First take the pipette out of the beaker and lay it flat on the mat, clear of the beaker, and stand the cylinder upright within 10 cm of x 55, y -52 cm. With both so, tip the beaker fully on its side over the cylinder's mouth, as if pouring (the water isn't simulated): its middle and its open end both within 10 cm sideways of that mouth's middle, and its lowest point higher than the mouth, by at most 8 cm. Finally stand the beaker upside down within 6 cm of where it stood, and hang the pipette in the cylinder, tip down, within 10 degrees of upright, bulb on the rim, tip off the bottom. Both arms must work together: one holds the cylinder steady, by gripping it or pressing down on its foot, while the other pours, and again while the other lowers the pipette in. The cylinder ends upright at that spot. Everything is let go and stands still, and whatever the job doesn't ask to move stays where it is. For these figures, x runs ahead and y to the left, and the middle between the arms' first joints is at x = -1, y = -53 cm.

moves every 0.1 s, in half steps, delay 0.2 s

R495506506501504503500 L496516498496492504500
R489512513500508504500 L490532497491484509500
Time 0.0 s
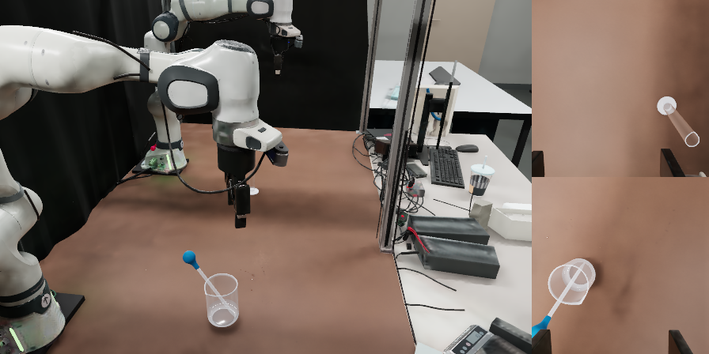C527 R484617431497600499526500403087e366549438 L512600677496600501494501400087e399549698

R484518519501512507478 L483558494485472517482
R479522525500514509478 L479576492480462523482
R473526531501518512481 L478586491476456526485
R466530537500520513491 L478590491476452526495
R464532540501522516500 L478590489476452526500
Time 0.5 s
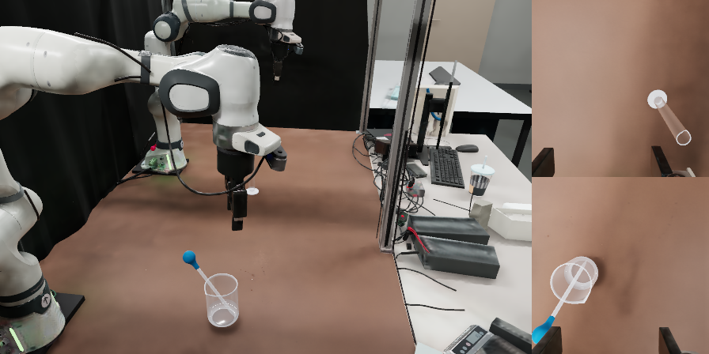C527 R483620432494600500521501402070e366549438 L509608676488599494506495400071e400549699

R462532541501524516500 L479588488477452524500
R462532541503524517500 L480586486475452523500
R463532542503524517500 L478586485475450523500
R463534542503524517500 L478586487477450524500
R463534542503524517500 L478586487476450526500
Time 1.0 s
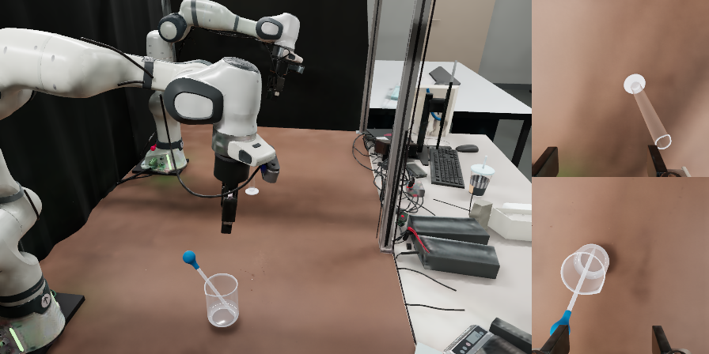C527 R477626438486599500508502400065e367549439 L504625675475593474535484408069e403550700

R463534542503524517500 L478586487476450526500
R463532542503526517500 L479586488476450526500
R463534542501524516500 L479586488478450527500
R463534542501524516500 L481584488479452525500
R463538544501524516500 L481584484479452525500
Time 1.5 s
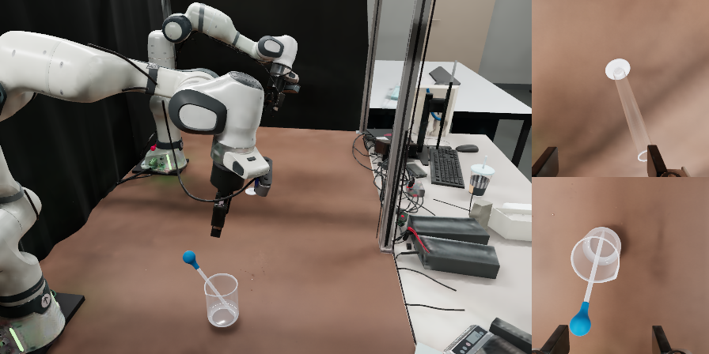C527 R471633445478597503494502400065e368549440 L499642674470583453563480425069e405550702

R463540544503524517500 L480586481479452525500
R471528532503518513500 L486560484484464519500
R474528530501516512500 L486560479485466517500
R473532531501516512500 L487562471484464519500
R479528530502514510500 L489554472488468516500
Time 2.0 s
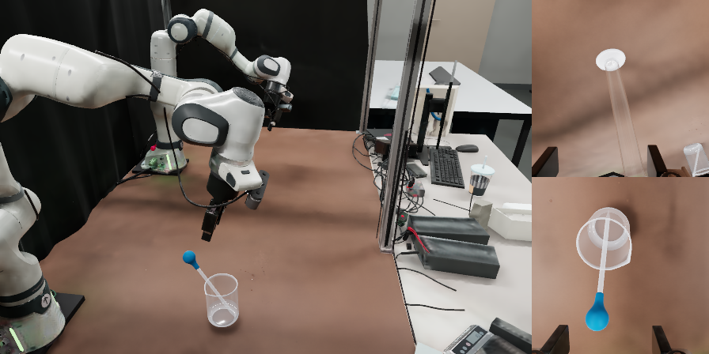C527 R466640451471595507482501402065e368550440 L495657671473571435583483447069e409551704

R477534533502514510500 L486564473487466518500
R479540534502516510500 L485568472486464520500
R482536531501514507500 L489560477487468518500
R487532527502512505500 L488558479487470518500
R491524522501510503500 L491552482488472514500
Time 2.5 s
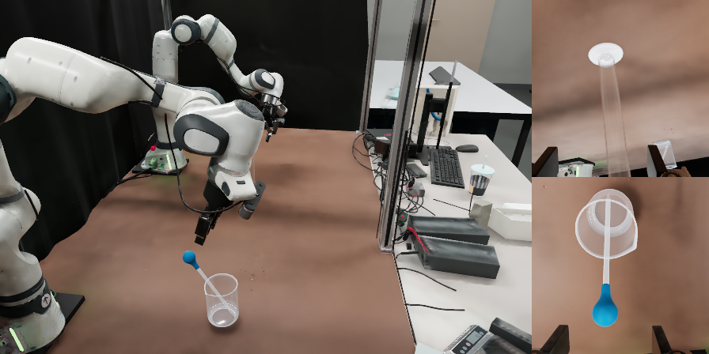C527 R461646455465593509475500403065e369550441 L491669666479562424593489465069e412553704

R495518520502510501500 L495546484489474513500
R497514519502508501500 L495540487491478509500
R498512517502508501500 L498534490492482507500
R498512517502508501500 L500528491493484505500
R498512517502508501500 L501524494495488502500
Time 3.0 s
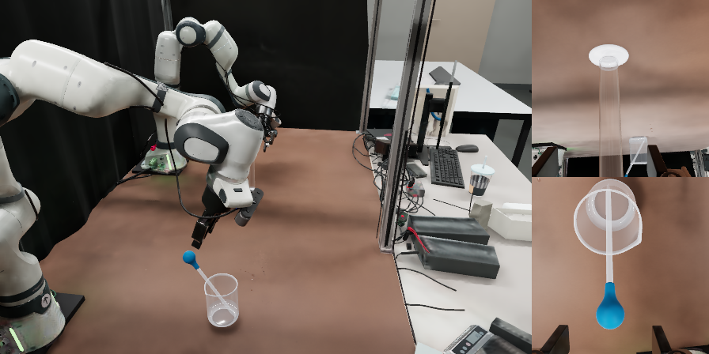C527 R459650457463592510472500404065e370550441 L488678662485554417598497480069e417555705

R497514519502508501500 L501522494495490502500
R497514519501506503500 L503520495496490500500
R497514519501506503500 L503520495496490500500
R498512517502506501500 L503518495496490500500
R501510516500506500500 L504514497496494498500
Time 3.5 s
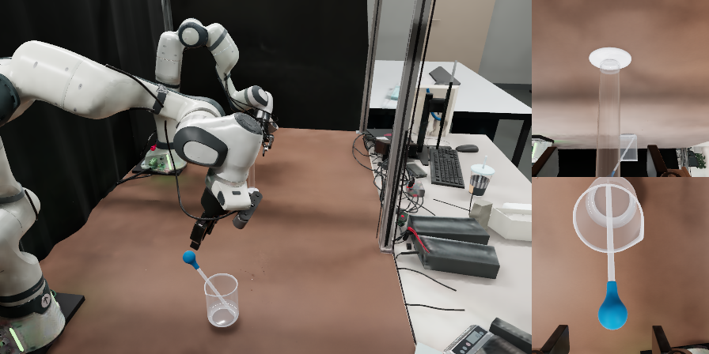C527 R458651458462592511470499405065e370550441 L487682661488551415599501487069e419556705

R503506513 L504510500
R503504513 L506506501
R504502511 L506504501
R504502511 L507502499
R502502510 L504504500
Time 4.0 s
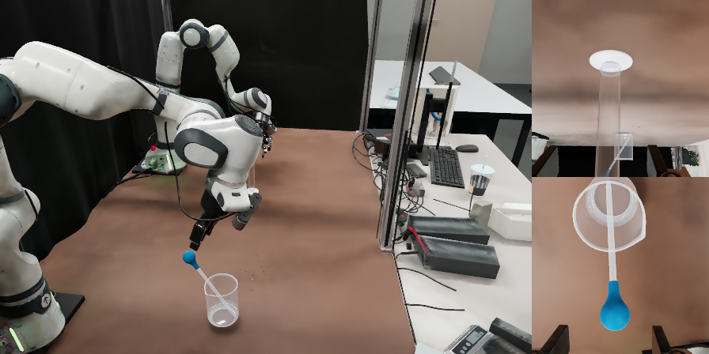C527 R458652459462592511469499405065e370550441 L487684660490550414599502489069e420556705

R501502507
R501502503
hold
hold
hold
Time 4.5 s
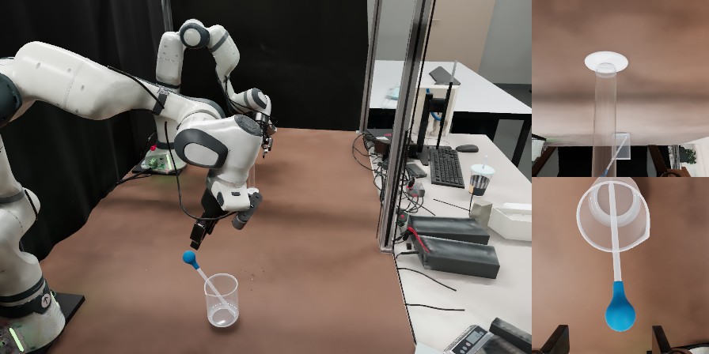C527 R458653460462592512467499405065e370550441 L488684660491550414599500490069e421556705

hold
R486518502502494501500 L495512473
R473534505502486501500 L490526448
R462550506502480501500 L485538428
R457554506500478500500 L482546420
R456550503501478498500 L483544422
R466534497499482497500 L489532445
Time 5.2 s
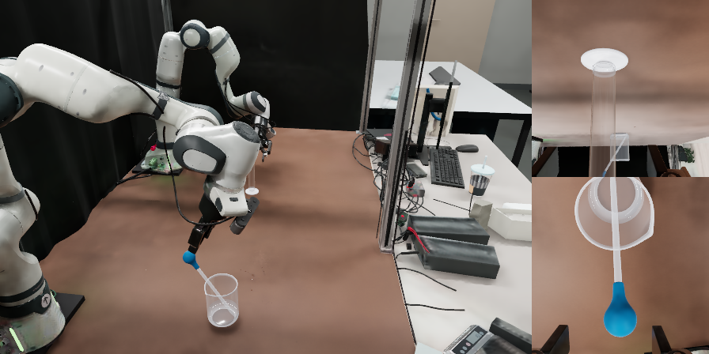C527 R455658461461591511471499404065e370550442 L487687653492549413600499491069e422557704

R473526491499486497500 L493528456
R478520489497488496500 L497522465
R481516488497490496500 L498520468
R481514488497490496500 L499520470
R484508488497490496500 L500516478
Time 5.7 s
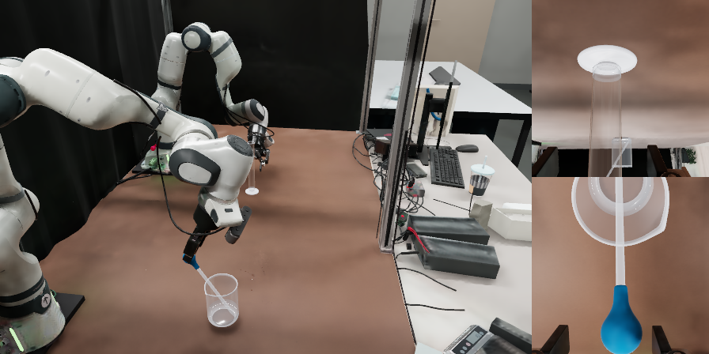C527 R450666463460591510476500403065e370550442 L484693643492549413600500490069e426559701

R486504488497490496500 L501514480
R488502488497490496500 L503512481
R488502488497492496500 L503512479
R488504488497492496500 L504512478
R488502488497492496500 L505510480
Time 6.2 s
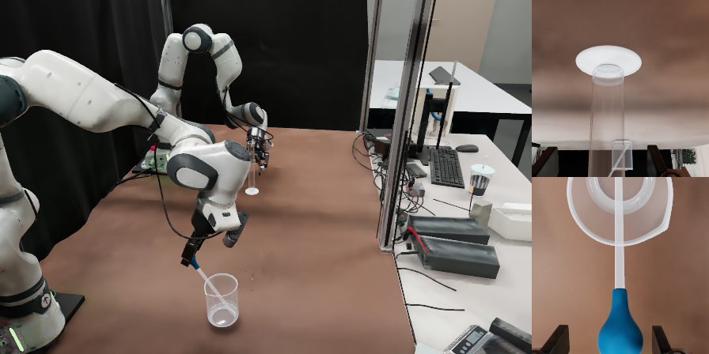C527 R449669463460591510476500403065e370550442 L483696639492549413600500490069e427560699

R487500489497492496500 L506508483
R489498490497492496500 L507508486
R490496488499492497500 L507506490
R492494489499492497500 L508504493
R492492489499492497500 L508504493
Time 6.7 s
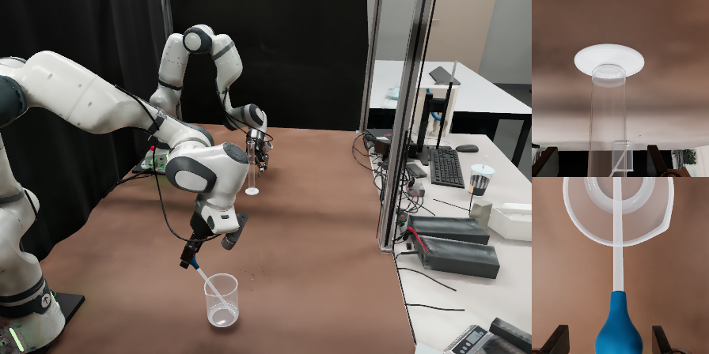C527 R448670463460591510476500403065e370550442 L483697637492549413600500490069e428561699

R493492488499492497500 L508504493
R493492488499492497500 L508504493
R495492488497492496500 L507502495
R495494488497494496500 L504502497
R496496494
hold
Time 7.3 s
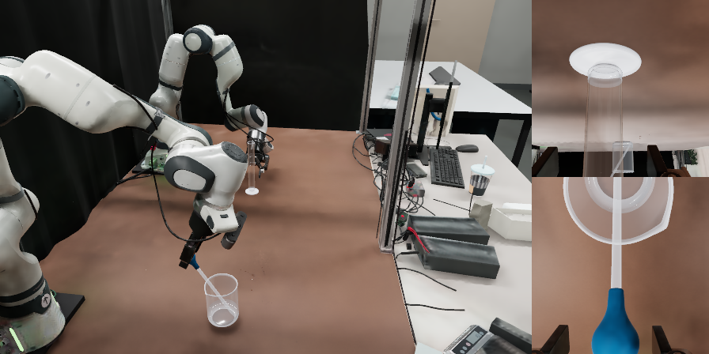C527 R448670462460591509479500402065e369550442 L484697636491550414599500490069e429561698

L500500504
hold
R502504501
hold
hold
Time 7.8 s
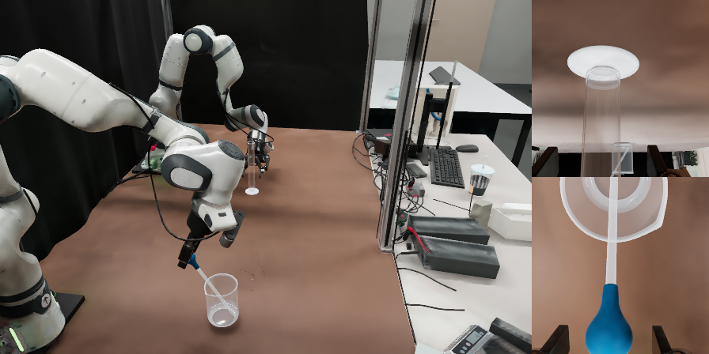C527 R447669462461592507480500402065e367549442 L484698636491550414599500490069e429561698

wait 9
R502500501499500502460 L500498500499500502460
R502500501499500502460 L500498500499500502460
R502498501500500500460 L500498500499500502460
R504498502500502500460 L500498500500500500460
R504498502500502500460 L500498500500500500460
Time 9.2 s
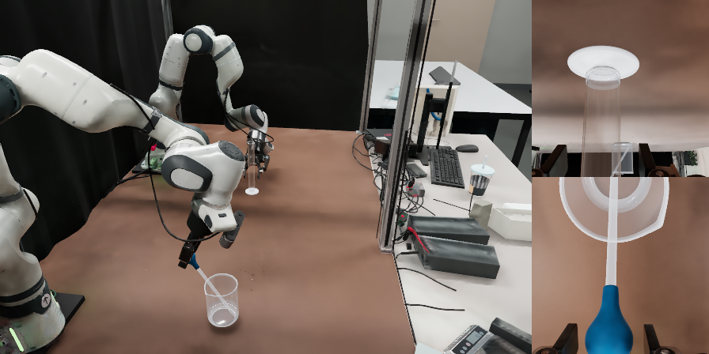C527 R447670462461592507481500402048e368549442 L484698636491550414599500490052e429561698

R504498502500502500466 L500498500502500501462
R502498501500502500473 L500498500502500501470
R502498501500502500474 L500498500502500501470
R502498501500502500474 L500498500502500501470
hold
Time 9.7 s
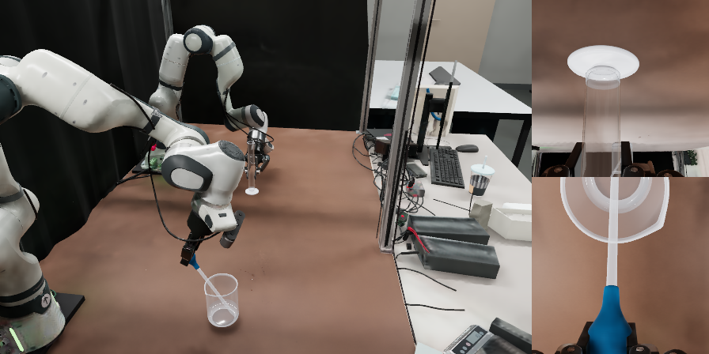C527 R447670462461592507481500402026e368549442 L484698636491550414599500490030e429561698

hold
hold
hold
R493476501 L501490494
R487454503 L504482488
R479426503 L505480480
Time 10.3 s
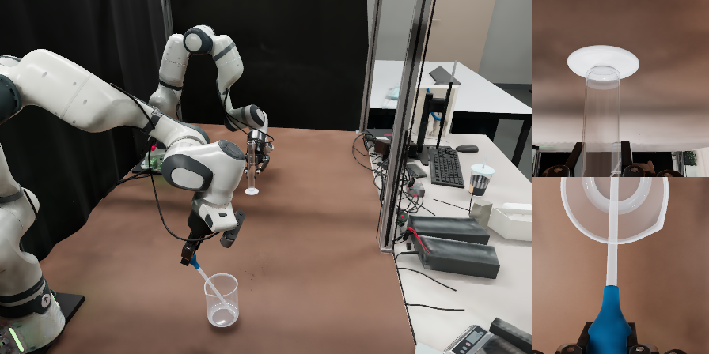C527 R447669462462592507480499402026e367549442 L484697636491550414600500490030e429561698

R469404505 L506478474
R462390506 L506482470
R463408506 L505488476
R461410507 L508490470
R459410506 L513492464
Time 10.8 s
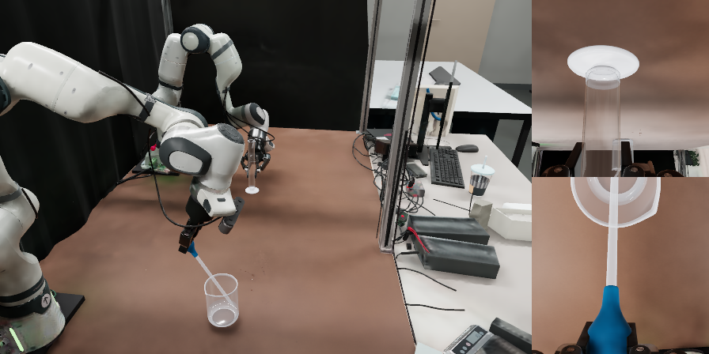C527 R447658462461592507480499402026e363548442 L484694632490550414599501489030e427560696

R458404508 L515490456
R463422506 L514492462
R472422506503494499490 L518496446
R478422505504492496490 L522500433
R506458496508482488490 L525502419
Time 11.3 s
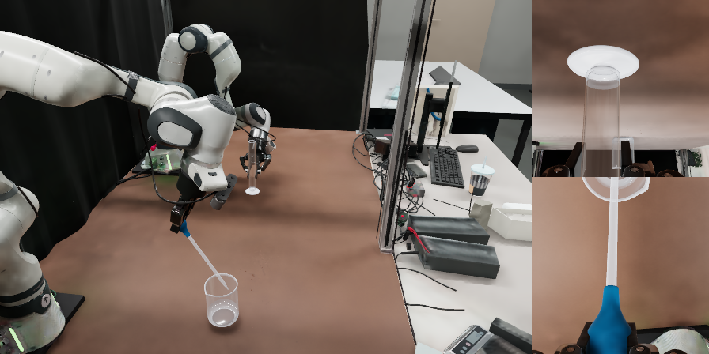C527 R443643462462592507480499402026e354547441 L485692626489550414599501488030e426560694

R531494486512472481490 L526506412
R536516482511472483490 L524512429
R548540475512470481490 L526518435
R557554470511466478490 L527520435
R553556470510468480490 L527520440
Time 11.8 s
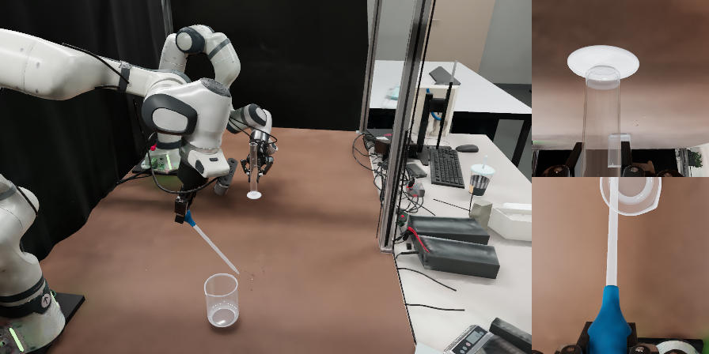C527 R447637462470595508489504401026e352547441 L487690613490551414599500488030e426560690

R555558469511466478490 L528518434
R561558468510464476490 L528518429
R555552469509466478490 L528518434
R558554468509466478490 L529518432
R560556469510464476490 L528518429
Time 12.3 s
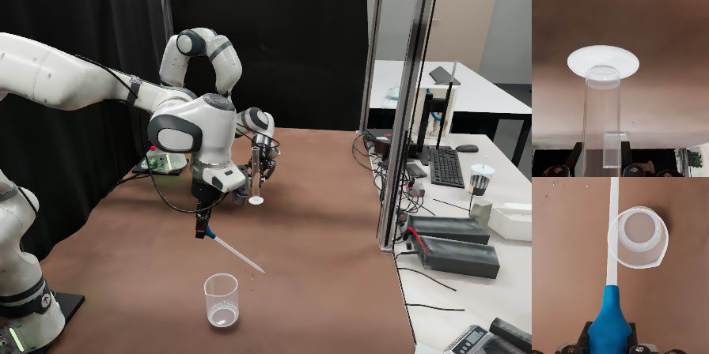C527 R460646458481598509508511401026e357547441 L490690602490551414599500488030e429563687

R554552471511468478490 L527518435
R556554472512468477490 L529518432
R562556475514466476490 L531518428
R555550478513470478490 L530518435
R558552477514468476490 L530520430
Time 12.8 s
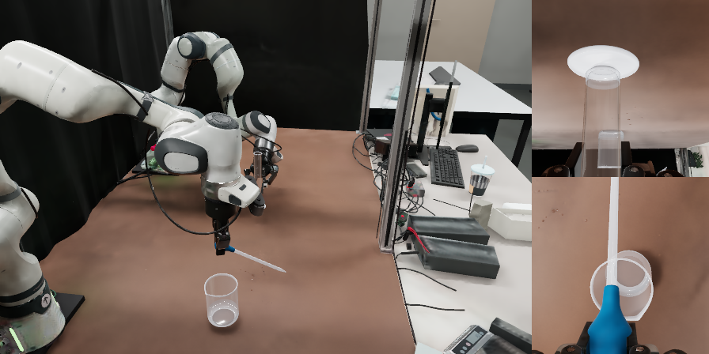C527 R472656453493599511528513405026e363548440 L492690590490551415599500488030e431566682

R563554476515466474490 L529520427
R558548477514470476490 L528520434
R559552476513470478490 L529520432497494501490
R564554474512468475490 L532520431497494501490
R565550476512470477490 L530518435
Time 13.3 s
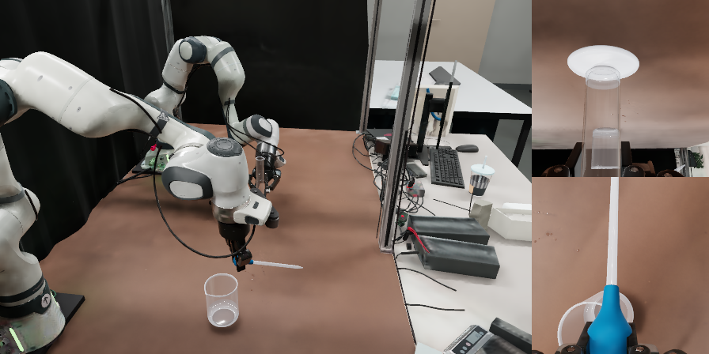C527 R484665450504598518546514413026e371551439 L495690578489551415599500488030e434570678

R569556474512470477490 L530518435
R572560476510472476490 L530518435
R575566475510472476490 L530520435
R559552480507478481490 L528520449
R561552481507478481490 L526522452
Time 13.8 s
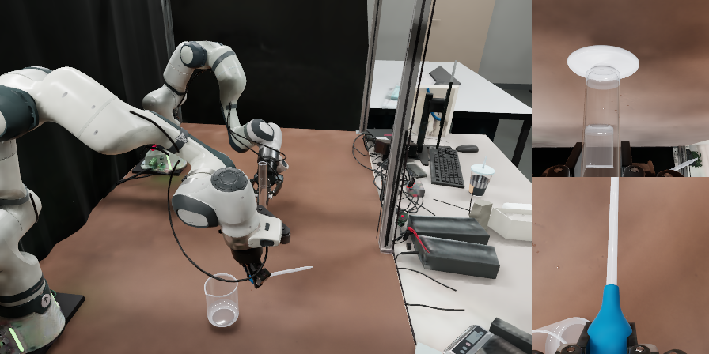C527 R494674446512596525561513422026e381554439 L497690568490550414599500488030e436573674

R565552481508476479490 L527524455
R572558480512474477490 L527524451
R561548481510480480490 L525524459
R565554476508480479490 L522526460
R570556476509478478490 L522528464
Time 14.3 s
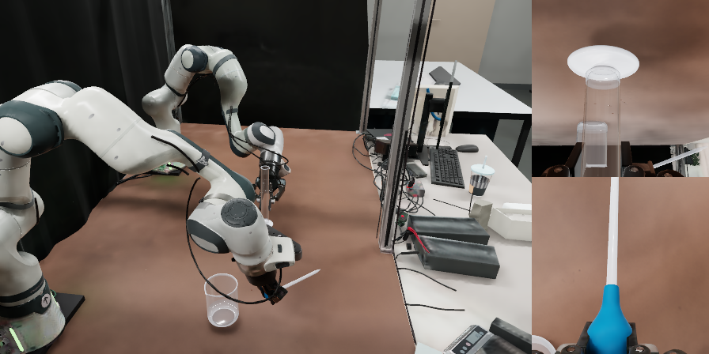C527 R505687443518593532573509432025e393562435 L499690559491550414599500489030e438578669

R576560477510476476490 L523530462
R563548480508480479490 L521528470
R556554481507484481490 L517532479
R550552485505486480490 L515536487
R546550487504486482490 L515538492
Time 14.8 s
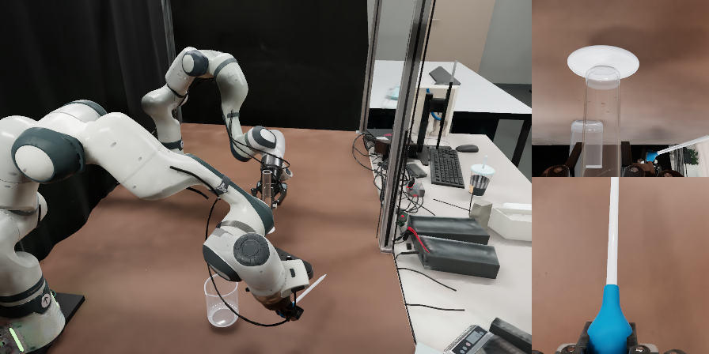C527 R514698440522589539581506442025e404571430 L501691553491549414599501490030e439581666

R537536489503490486490 L515534496
R529532492504494488490 L513532495
R521526493503496490490 L513530495
R516522495503498490490 L513528497
R514520494500498491490 L513528497
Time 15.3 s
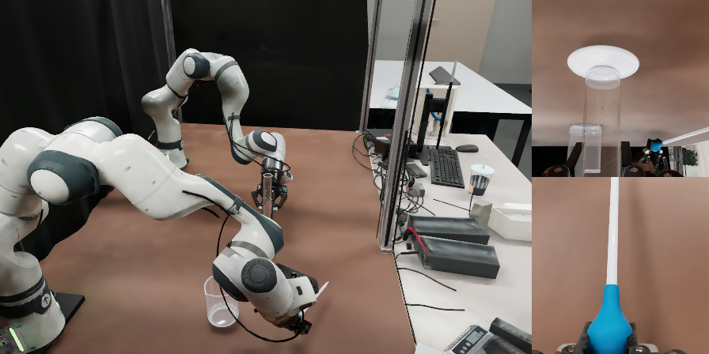C527 R519707439524587543584503447025e410579427 L501693552491550414599501490030e440583665

R512514495500498491490 L511526496
R512512495500498491490 L511526496
R512510495502498492490 L511528496
R511510492502498492490 L511528496
R511508492502498492490 L513528497
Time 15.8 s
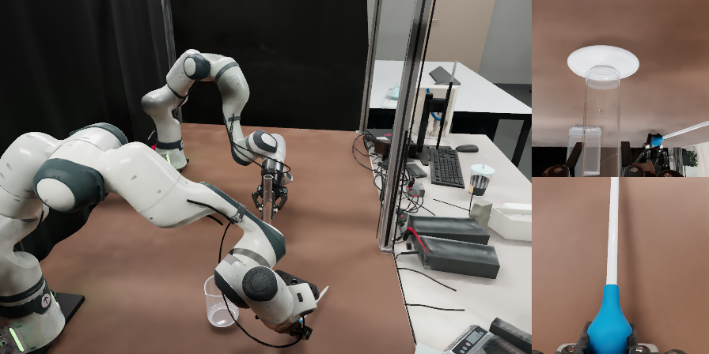C527 R519712439524587543585503447025e412582426 L501695552491550414599502490030e441584665

R511506492500498491490 L513528497
R509502491500498491490 L513526497
R508500493499500493490 L512524499
R508498493499500493490 L510522498
R508498493499500493490 L510520498
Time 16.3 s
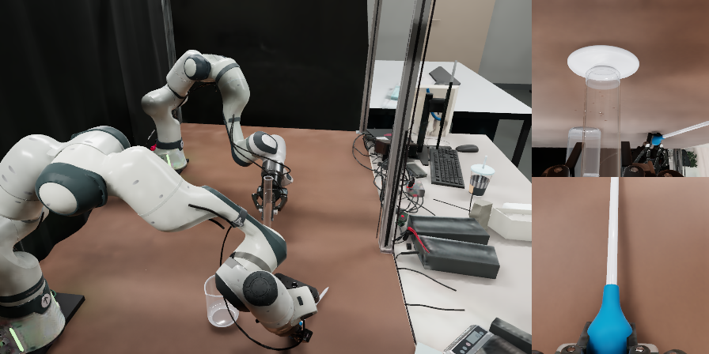C527 R519714439524587543585503447025e413584425 L501696552491550414600502490030e441585665

R508498493499500493490 L510518498
R508496493499500493490 L507512499
R505496494 L506508501
R502496496 L503508504
R499498497 L503508504
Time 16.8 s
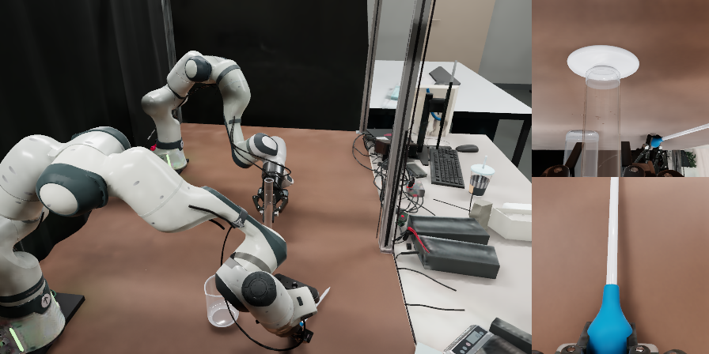C527 R520714438526587543585501447025e413584425 L502697551491550414600501491030e442587664

L503508504
L503508504
R496500503 L503508504
R496500503 L503508504
R496500500 L503508504
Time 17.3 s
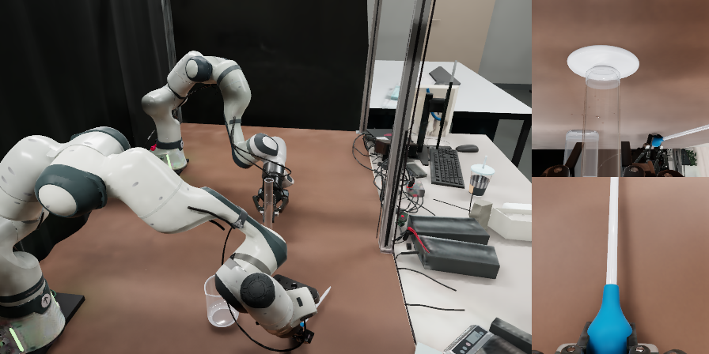C527 R521714438527586543585500447025e413584424 L502697551491550414600500490030e443587665

R496500500 L503508504
L503508504
L503508504
L503508504
L503508504
R498498499500500500533 L503508504
R498498499500500500533 L503508504
R498498499500500500533 L503508504
R498498499500500500525 L503508504
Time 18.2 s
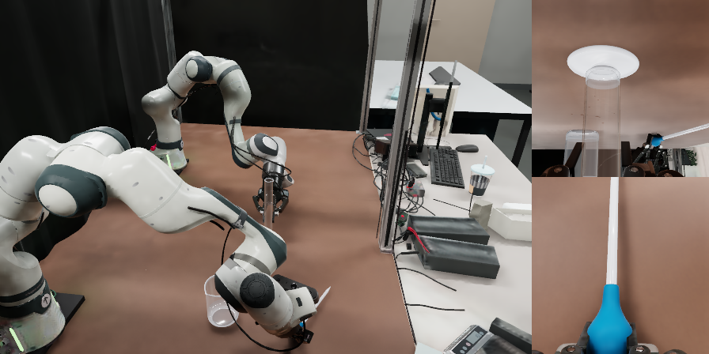C527 R521714438527586543585500447029e413584425 L502697551491550414600500490030e443587665

R498498499500500500515 L503508504
R498498499500500500507 L503508504
L503508504
L503508504
L503508504
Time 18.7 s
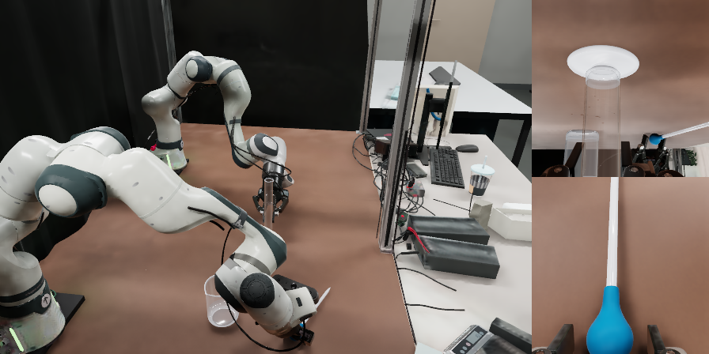C527 R520714438527586543585500447058e413583424 L502697551491550414600500490030e443587665

L503508504
L503508504
L503508504
L503508504
R494472490 L503508504
R488448483 L503508504
R474424476507494499500 L503508504
R457410474513490500500 L503508504
R438420481528482498500 L503508504
R427436490536476495500 L503508504
R420452499543472494528 L503508504
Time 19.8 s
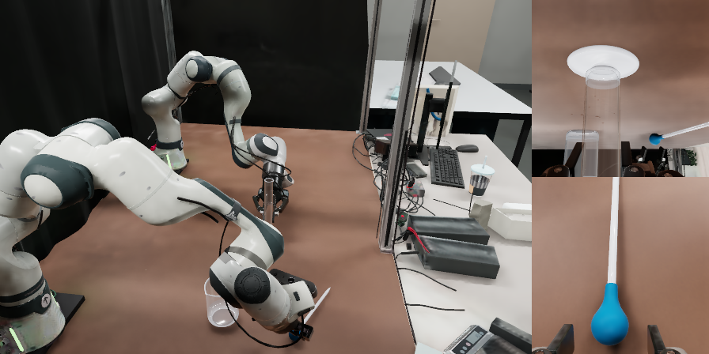C527 R518705434528584546586499449058e408578422 L502697551491550414600500490030e443587665

R422464504546470494528 L503508504
R427466508546470494526 L503508504
R430466510546470492516 L503508504
R432470511546470492508 L503508504
R435476510546470492500 L503508504
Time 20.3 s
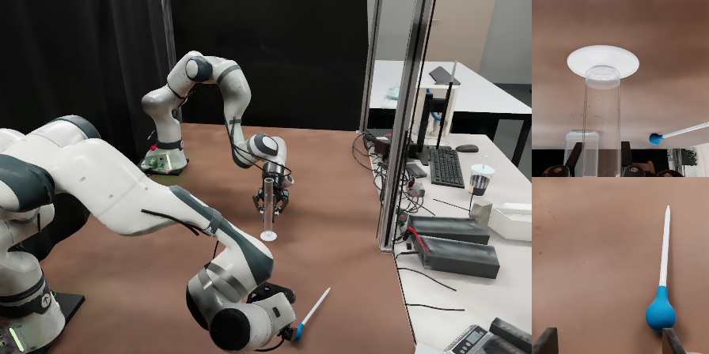C527 R504695432521569570593507465083e401574412 L502697551491550414600500490030e443587665

R436492508547470490500 L503508504
R437504507549470491500 L503508504
R438512503549470491500 L503508504
R438518498548468493500 L503508504
R437522496548466493500 L503508504
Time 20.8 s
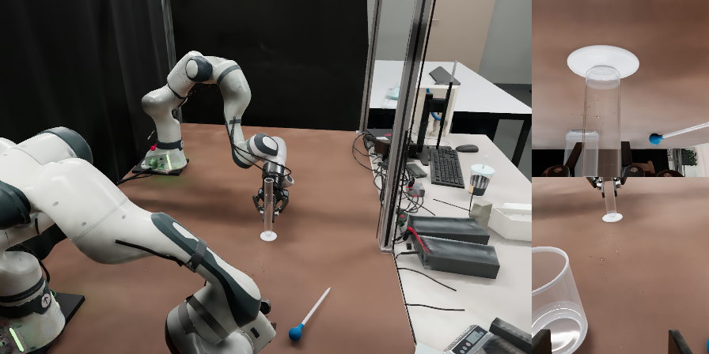C527 R488690434511546588599507484087e399578403 L502697551491550414600500490030e443587665

R434524494546464492500 L503508504
R445538499541468494500 L503508504
R458546504533472496500 L503508504
R470550507526478497500 L503508504
R479542505519480498500 L503508504
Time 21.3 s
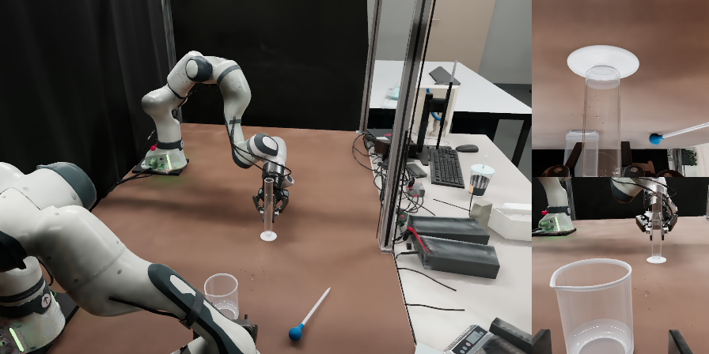C527 R476692435497520598600503502087e401591393 L502697551491550414600500490030e443587665

R487536505513484500500 L503508504
R491532500509486500500e508566475 L503508504
R492530498506488501500e505558476 L503508504
R492530498505488503500 L503508504
R493532496505490503500 L503508504
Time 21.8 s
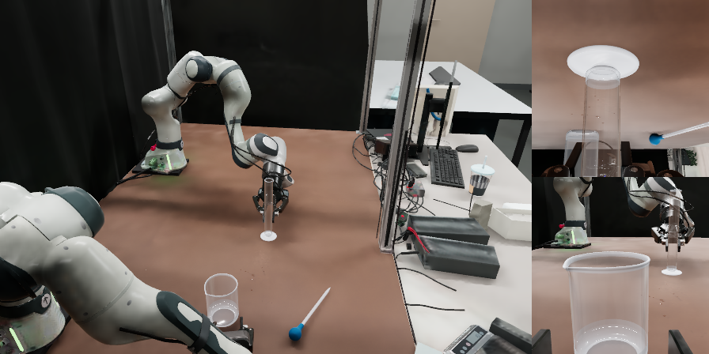C527 R473698439492510599600499508087e404601389 L502697551491550414600500490030e443587665

R493534496504490504500 L503508504
R492534498504490504500 L503508504
R491528496503490504500 L503508504
R492524494503492504500e501538485 L503508504
R491518491501492503500e500534487 L503508504
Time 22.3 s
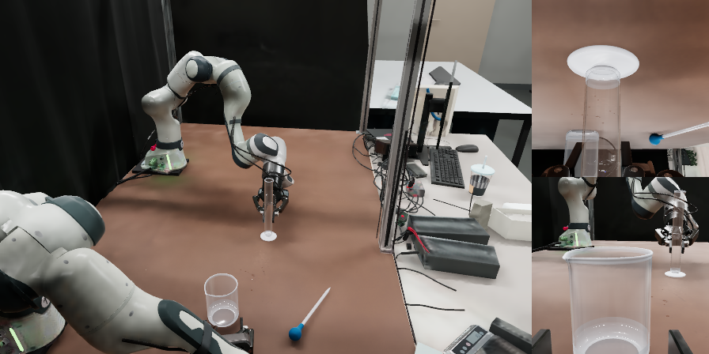C527 R473700440490508599600499510087e404605387 L502697551491550414600500490030e443587665

R492516489501492503500 L503508504
R495518488500492504500 L503508504
R494520490500492504500 L503508504
R496516494500494504500 L503508504
R497510496502496505500 L503508504
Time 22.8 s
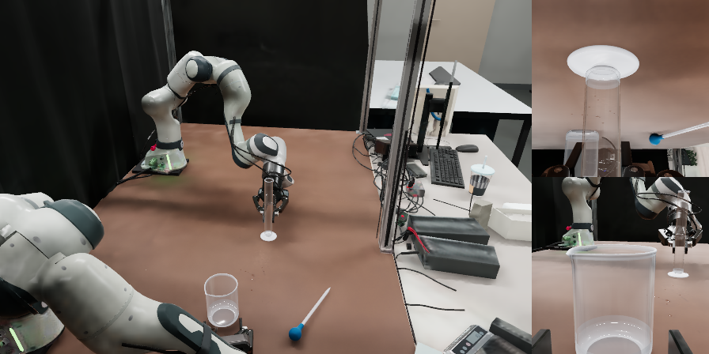C527 R472701440489508599599498512087e404607386 L502697551491550414600500490030e443587665

R499502497 L503508504
R499496497 L503508504
R499494497 L503508504
R498494499 L503508504
L503508504
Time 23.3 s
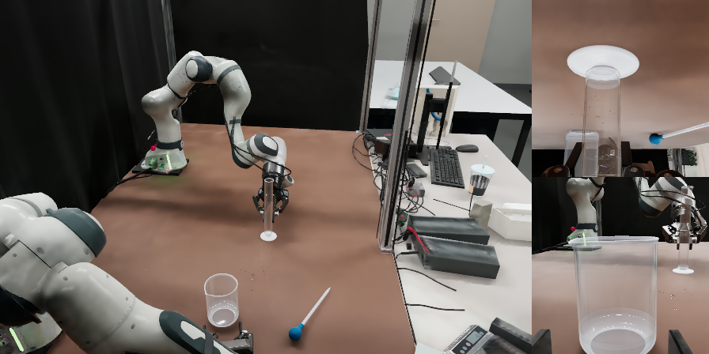C527 R472704439486506599599500514087e405610386 L502697551491550414600500490030e443587665

L503508504
L503508504
L503508504
L503508504
L503508504
L503508504
L503508504
L503508504
R496504516 L503510504
R497510532 L503510504
R498516550 L503512504
R501522561 L503512504
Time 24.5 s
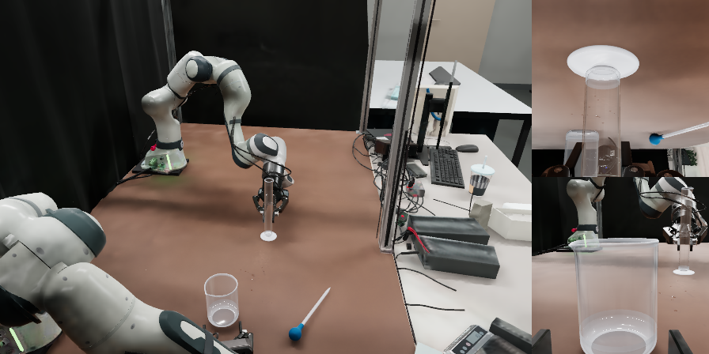C527 R472703440486506599599500514087e405610386 L502697551491550414600500490030e443587665

R504522551 L503512504
R505518549496504496500e499494502 L503514504
R506512541496504496500e496494498 L503514504
R505510531497504496500 L503514504
R502508523497504496500 L503514504
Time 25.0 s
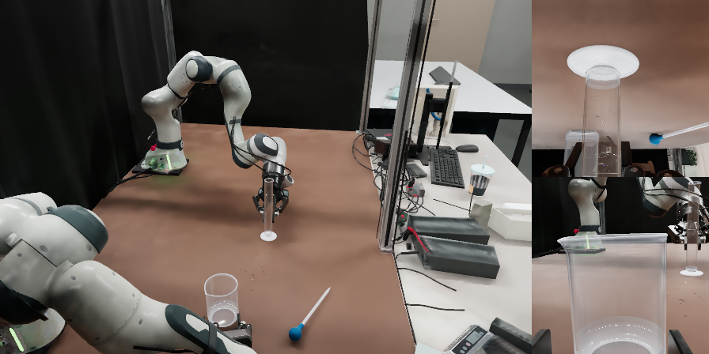C527 R470705449484505599599502516087e406610387 L502697551491550414600500490030e443587665

R500508518497504496500 L503514504
R502508514497504496500 L503514504
R502508514497504496500 L503514504
R504508515496504496500e488496488 L503514504
R504508515496504496500e487498487 L503514504
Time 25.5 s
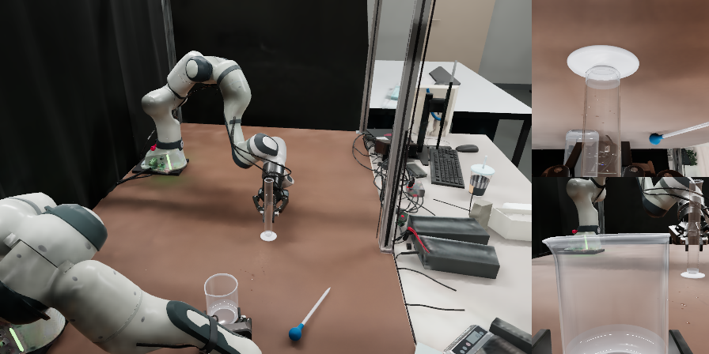C527 R470705453484505599599501516087e406610387 L502697551491550414600500490030e443587665

R502506514497504496500 L503514504
R503506513 L503514504
R503508508 L503514504
R502510505 L503514504
R503510504 L503514504
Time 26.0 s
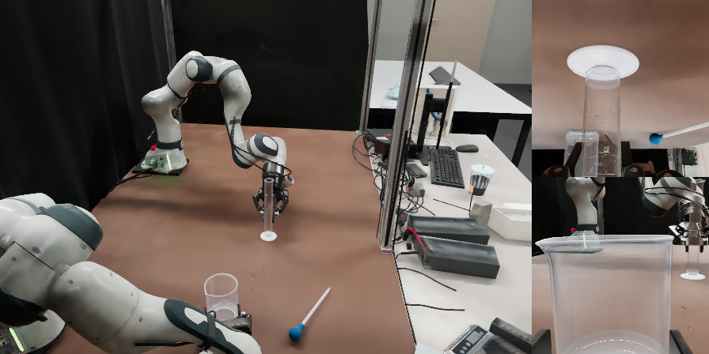C527 R470705456485505599599500515087e404609386 L502697551491550414600500490030e443587665

R503510504 L503514504
R504508502 L503514504
R502506501 L503514504
R503504499 L503514504
L503514504
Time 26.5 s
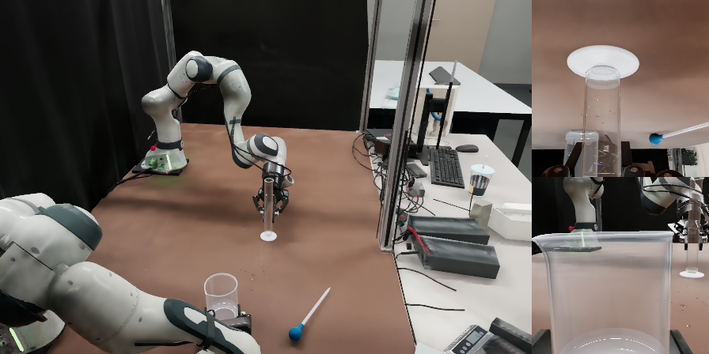C527 R470706457486506599599500514087e404609385 L502697551491550414600500490030e443587665

L503514504
L503514504
L503514504
R502500501500500500460 L503514504
R500500500500500500460 L503514504
R500500500500500500460 L503514504
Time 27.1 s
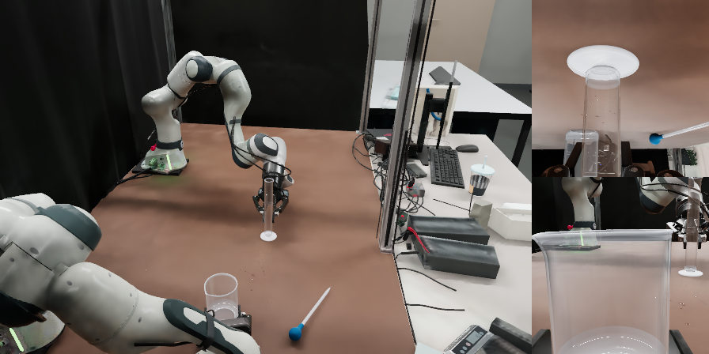C527 R470706457486507599599500514086e404609385 L502697551491550414600500490030e443587665

R500500500500500500460 L503514504
R500500500500500500460 L503514504
L503514504
L503514504
L503514504
L503514504
R501480503 L503514504
R501458507498500504490 L503514504
R502412519498500508490 L503514504
R500368527497500514490 L503514504
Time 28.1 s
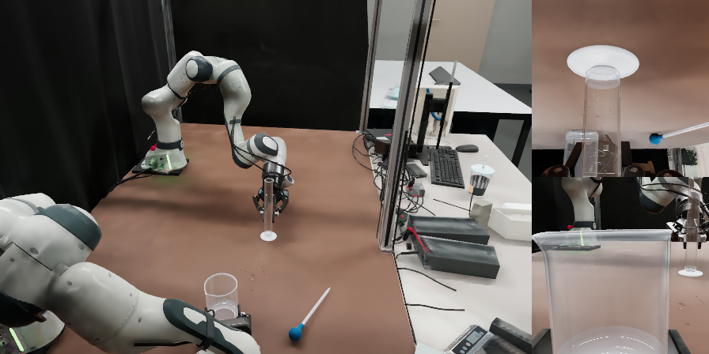C527 R470706457486507599599500514085e404608385 L502697551491550414600500490030e443587665

R498358557497500521490 L503514504
R495364582495500524490 L503514504
R491398598494500526490 L503514504
R491430605494500526490 L503514504
R493452604495500524490 L503514504
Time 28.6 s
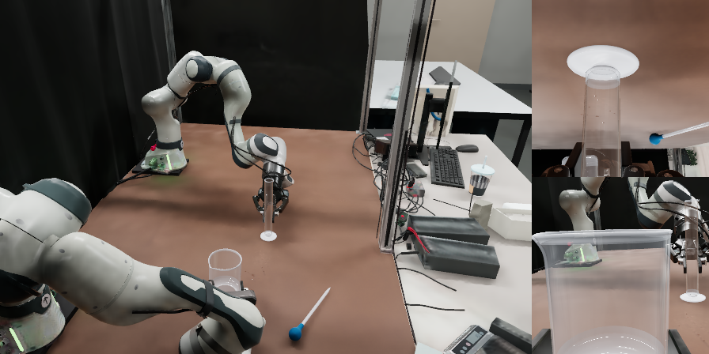C527 R472688465484506599599508515085e402597388 L502697551491550414600500490030e443587665

R497468579497502521490 L503514504
R502468577497504519490 L503514504
R507464577497504519490 L503514504
R507460586497504521490 L503514504
R507462572496502518490 L503514504
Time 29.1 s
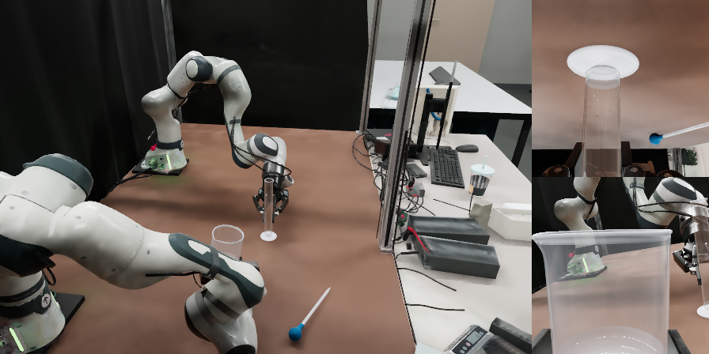C527 R470682481482507598597519517085e403590395 L502697551491550414600500490030e443587665

R506462579496502518490 L503514504
R507460581495502520490 L503514504
R508458589497502521490 L503514504
R506464574496502518490 L503514504
R507464577496502518490 L503514504
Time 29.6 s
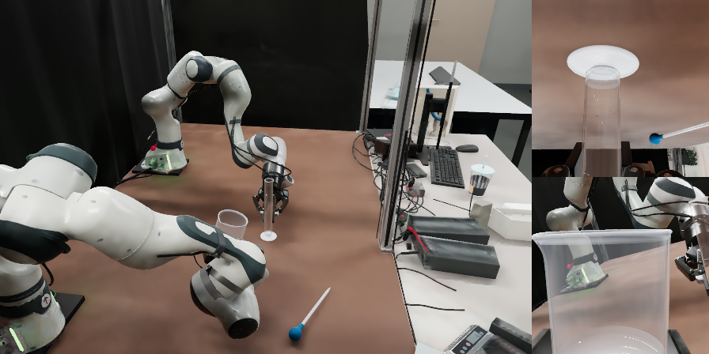C527 R471677496481506598594530516085e405587400 L502697551491550414600500490030e443587665

R507464580496502518490 L503514504
R508460589497502521490 L503514504
R507464575496502518490 L503514504
R507464577496502518490 L503514504
R509462580496502518490 L503514504
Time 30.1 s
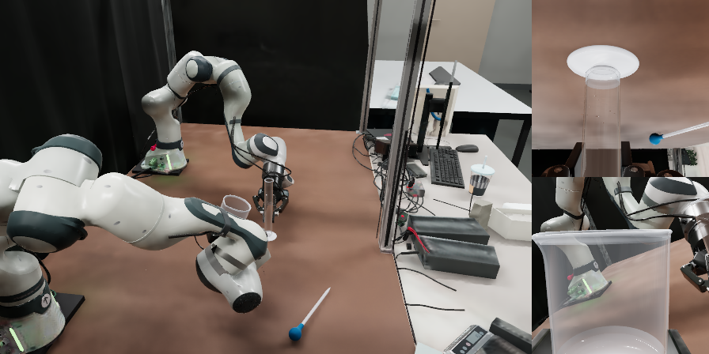C527 R471673511479506598591539517085e407586406 L502697551491549414600500490030e443587665

R510460588497502521490 L503514504
R510464574496502516490 L503514504
R515460579497502519490 L503514504
R520456581496504522490 L503514504
R523454585497504525490 L503514504
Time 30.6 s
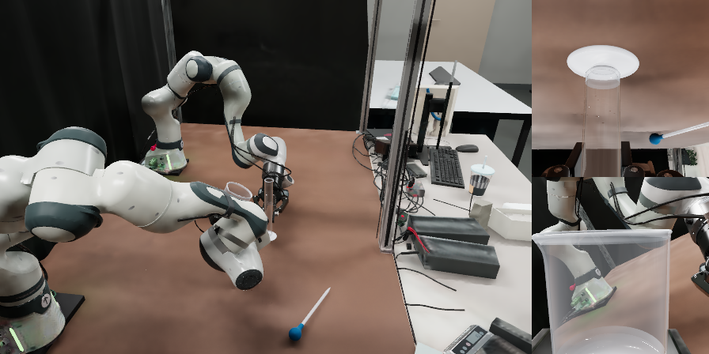C527 R470669525478507597586548517085e410585413 L502697551491549414600500490030e443587665

R527444580494502535490 L503514504
R531436573492502543490 L503514504
R538428563490504551490 L502514505
R540424558490504555490 L502514505
R540422554489504557490 L502514505
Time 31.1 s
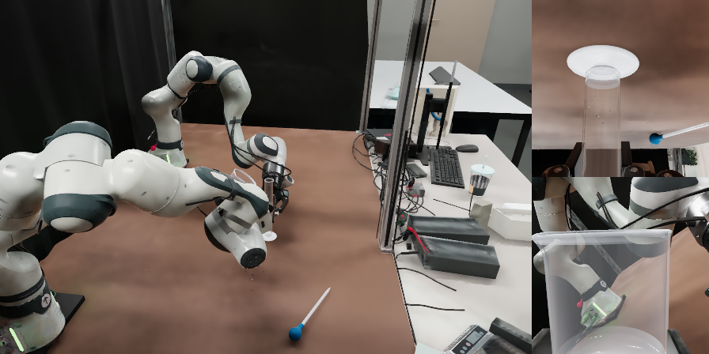C527 R472662539476506597575564515085e412584419 L502697551491549414600500490030e443587665

R539422553489504557490 L502514505
R533424545491504558490 L502514505
R531426537491502558490 L502514505
R527430527493502559490 L503514504
R524430519493502559490 L502514505
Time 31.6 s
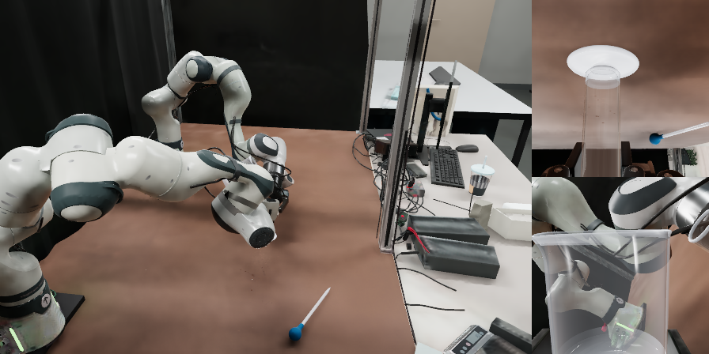C527 R477652547476505597549587508085e412582424 L502697551491549414600500490030e443587665

R524430514495502560490 L503514504
R523430512495500560490 L502514505
R523430512495500560490 L502514505
R525432512495500560490 L502514505
R523440512495500551490 L502514505
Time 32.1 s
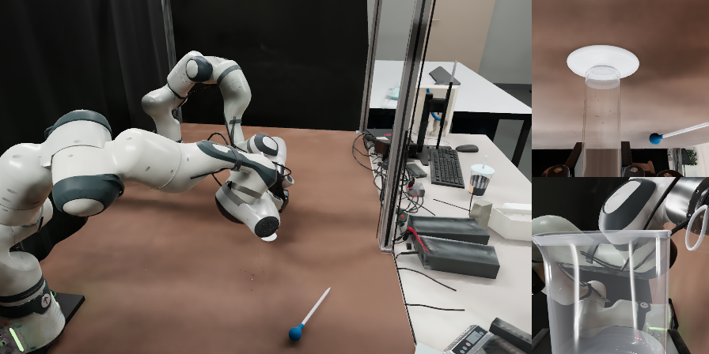C527 R481645550476503597516599501085e411581427 L502697551491549414600500490030e443587665

R520446510497500543490 L502514505
R513456509499498529490 L502514505
R510464507502498519490 L502514505
R508470506504498511490 L502514505
R506472505503500508490 L502514505
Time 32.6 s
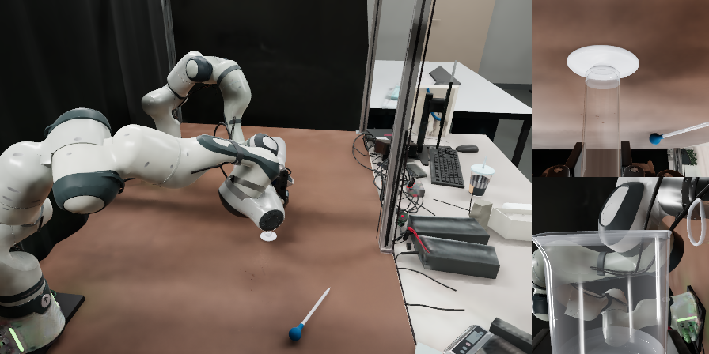C527 R483639550476502597490599496085e411580428 L502697551491549414600500490030e443587665

R506472505504500506490 L502514505
R506472505504500506490 L502514505
R504476506 L502514505
R503484504 L502514505
R501492503 L502514505
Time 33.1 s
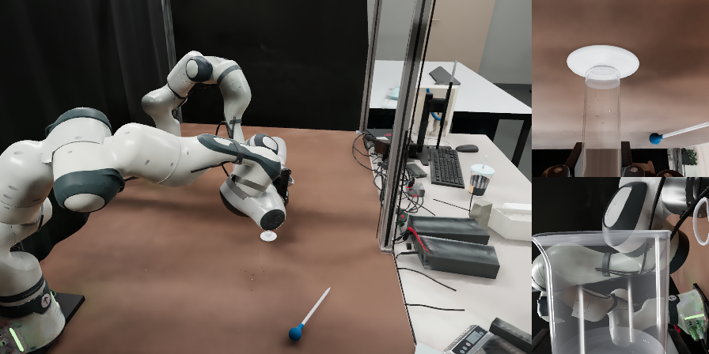C527 R484637551476500597487599497085e411580429 L502697551491549414600500490030e443587665

L502514505
L502514505
R499504497 L502514505
R499504497 L502514505
L502514505
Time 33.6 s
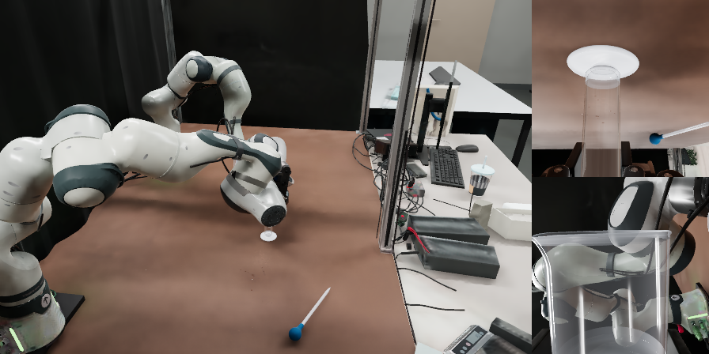C527 R484635551476500597486599497085e410579430 L502697551491549414600500490030e443587665

L502514505
L502514505
R492500480500500509490 L502514505
R488498461497500519490 L502514505
R483498431496500531490 L502514505
R478496409492500538490 L502514505
R479496416493502532490 L502514505
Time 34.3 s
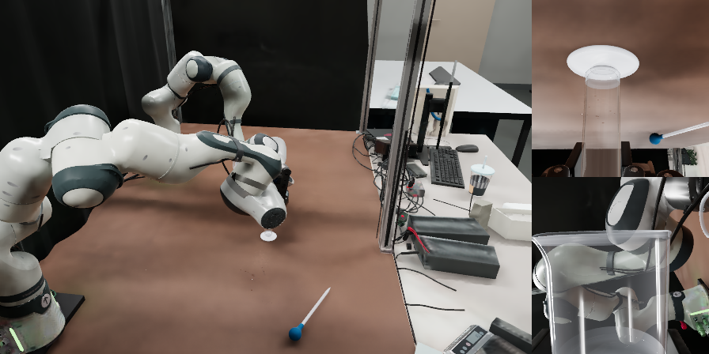C527 R484636549475499597481598497085e410578429 L502697551491549414600500490030e443587665

R477506415491504531490 L502514505
R475518416490504533490 L502514505
R473524424490504533490 L502514505
R473530420489506535490 L502514505
R474534418489508535490 L502514505
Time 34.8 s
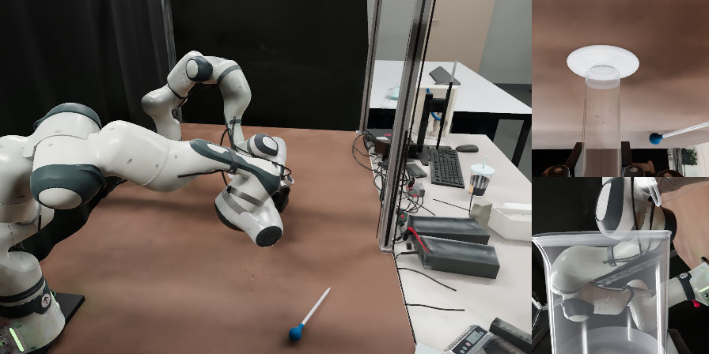C527 R482637534477496597460591494085e406575423 L502697551491549414600500490030e443587665

R476534419489508535490 L502514505
R475536416489508535490 L502514505
R476536414491508536490 L502514505
R476536419490508533490 L502514505
R474536418489506535490 L502514505
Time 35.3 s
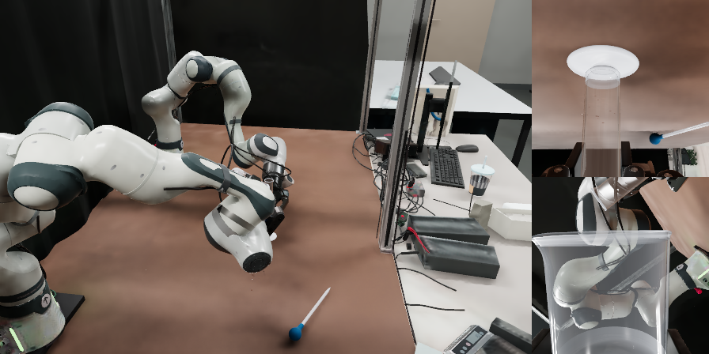C527 R480644518483496598440580492085e402573418 L502697551491549414600500490030e443587665

R474538418489506535490 L502514505
R473536420489504535490 L502514505
R469540418489504535490 L502514505
R466542416489502537490 L502514505
R467542419489502535490 L502514505
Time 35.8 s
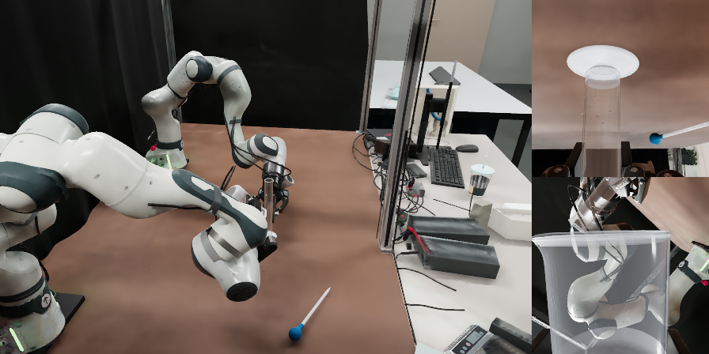C527 R479651503490497599424564494085e399572413 L502697551491549414600500490030e443587665

R465542418489500535490 L502514505
R465542418489500537490e484492488 L502514505
R467540421489500535490e486494488 L502514505
R467542421489502535490 L502514505
R467544421489500537490 L502514505
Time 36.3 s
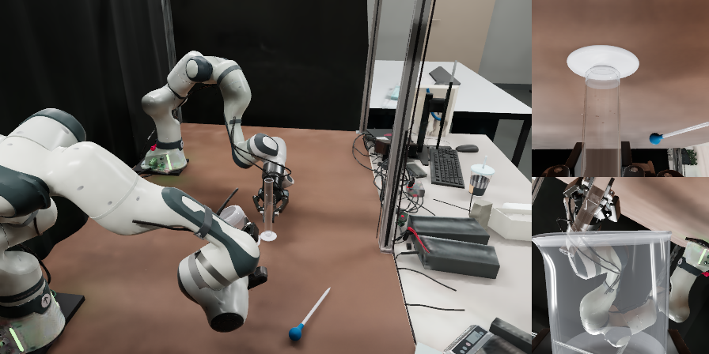C527 R477659487495499600411545496085e397572409 L502697551491549414600500490030e443587665

R466542425489500535490 L502514505
R466552429489500535490 L502514505
R468562433489500535490 L502514505
R469570440491500536490 L502514505
R474580449491498536490 L502514505
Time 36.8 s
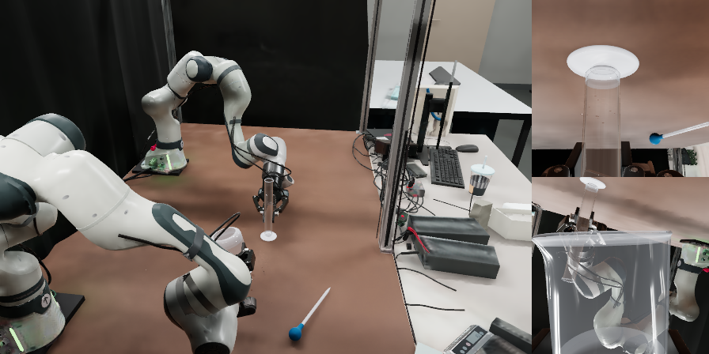C527 R474668472500504600403525499085e396573406 L502697551491549414600500490030e443587665

R477590455494498535490 L502514505
R486592462494498530490 L502514505
R493574474495498520490 L502514505
R498570486496496513490 L502514505
R498564495496494509490 L502514505
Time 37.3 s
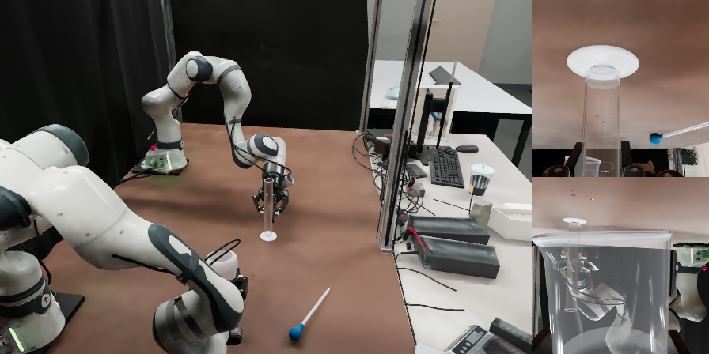C527 R471679462501508600400505501085e398577403 L502697551491549414600500490030e443587665

R498564499495494506490 L502514505
R498554499496494504490 L502514505
R497552501496494504490 L502514505
R496548503496494503490 L502514505
R496548503495494502490 L502514505
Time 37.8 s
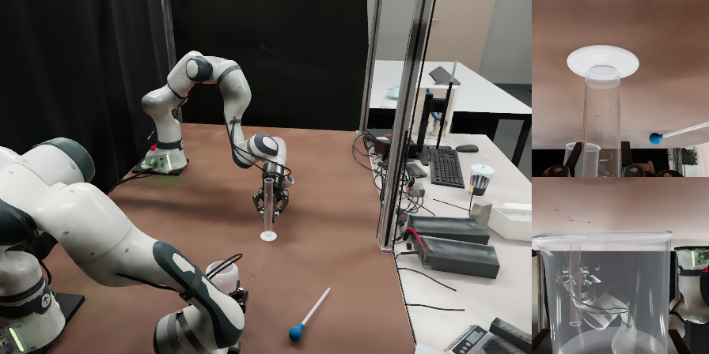C527 R471686460502509600400501502085e400582400 L502697551491549414600500490030e443587665

R496542504495492502490 L502514505
R494542504496492500490 L502514505
R494542504496492500490 L502514505
R494540504496492500490 L502514505
R494540504496494500490 L502514505
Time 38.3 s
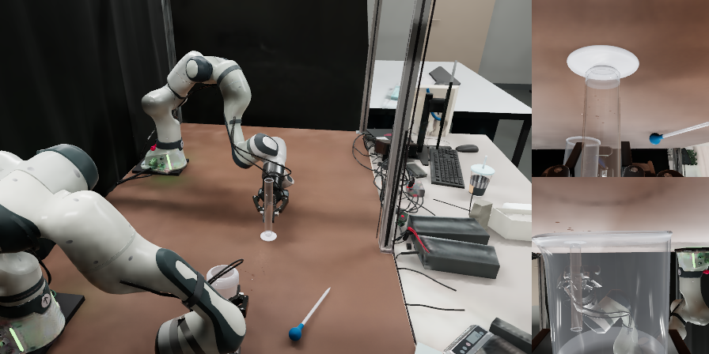C527 R471690460502508600400500502085e402584399 L502697551491549414600500490030e443587665

R494538504496494500490 L502514505
R494534504496494500490 L502514505
R494530504495492497490 L502514505
R496528504495492497490 L502514505
R494528504495492497490 L502514505
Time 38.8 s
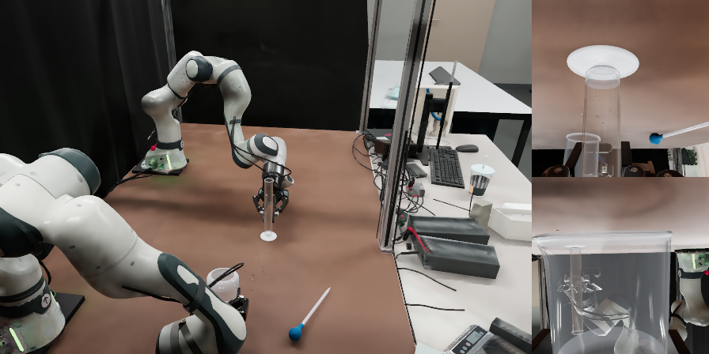C527 R471692460502508600400499502085e403586399 L502697551491549414600500490030e443587665

R493526505496494498490 L502514505
R495522506496494498490 L502514505
R497516505 L502514505
R499508502 L502514505
R500506500 L502514505
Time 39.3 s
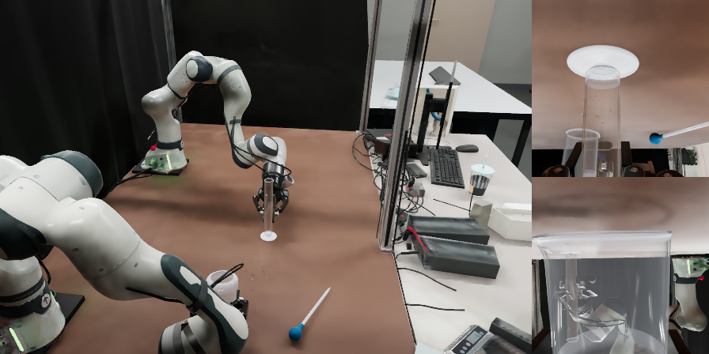C527 R470694460500510599400499500085e403587399 L502697551491549414600500490030e443587665

R498506499 L502514505
R498506499 L502514505
R498506499 L502514505
R498506499 L502514505
R499506497500502500514 L502514505
R499506497 L502514505
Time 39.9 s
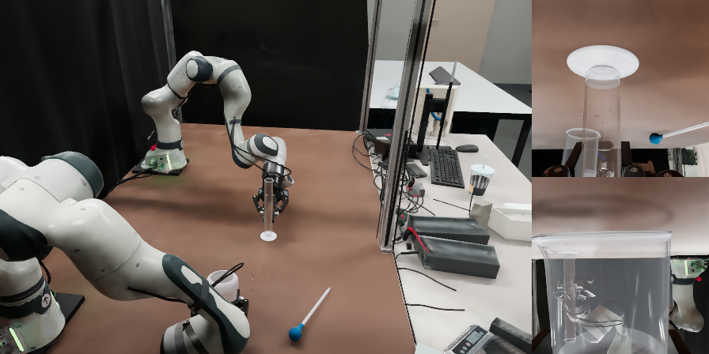C527 R470694461498510599400500498085e404588398 L502697551491549414600500490030e443587665

R500506491 L502514505
R499504488 L502514505
R500496482 L502514505
R500490478 L502514505
R501486471 L502514505
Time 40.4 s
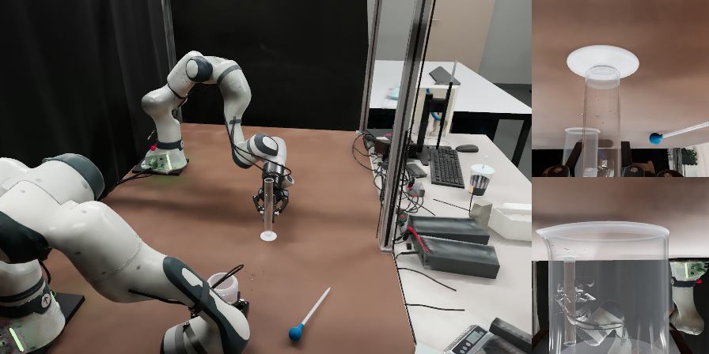C527 R470696460499511599400500499087e404588398 L502697551491549414600500490030e443587665

R500482469 L502514505
R500478464 L502514505
R499474462 L502514505
R497452452 L502514505
R497434443505498503500 L502514505
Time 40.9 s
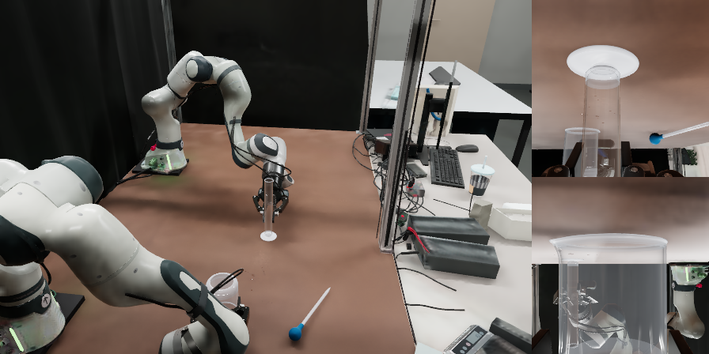C527 R471697456499513599400501499087e403589397 L502697551491549414600500490030e443587665

R500424437503494495500 L502514505
R505420436498492486500 L502514505
R511430447494486472500 L502514505
R513442460490482462500 L502514505
R515452470488480456500 L502514505
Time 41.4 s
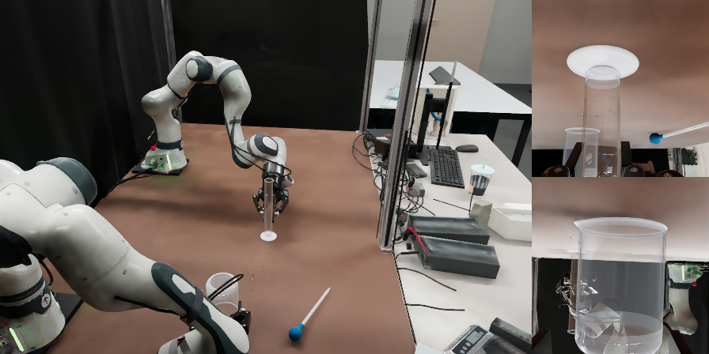C527 R472692446498513599400507497087e401588395 L502697551491549414600500490030e443587665

R516458477489478454500 L502514505
R515462478490478453500 L502514505
R516464477488478452500 L502514505
R518466478488478452500 L502514505
R519468476486478451500 L502514505
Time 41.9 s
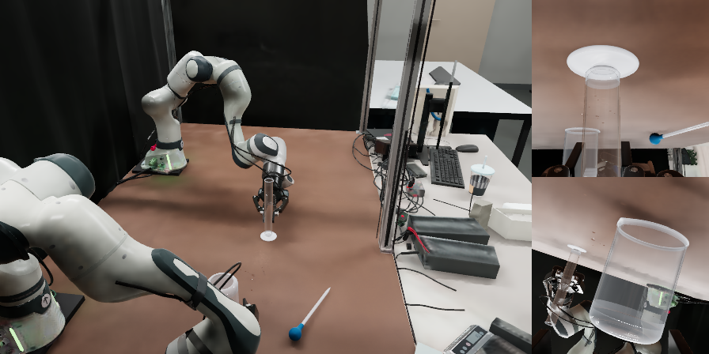C527 R477688440492523597408535484087e401587395 L502697551491549414600500490030e443587665

R520468477486478451500 L502514505
R522470478485478450500 L502514505
R522470478485478450500 L502514505
R522472478485480450500 L502514505
R522472478485480450500 L502514505
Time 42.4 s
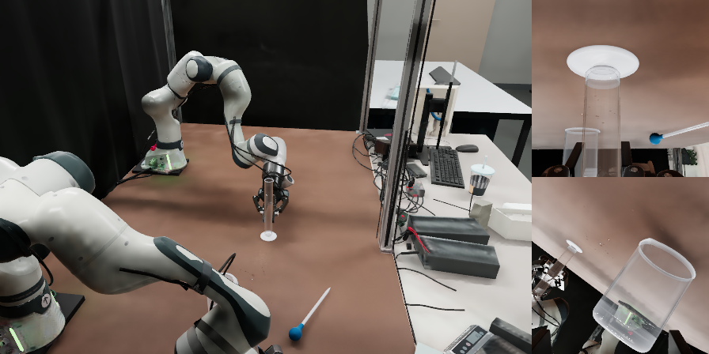C527 R481687435488534593426560468087e401586396 L502697551491549414600500490030e443587665

R521472479485480450500 L502514505
R520470478485480450500 L502514505
R520470478485480450500 L502514505
R520468477484480452500 L502514505
R519468476484480452500 L502514505
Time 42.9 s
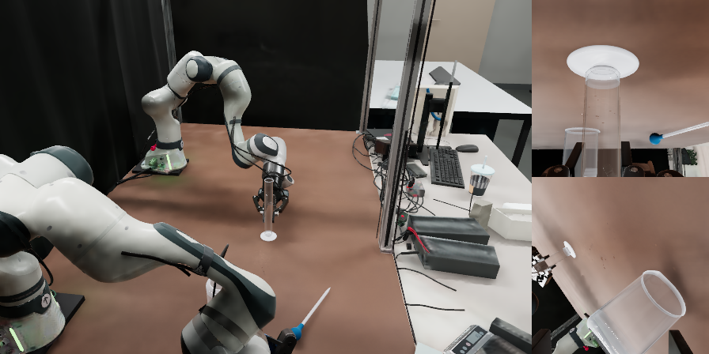C527 R487686430489546588454576455087e400584397 L502697551491549414600500490030e443587665

R519468476485480450471 L502514505
R516468477485480450471 L502514505
R516474481485480450474 L502514505
R515480487485480450484 L502514505
R512490499485480450493 L502514505
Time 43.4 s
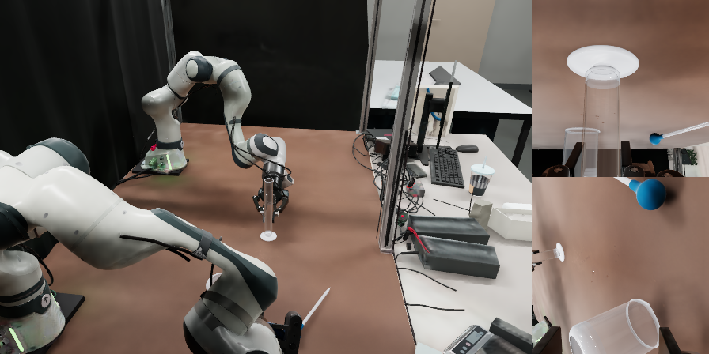C527 R493685425495557582486581443070e399581399 L502697551491549414600500490030e443587665

R510498507485480450500 L502514505
R508504511485480450500 L502514505
R507504512484480452500 L502514505
R508504511485480453500e483466521 L502514505
R510502512486480451500 L502514505
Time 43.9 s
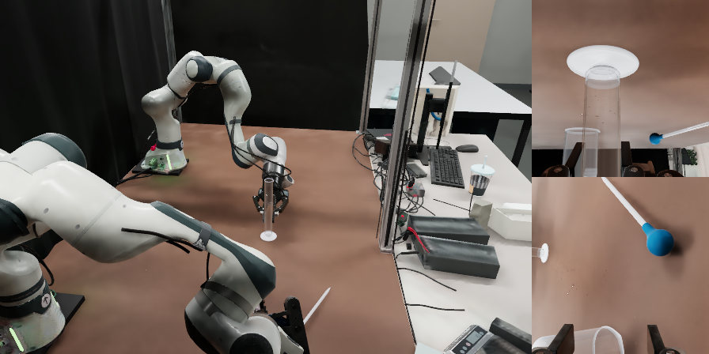C527 R500687425505565576521574436058e398580399 L502697551491549414600500490030e443587665

R512500512486482451500 L502514505
R515498514487482449500 L502514505
R516498517487482449500 L502514505
R516498517487482449500 L502514505
R515500514489484450500 L502514505
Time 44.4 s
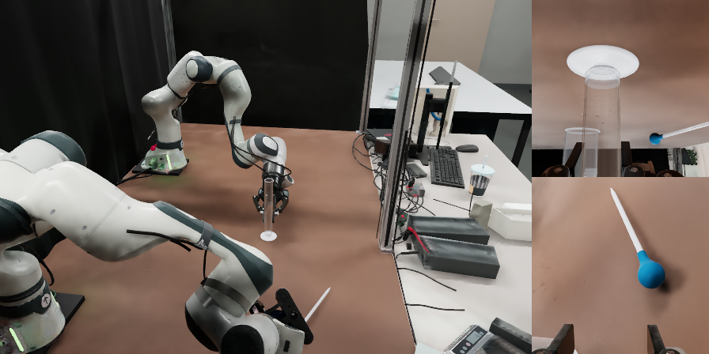C527 R505692426515569571551556435058e398579400 L502697551491549414600500490030e443587665

R516502512489484450500 L502514505
R517506511489484450500 L502514505
R518508509490484453500 L502514505
R512504508495488464500 L502514505
R512502508497490470500 L502514505
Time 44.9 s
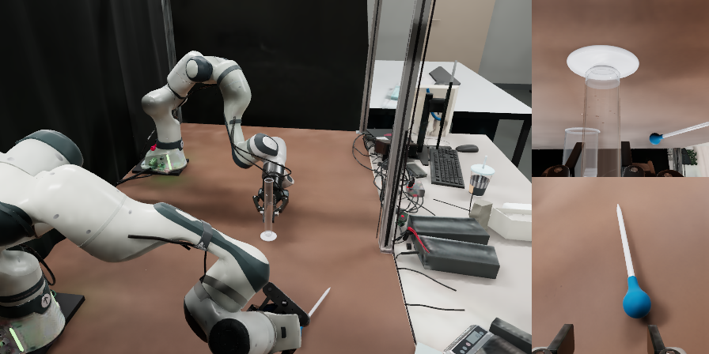C527 R511695427528568567574529439058e397579399 L502697551491549414600500490030e443587665

R510500507498492472500 L502514505
R512498508498494472500 L502514505
R509498509497494474500 L502514505
R509500509497494474500 L502514505
R509500509497494474500 L502514505
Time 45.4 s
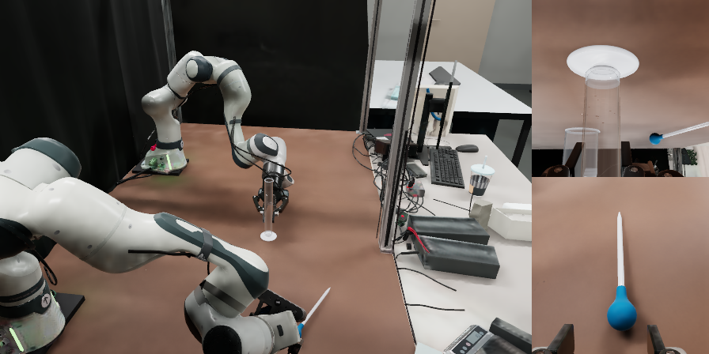C527 R514698428536565567583512445058e398583396 L502697551491549414600500490030e443587665

R505496509500496482500 L502514505
R499494506501500489500 L502514505
R496490504503502495500 L502514505
R496486504 L502514505
R496486504 L502514505
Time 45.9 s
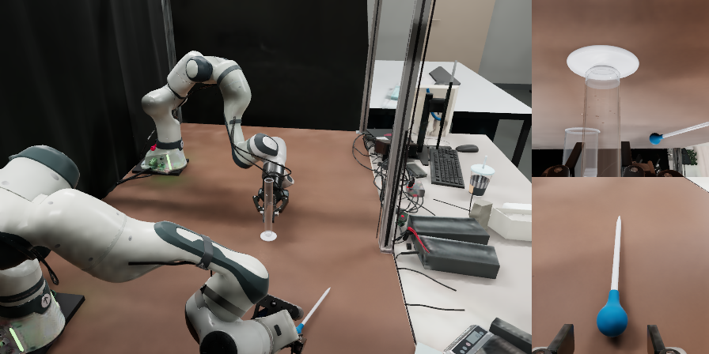C527 R516700429540563567586501448058e398585393 L502697551491549414600500490030e443587665

R496486504 L502514505
R494490504 L502514505
R490494502 L502514505
R491496500 L502514505
R493496501 L502514505
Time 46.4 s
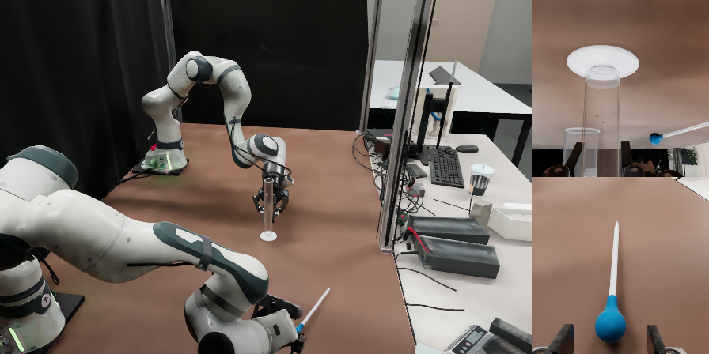C527 R516699429541561567585500447058e397585393 L502697551491549414600500490030e443587665

R496494500 L502514505
R496494500 L502514505
R498496499 L502514505
L502514505
L502514505
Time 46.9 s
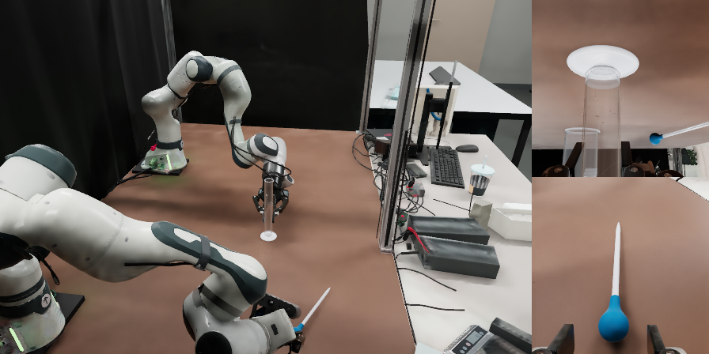C527 R516698429542561567585500447058e397585393 L502697551491549414600500490030e443587665

L502514505
L502514505
L502514505
R508528511 L502514505
R513550520 L502514505
R514550521 L502514505
R522558527 L502514505
R529558528 L502514505
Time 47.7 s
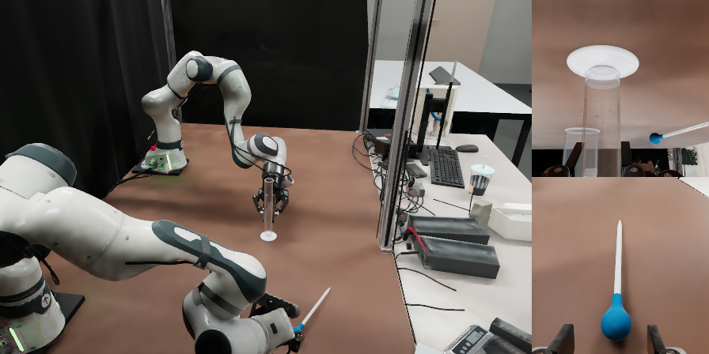C527 R515700430541562567585500447058e397585393 L502697551491549414600500490030e443587665

R534554526 L502514505
R536548522 L502514505
R536544518 L502514505
R533534510 L502514505
R531528509 L502514505
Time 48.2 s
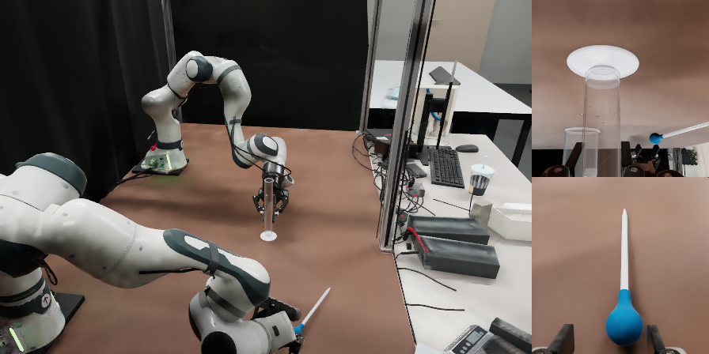C527 R516708435540563567585501447058e401589393 L502697551491549414600500490030e443587665

R530526508 L502514505
R530526511 L502514505
R530528512 L502514505
R528526512 L502514505
R527524509 L502514505
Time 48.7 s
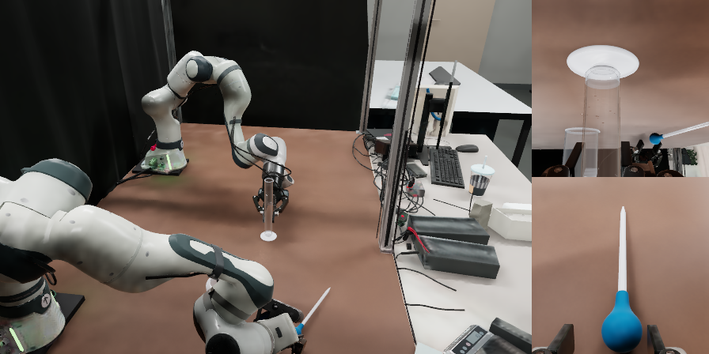C527 R518710437541563567585501447058e403592393 L502697551491549414600500490030e443587665

R526522506 L502514505
R525520503 L502514505
R523518503 L502514505
R521518502 L502514505
R520518501 L502514505
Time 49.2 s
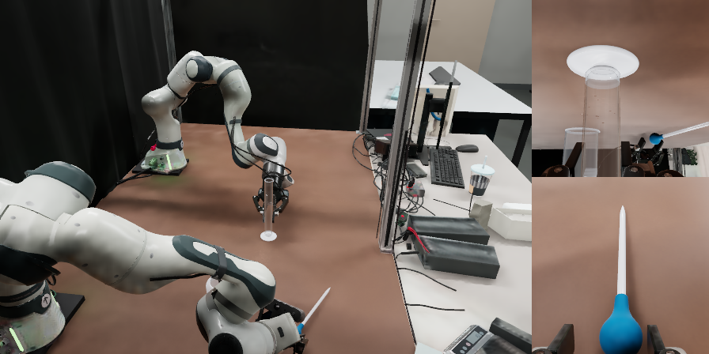C527 R519711438541562567585501447058e404594394 L502697551491549414600500490030e443587665

R520516501 L502514505
R517516502 L502514505
R513512502 L502514505
R508506502 L502514505
L502514505
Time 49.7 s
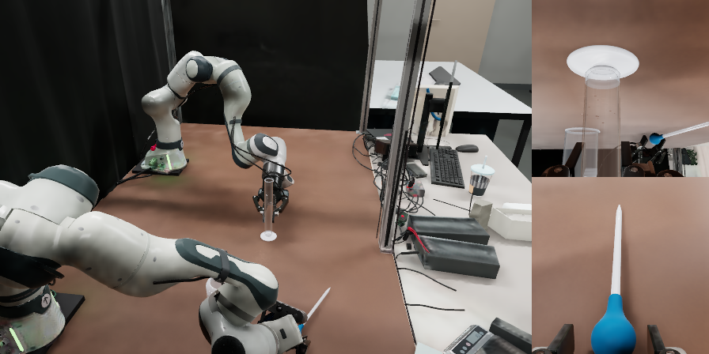C527 R520713439541562567585501447058e405596394 L502697551491549414600500490030e443587665

L502514505
R496496498 L502514505
R496496500 L502514505
R496498500 L502514505
R496498500 L502514505
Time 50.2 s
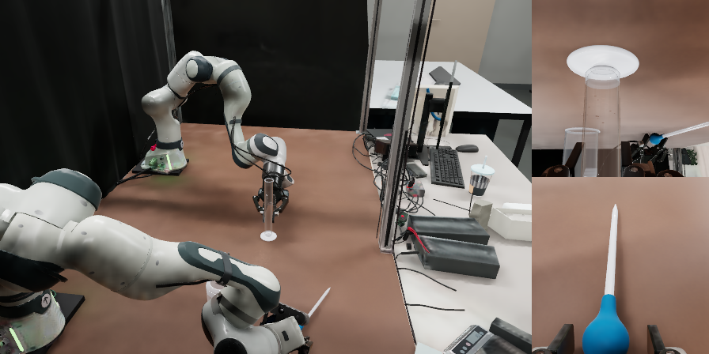C527 R522714439542561567585500447058e406597394 L502697551491549414600500490030e443587665

R496498500 L502514505
R496498500 L502514505
R496498500 L502514505
R496498500 L502514505
R496498500 L502514505
R496496500 L502514505
R496496500 L502514505
R496496500 L502514505
R496496500 L502514505
R496498500 L502514505
R496498500 L502514505
R496498500 L502514505
R496498500 L502514505
L502514505
L502514505
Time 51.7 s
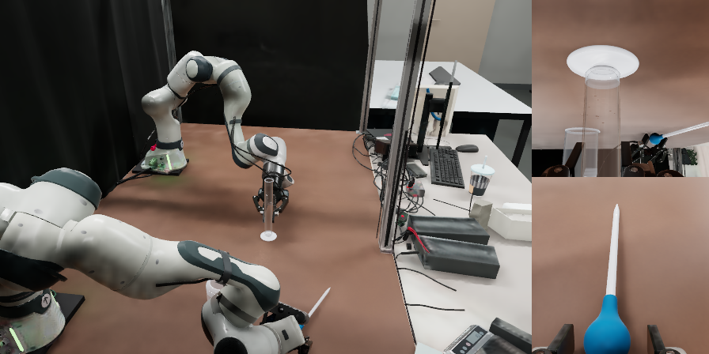C527 R522714439541562567585500448058e406597394 L502697551491549414600500490030e443587665

L502514505
L502514505
L502514505
R500500500501502498460 L502514505
R500500500501502498460 L502514505
R502500501501502498460 L502514505
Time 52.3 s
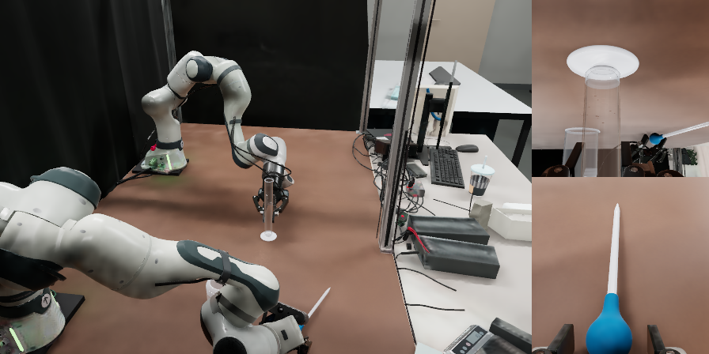C527 R521714439541562567585500447056e406597394 L502697551491549414600500490030e443587665

R504498502501502498460 L502514505
R505498503501502498464 L502514505
R505498503501500498471 L502514505
R504500502501500498474 L502514505
R503502499500500500474 L502514505
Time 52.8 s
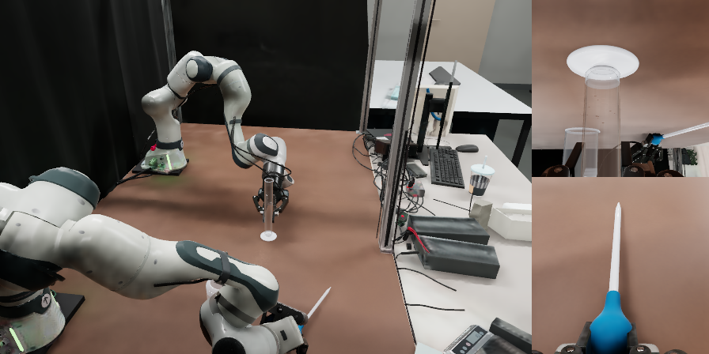C527 R521714439541562567585500447026e405597393 L502697551491549414600500490030e443587665

R503502499500502500474 L502514505
L502514505
L502514505
L502514505
L502514505
R501478507 L502514505
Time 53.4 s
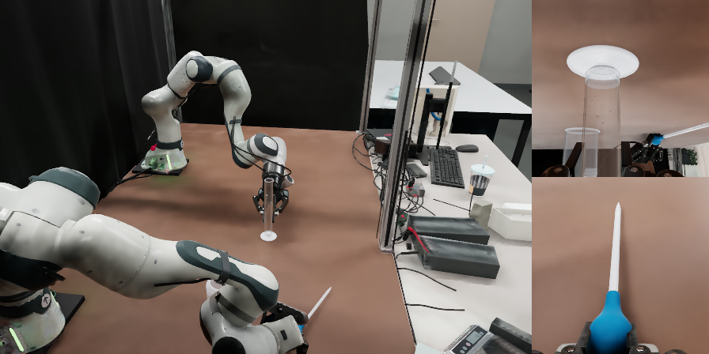C527 R521713438542562567585500447026e405596393 L502697551491549414600500490030e443587665

R499456511 L502514505
R496424527503508508490 L502514505
R489400539505518518490 L502514505
R481390556506528528490 L502514505
R473390567506532534490 L502514505
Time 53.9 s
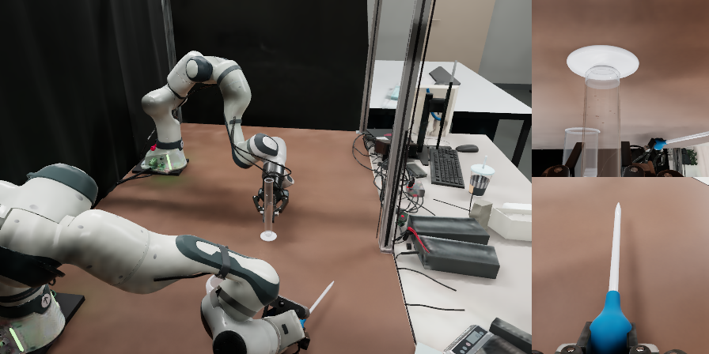C527 R522708441543560567583502445026e405593395 L502697551491549414600500490030e443587665

R469398572505536540490 L502514505
R468404573504538542490 L502514505
R471406573504538542490 L502514505
R472404571505540540490 L502514505
R473404567506542541490 L502514505
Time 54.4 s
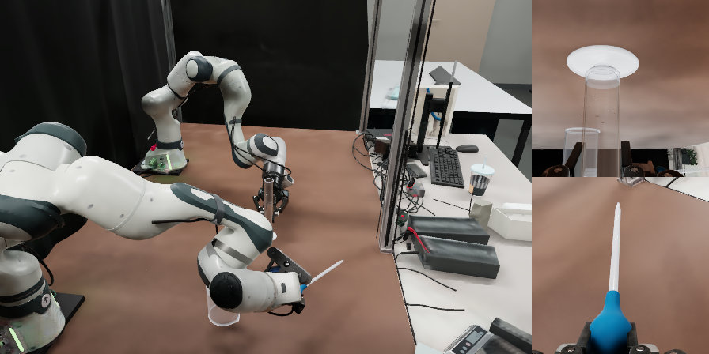C527 R521689455544564563568523430026e400578406 L502697551491549414600500490030e443587665

R473404563506542541490 L502514505
R474404561506542541490 L502514505
R476404562507542539490 L502514505
R475404564507540539490 L502514505
R473404565506538541490 L502514505
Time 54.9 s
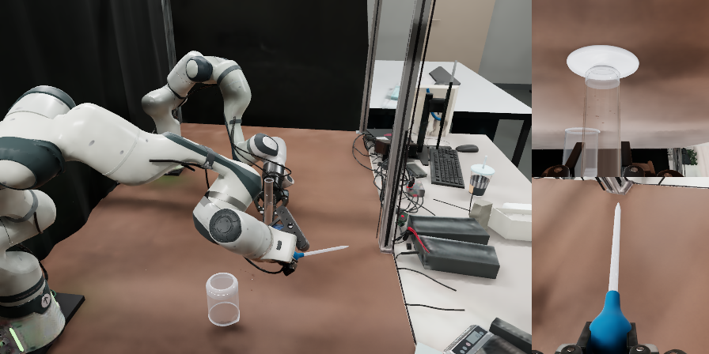C527 R518672470542570557540542418026e393564422 L502697551491549414600500490030e443587665

R473406565508538542490 L502514505
R473406565508538542490 L502514505
R474404565508540542490 L502514505
R478404567508540542490 L502514505
R481402569511540541490 L502514505
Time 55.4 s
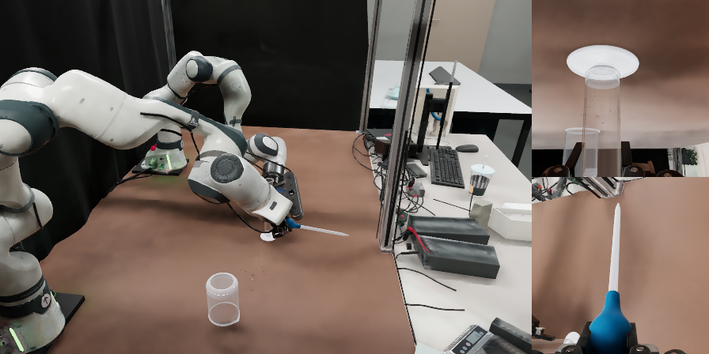C527 R516656483539576552510553416026e385557434 L502697551491549414600500490030e443587665

R484402568511540541490 L502514505
R485406566511540541490 L502514505
R488410565508540542490 L502514505
R489416564508540542490 L502514505
R491422563508540542490 L502514505
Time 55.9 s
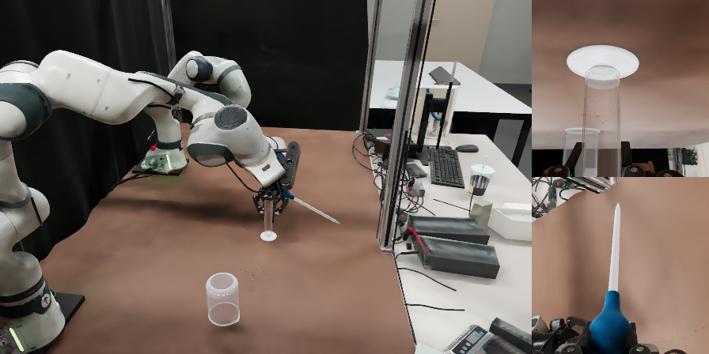C527 R512637500533581549472558423026e378553441 L502697551491549414600500490030e443587665

R492428561510540543490 L502514505
R494430562508540542490 L502514505
R497432561508540542490 L502514505
R500436563508540542490 L502514505
R504438564510540543490 L502514505
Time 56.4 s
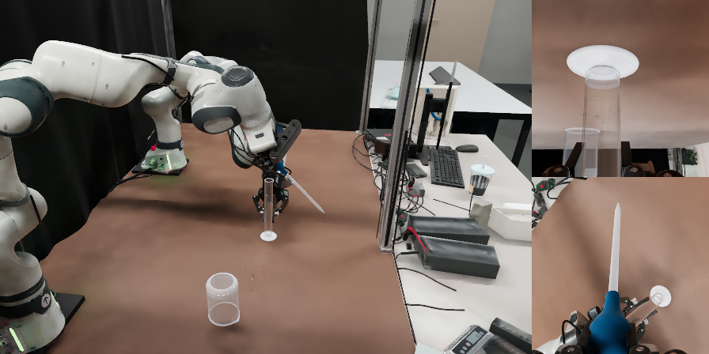C527 R508622514525584549441553439025e378553444 L502697551491549414600500490030e443587665

R506440565510540543490 L502514505
R508440564509540545490 L502514505
R510440565507542544490 L502514505
R510440565507542544490 L502514505
R509440567508542542490 L502514505
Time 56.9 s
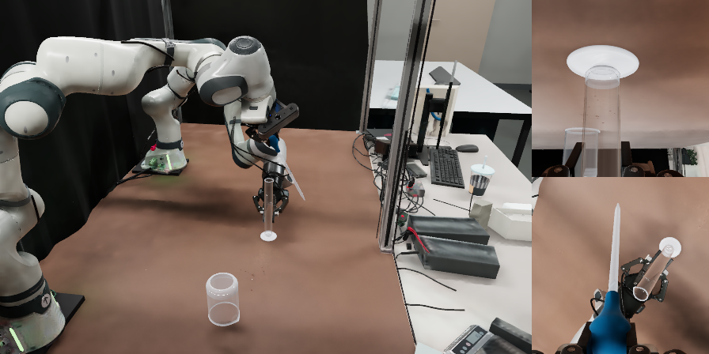C527 R505609527517584551417540461025e382555447 L502697551491549414599500490030e443587665

R509440567508542542490 L502514505
R510440565506542543490 L502514505
R511458563506538538490 L502514505
R514478558504532533490 L502514505
R515496550502526528490 L502514505
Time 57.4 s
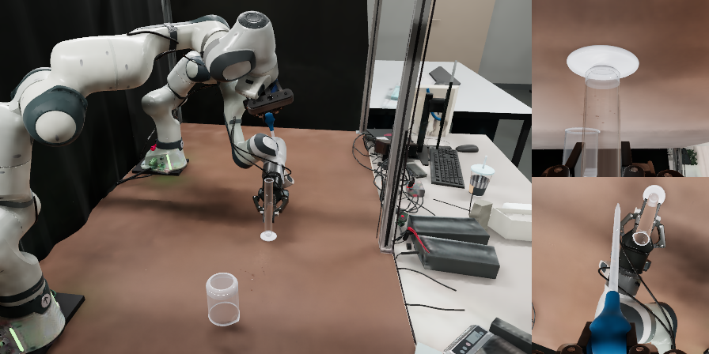C527 R502596541509583555403520486025e390560451 L502697551491549414599500490030e443587665

R514504538499522524490 L502514505
R514504525498516517490 L502514505
R513506518496514513490 L502514505
R512508512495512511490 L502514505
R508510511495512511490 L502514505
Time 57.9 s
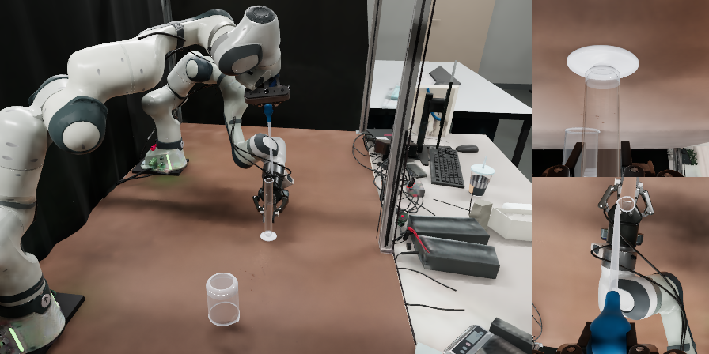C527 R502593551505581558400507499025e396565455 L502697551491549414599500490030e443587665

R508512511495510511490 L502514505
R506512510496510509490 L502514505
R508512511496510509490 L502514505
R508512506494508508490 L502514505
R511508501493508505490 L502514505
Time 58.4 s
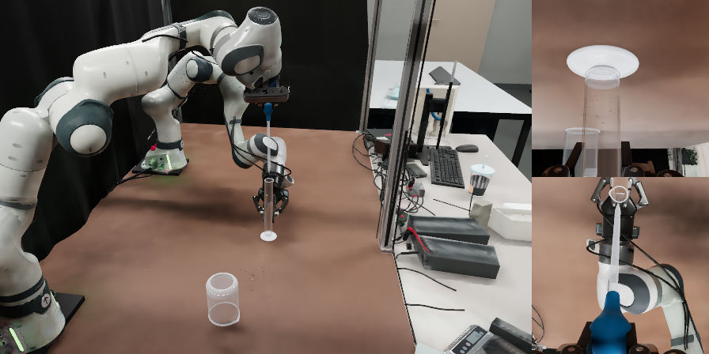C527 R502594555504581559400502503025e398567457 L502697551491549414599500490030e443587665

R511508496494506504490 L502514505
R510508494494506504490 L502514505
R511508492494504504490 L502514505
R511508492494504504490 L502514505
R510504494495504502490 L502514505
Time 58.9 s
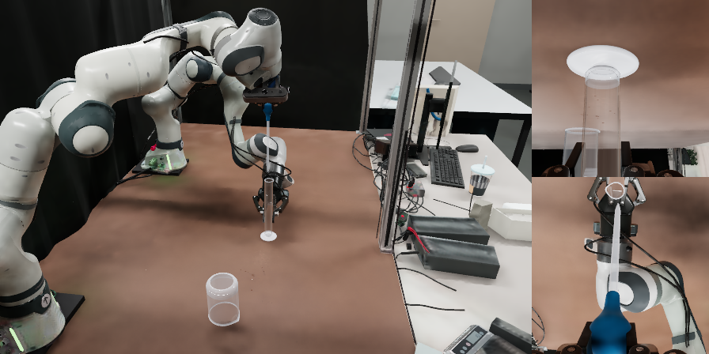C527 R502594556503581559400501505025e398568458 L502697551491549414599500490030e443587665

R508500497 L502514505
R503496499 L502514505
R500496500 L502514505
L502514505
L502514505
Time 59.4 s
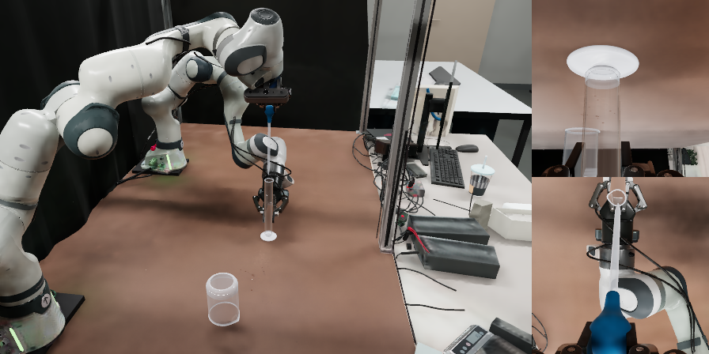C527 R503595555504582556400500507025e400570459 L502697551491549414599500490030e443587665

L502514505
L502514505
L502514505
R499506497 L502514505
R500512496503500499490 L502514505
R501522494 L502514505
R501532494 L502514505
R501538494 L502514505
R498542495504498496490 L502514505
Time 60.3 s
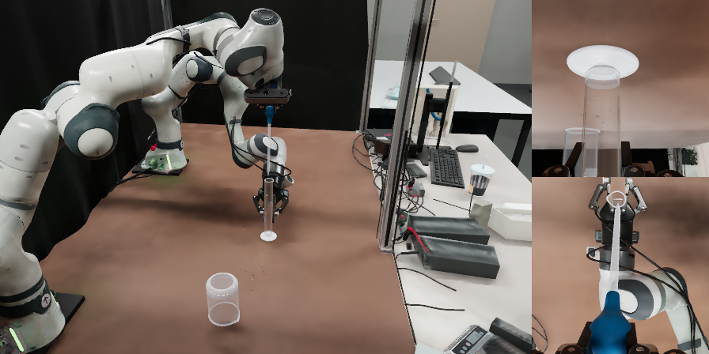C527 R503597555503583556400499507025e400570459 L502697551491549414599500490030e443587665

R496546496506498496490 L502514505
R492548494506498496490 L502514505
R487558491505498498490 L502514505
R485566490 L502514505
R485572490 L502514505
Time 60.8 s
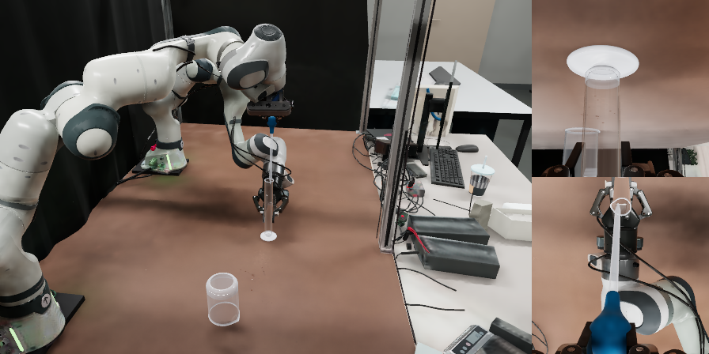C527 R505606556504583556400499507025e400569458 L502697551491549414599500490030e443587665

R485574490 L502514505
R484576488 L502514505
R484574488504498496490 L502514505
R482574487504500496490 L502514505
R482574487 L502514505
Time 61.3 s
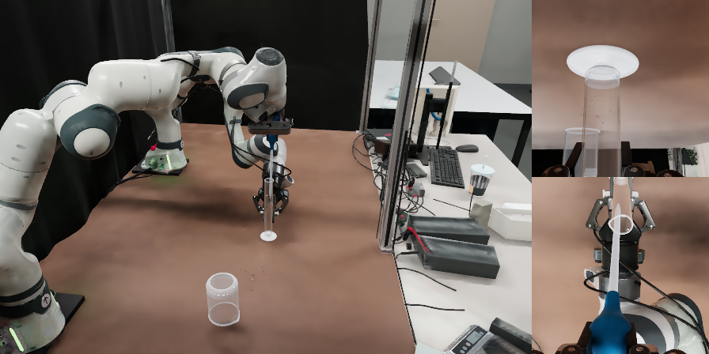C527 R505621556503583556400499507025e400569457 L502697551491549414599500490030e443587665

R483570485 L502514505
R483562485 L502514505
R485550486 L502514505
R488538488 L502514505
R490530488 L502514505
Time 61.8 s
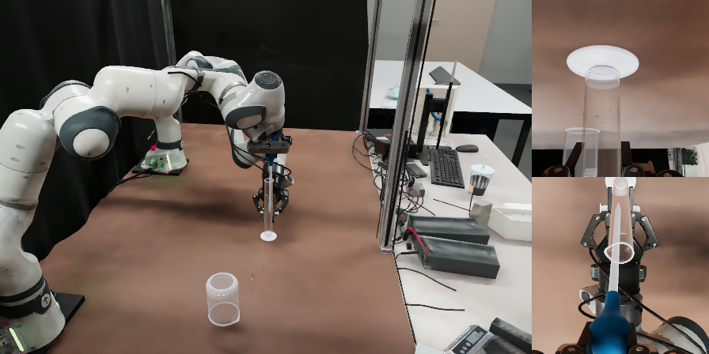C527 R505635556503583556400499507025e400569457 L502697551491549414599500490030e443587665

R492524489506500496490 L502514505
R492522489506500496490 L502514505
R494522490505500498490 L502514505
R493516492 L502514505
R495514493506498496490 L502514505
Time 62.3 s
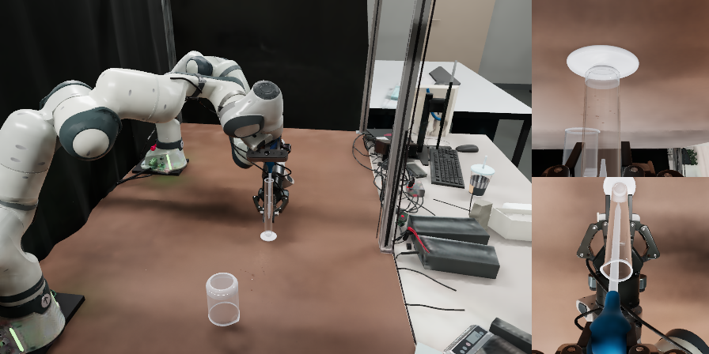C527 R504641555503583556400499507025e400569456 L502697551491549414599500490030e443587665

R496516494506500496490 L502514505
R498516495506500496490 L502514505
R498512495506500496490 L502514505
R498508495506500496490 L502514505
R498504495506500496490 L502514505
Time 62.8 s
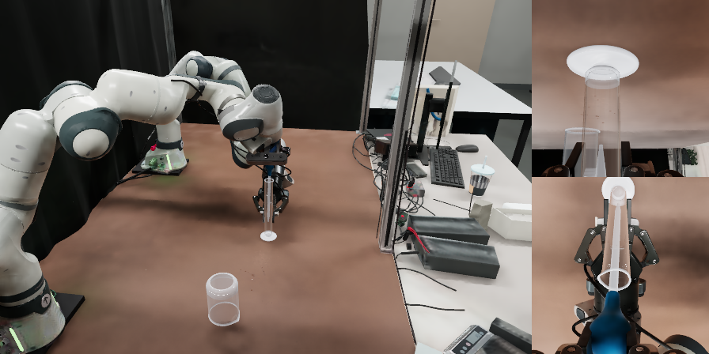C527 R504643555503583556400499507025e400569456 L502697551491549414599500490030e443587665

R496504494505500498490 L502514505
R496504494505500498490 L502514505
R496502494 L502514505
R494500495 L502514505
R493496496 L502514505
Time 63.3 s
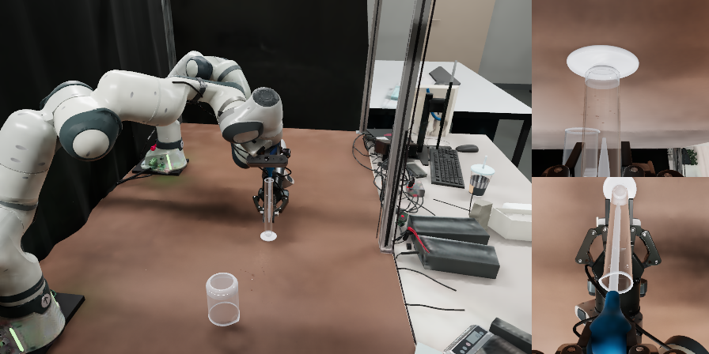C527 R504644555504582557400500507025e400569456 L502697551491549414599500490030e443587665

R492494498 L502514505
R494494499 L502514505
R496494498 L502514505
R499496497 L502514505
R499500497 L502514505
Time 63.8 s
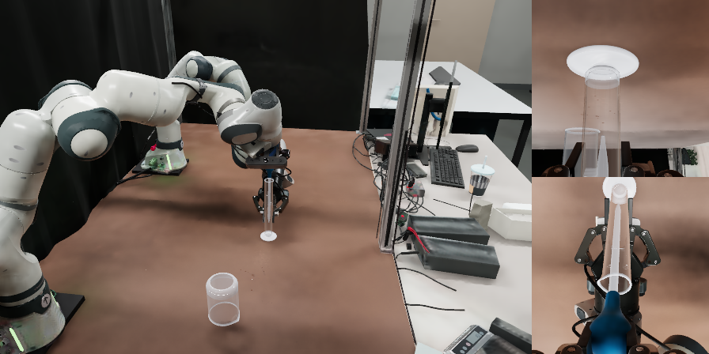C527 R503644555504581558400500507025e400568455 L502697551491549414599500490030e443587665

L502514505
L502514505
L502514505
L502514505
L502514505
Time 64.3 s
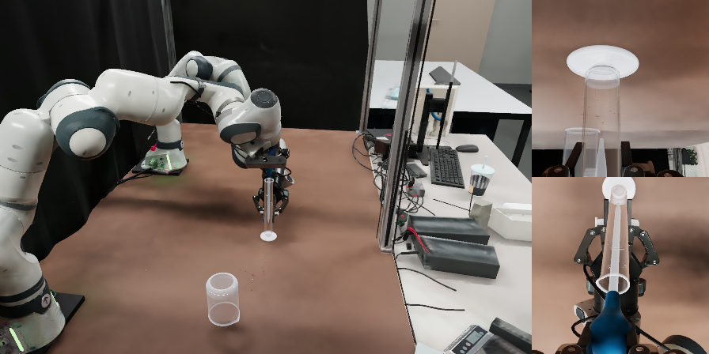C527 R503644554504581558400500507025e399568455 L502697551491549414599500490030e443587665

R501500498 L502514505
R501502498 L502514505
R500504496 L502514505
R500508496 L502514505
R499512497 L502514505
R499514497 L502514505
R500516500 L502514505
R502516501 L502514505
R504518502 L502514505
R504520502 L502514505
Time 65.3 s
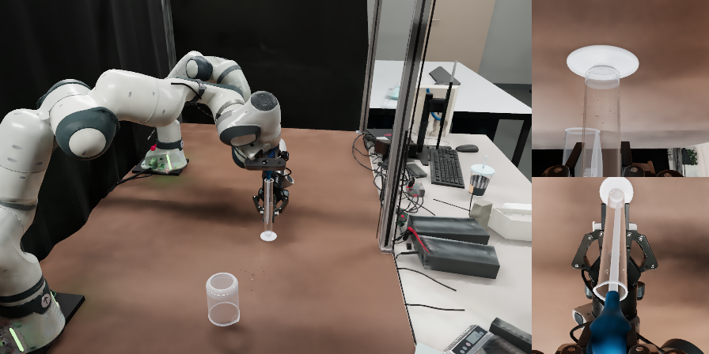C527 R503646554504582558400500507025e399568455 L502697551491549414599500490030e443587665

R505518503 L502514505
R505520503 L502514505
R507522504 L502514505
R505522503 L502514505
R505526503 L502514505
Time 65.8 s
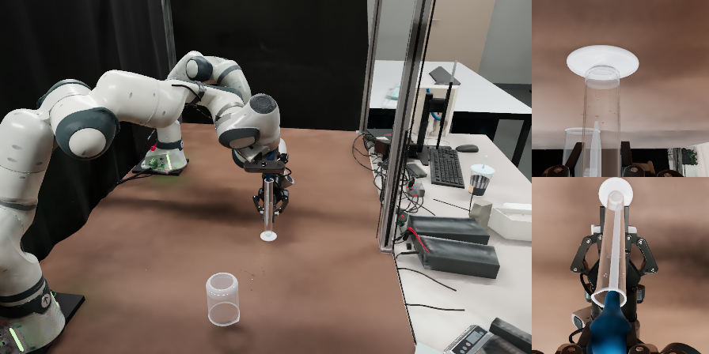C527 R502648553504582558400500508025e399568455 L502697551491549414599500490030e443587665

R505530503 L502514505
R505526503 L502514505
R507528504 L502514505
R507528504 L502514505
R507528504 L502514505
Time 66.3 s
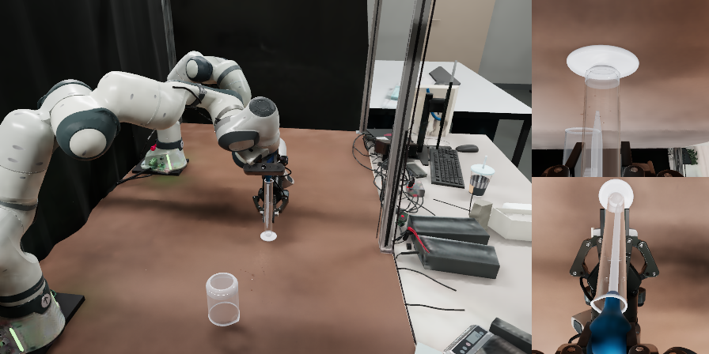C527 R502650553504582558400500508025e399568455 L502697551491549413599500490030e443587665

R507528504 L502514505
R507528504 L502514505
R507526504 L502514505
R506522505 L502514505
R506518505 L501514507
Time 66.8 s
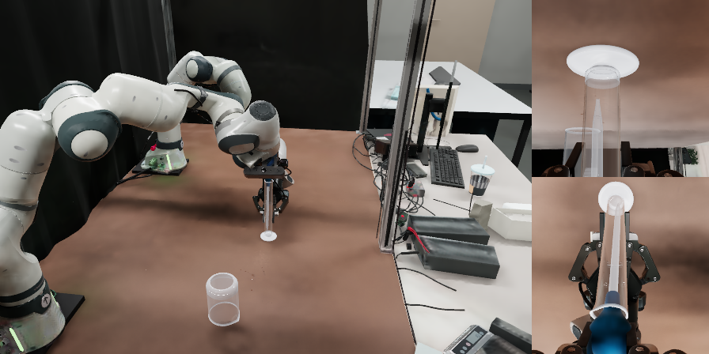C527 R502652553504582558400500508025e400569455 L502697551491549413599500490030e443587665

R504518504 L501514507
R506518505 L501514507
R506518505 L501514507
R504516504 L501514507
R504514504 L501514507
R504512502 L501514507
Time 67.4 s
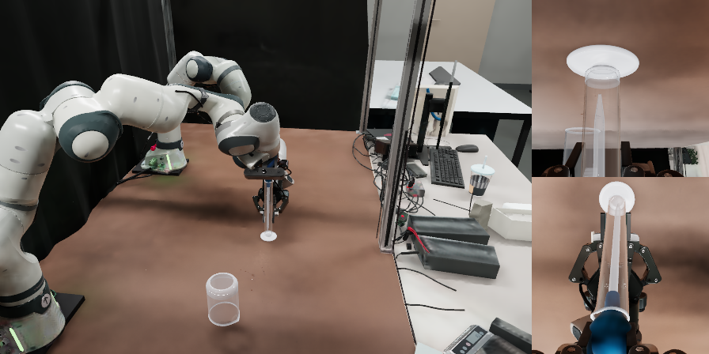C527 R503653553505581558400500507025e400569455 L502697550491549413599500490030e443587665

R500500500 L501514507
R500500500 L501514507
L501514507
L501514507
R500500500500500500533 L501510507
R500498500500500500533 L501506507
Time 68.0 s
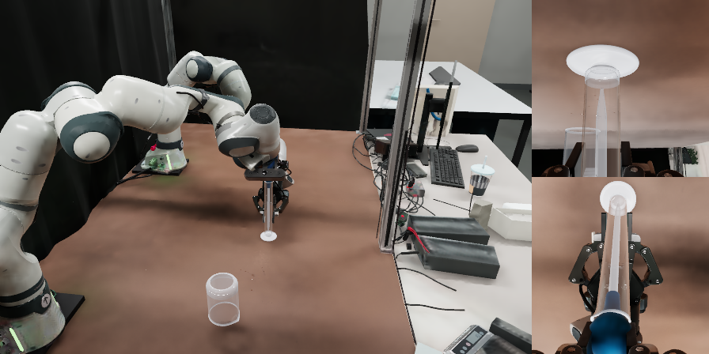C527 R503654554505581558400501507025e401570455 L502697550491549413599500490030e443587665

R499488493500500500533 L501506507502498501540
R500476487500500500525 L501508507502498501540
R498454472500500500516 L501508507502498501540
R495432460500500500507 L500502504502500501532
R490410448 L500490509500500500523
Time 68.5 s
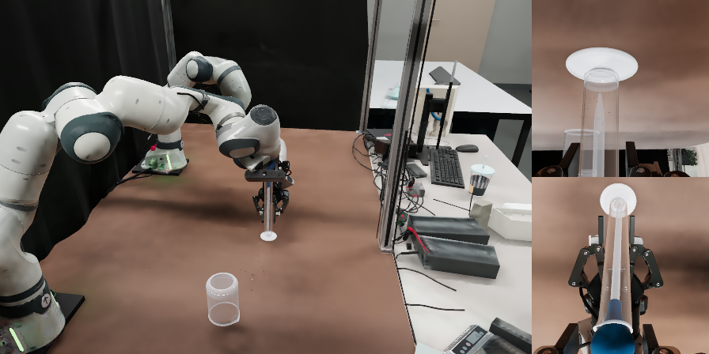C527 R503655553505581558400501507051e401570455 L503698551492550414600500490037e443587665

R484396438 L501482516500500500514
R480402446 L501480521
R478412449 L500468540
R476424454 L496456558
R476448468 L491446572
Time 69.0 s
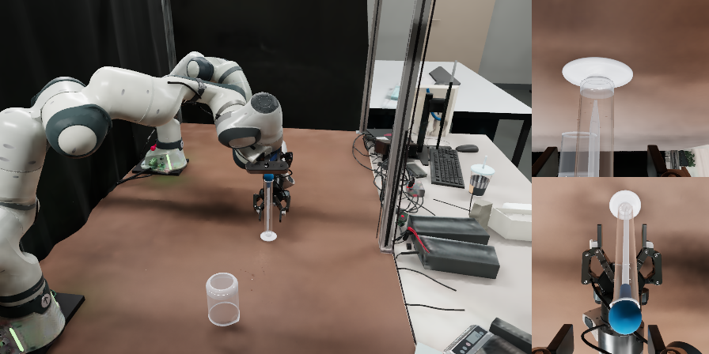C527 R505643545506581558400501508059e397565452 L504699552492550414600500491069e443587665

R477466480 L484442577
R478480487 L479444574
R478486491 L474450565
R479486492 L472460553
R482484491 L471466546501506503500
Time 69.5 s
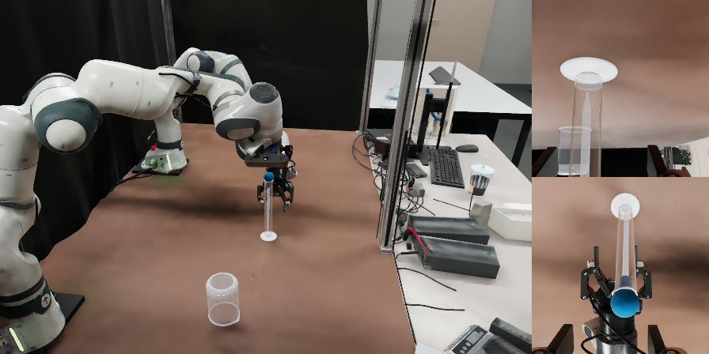C527 R504637541505581558400501507059e394563450 L508693562494550414600499492069e443582670

R488486492 L472470539
R492492494 L473470536
R496498498 L476470535
L476470535
R503504504 L476470535
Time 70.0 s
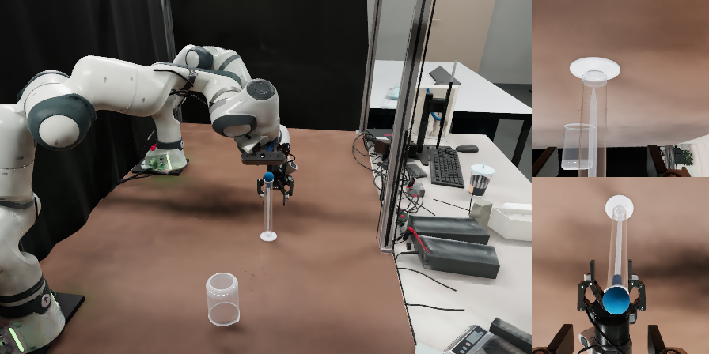C527 R501634540505582558400501507059e391561450 L508690567493550414600499491069e441578674

R504502504 L476474531
R504500504 L477476524
R504500504 L477478520
R504500504 L476480517
R505500503 L476482517
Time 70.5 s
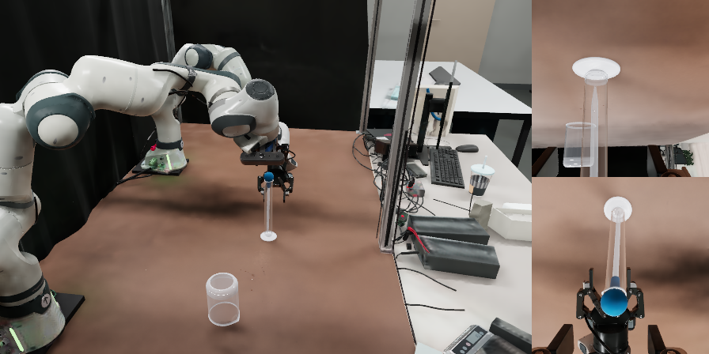C527 R501635539504582557400500507059e391561449 L508689570493550414600498491069e440577675

R505500503 L476482517
R505500503 L479484514
R505500503 L486486511
R505500503 L491492505
R505500503 L496498500
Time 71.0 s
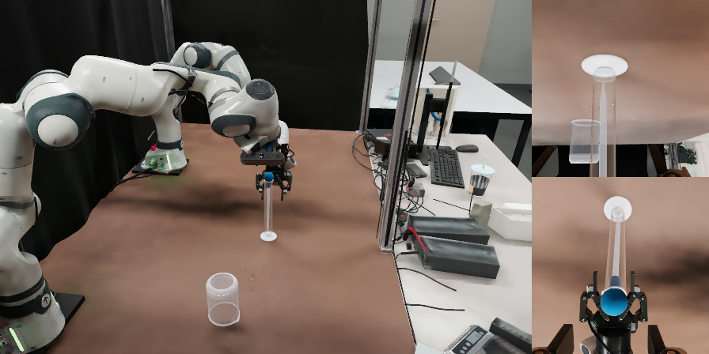C527 R501635539504582558400500507059e391561449 L506687572491550414599499490069e439575676

R505500503 L499502497
R505500503 L503504495
R505500503 L503504495
R505500503 L504504496
L504504496
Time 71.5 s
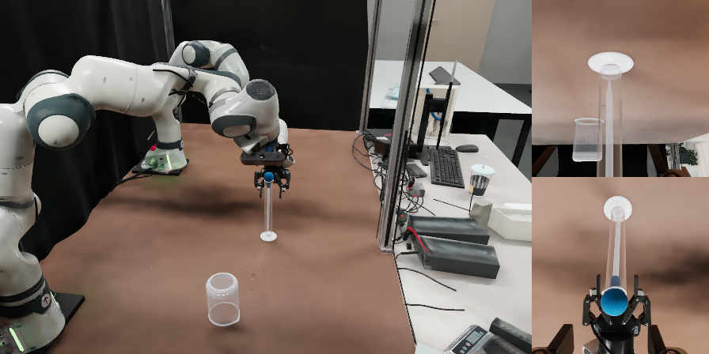C527 R501635540504582558400500507059e391561449 L504686572491550414599500490069e437573676

L506504496
L506502496
L506502496
L506502496
L506504496
L504504497
L504504497
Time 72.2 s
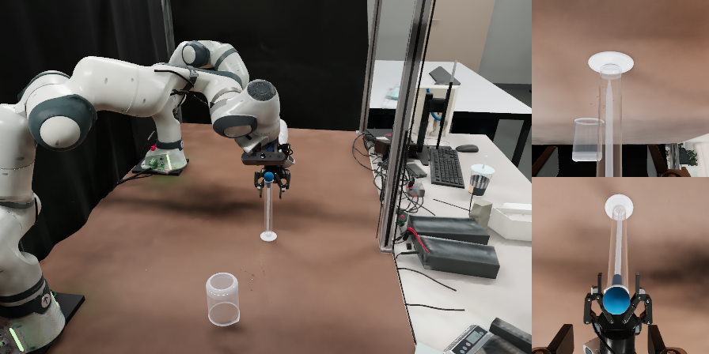C527 R502635540504581558400500507059e392561449 L504686572491550414599500490069e437573676

L503504499
L501504498
hold
hold
hold
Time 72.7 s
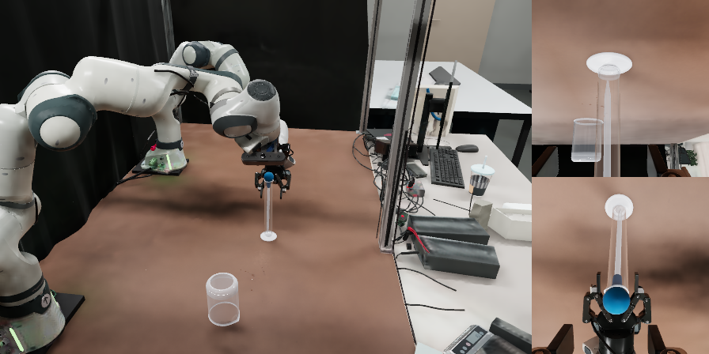C527 R502635540504581558400500507059e392561449 L505686572491550414599500490069e438574676

hold
hold
hold
hold
hold
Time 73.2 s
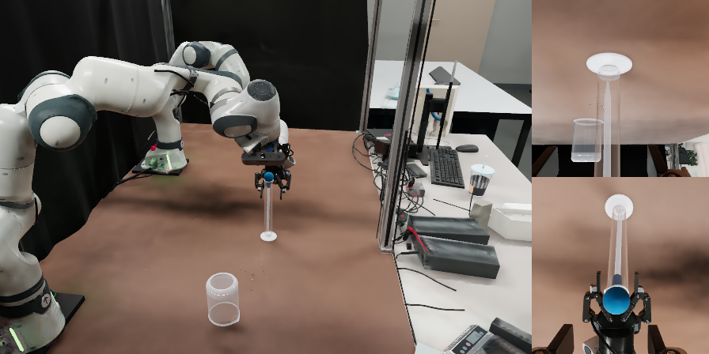C527 R502635540504581558400500507059e392561449 L505686572491550414599500490069e438574676

hold
hold
hold
hold
hold
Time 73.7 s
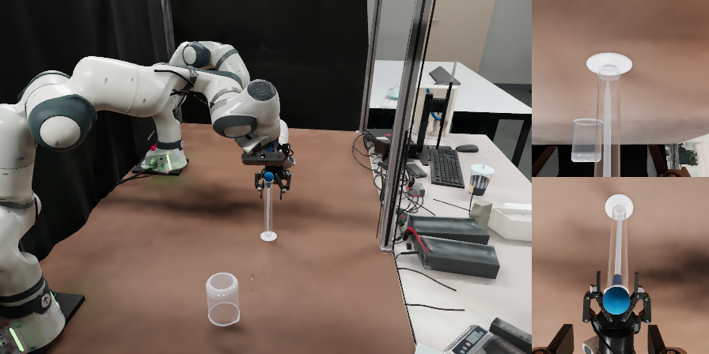C527 R502635540504581558400500507059e392561449 L505686572491550414599500490069e438574676

hold
hold
hold
hold
hold
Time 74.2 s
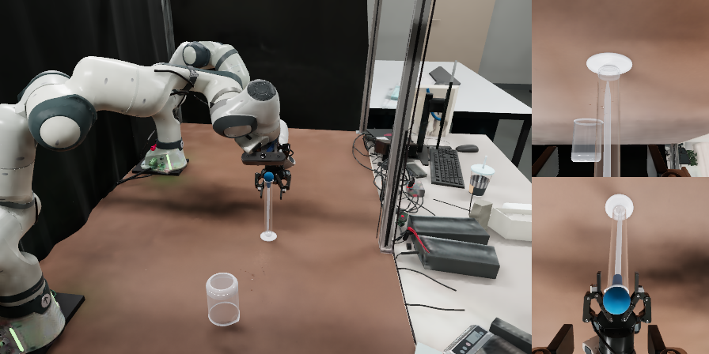C527 R502635540504581558400500507059e392561449 L505687572491550414599500490069e438574676

done
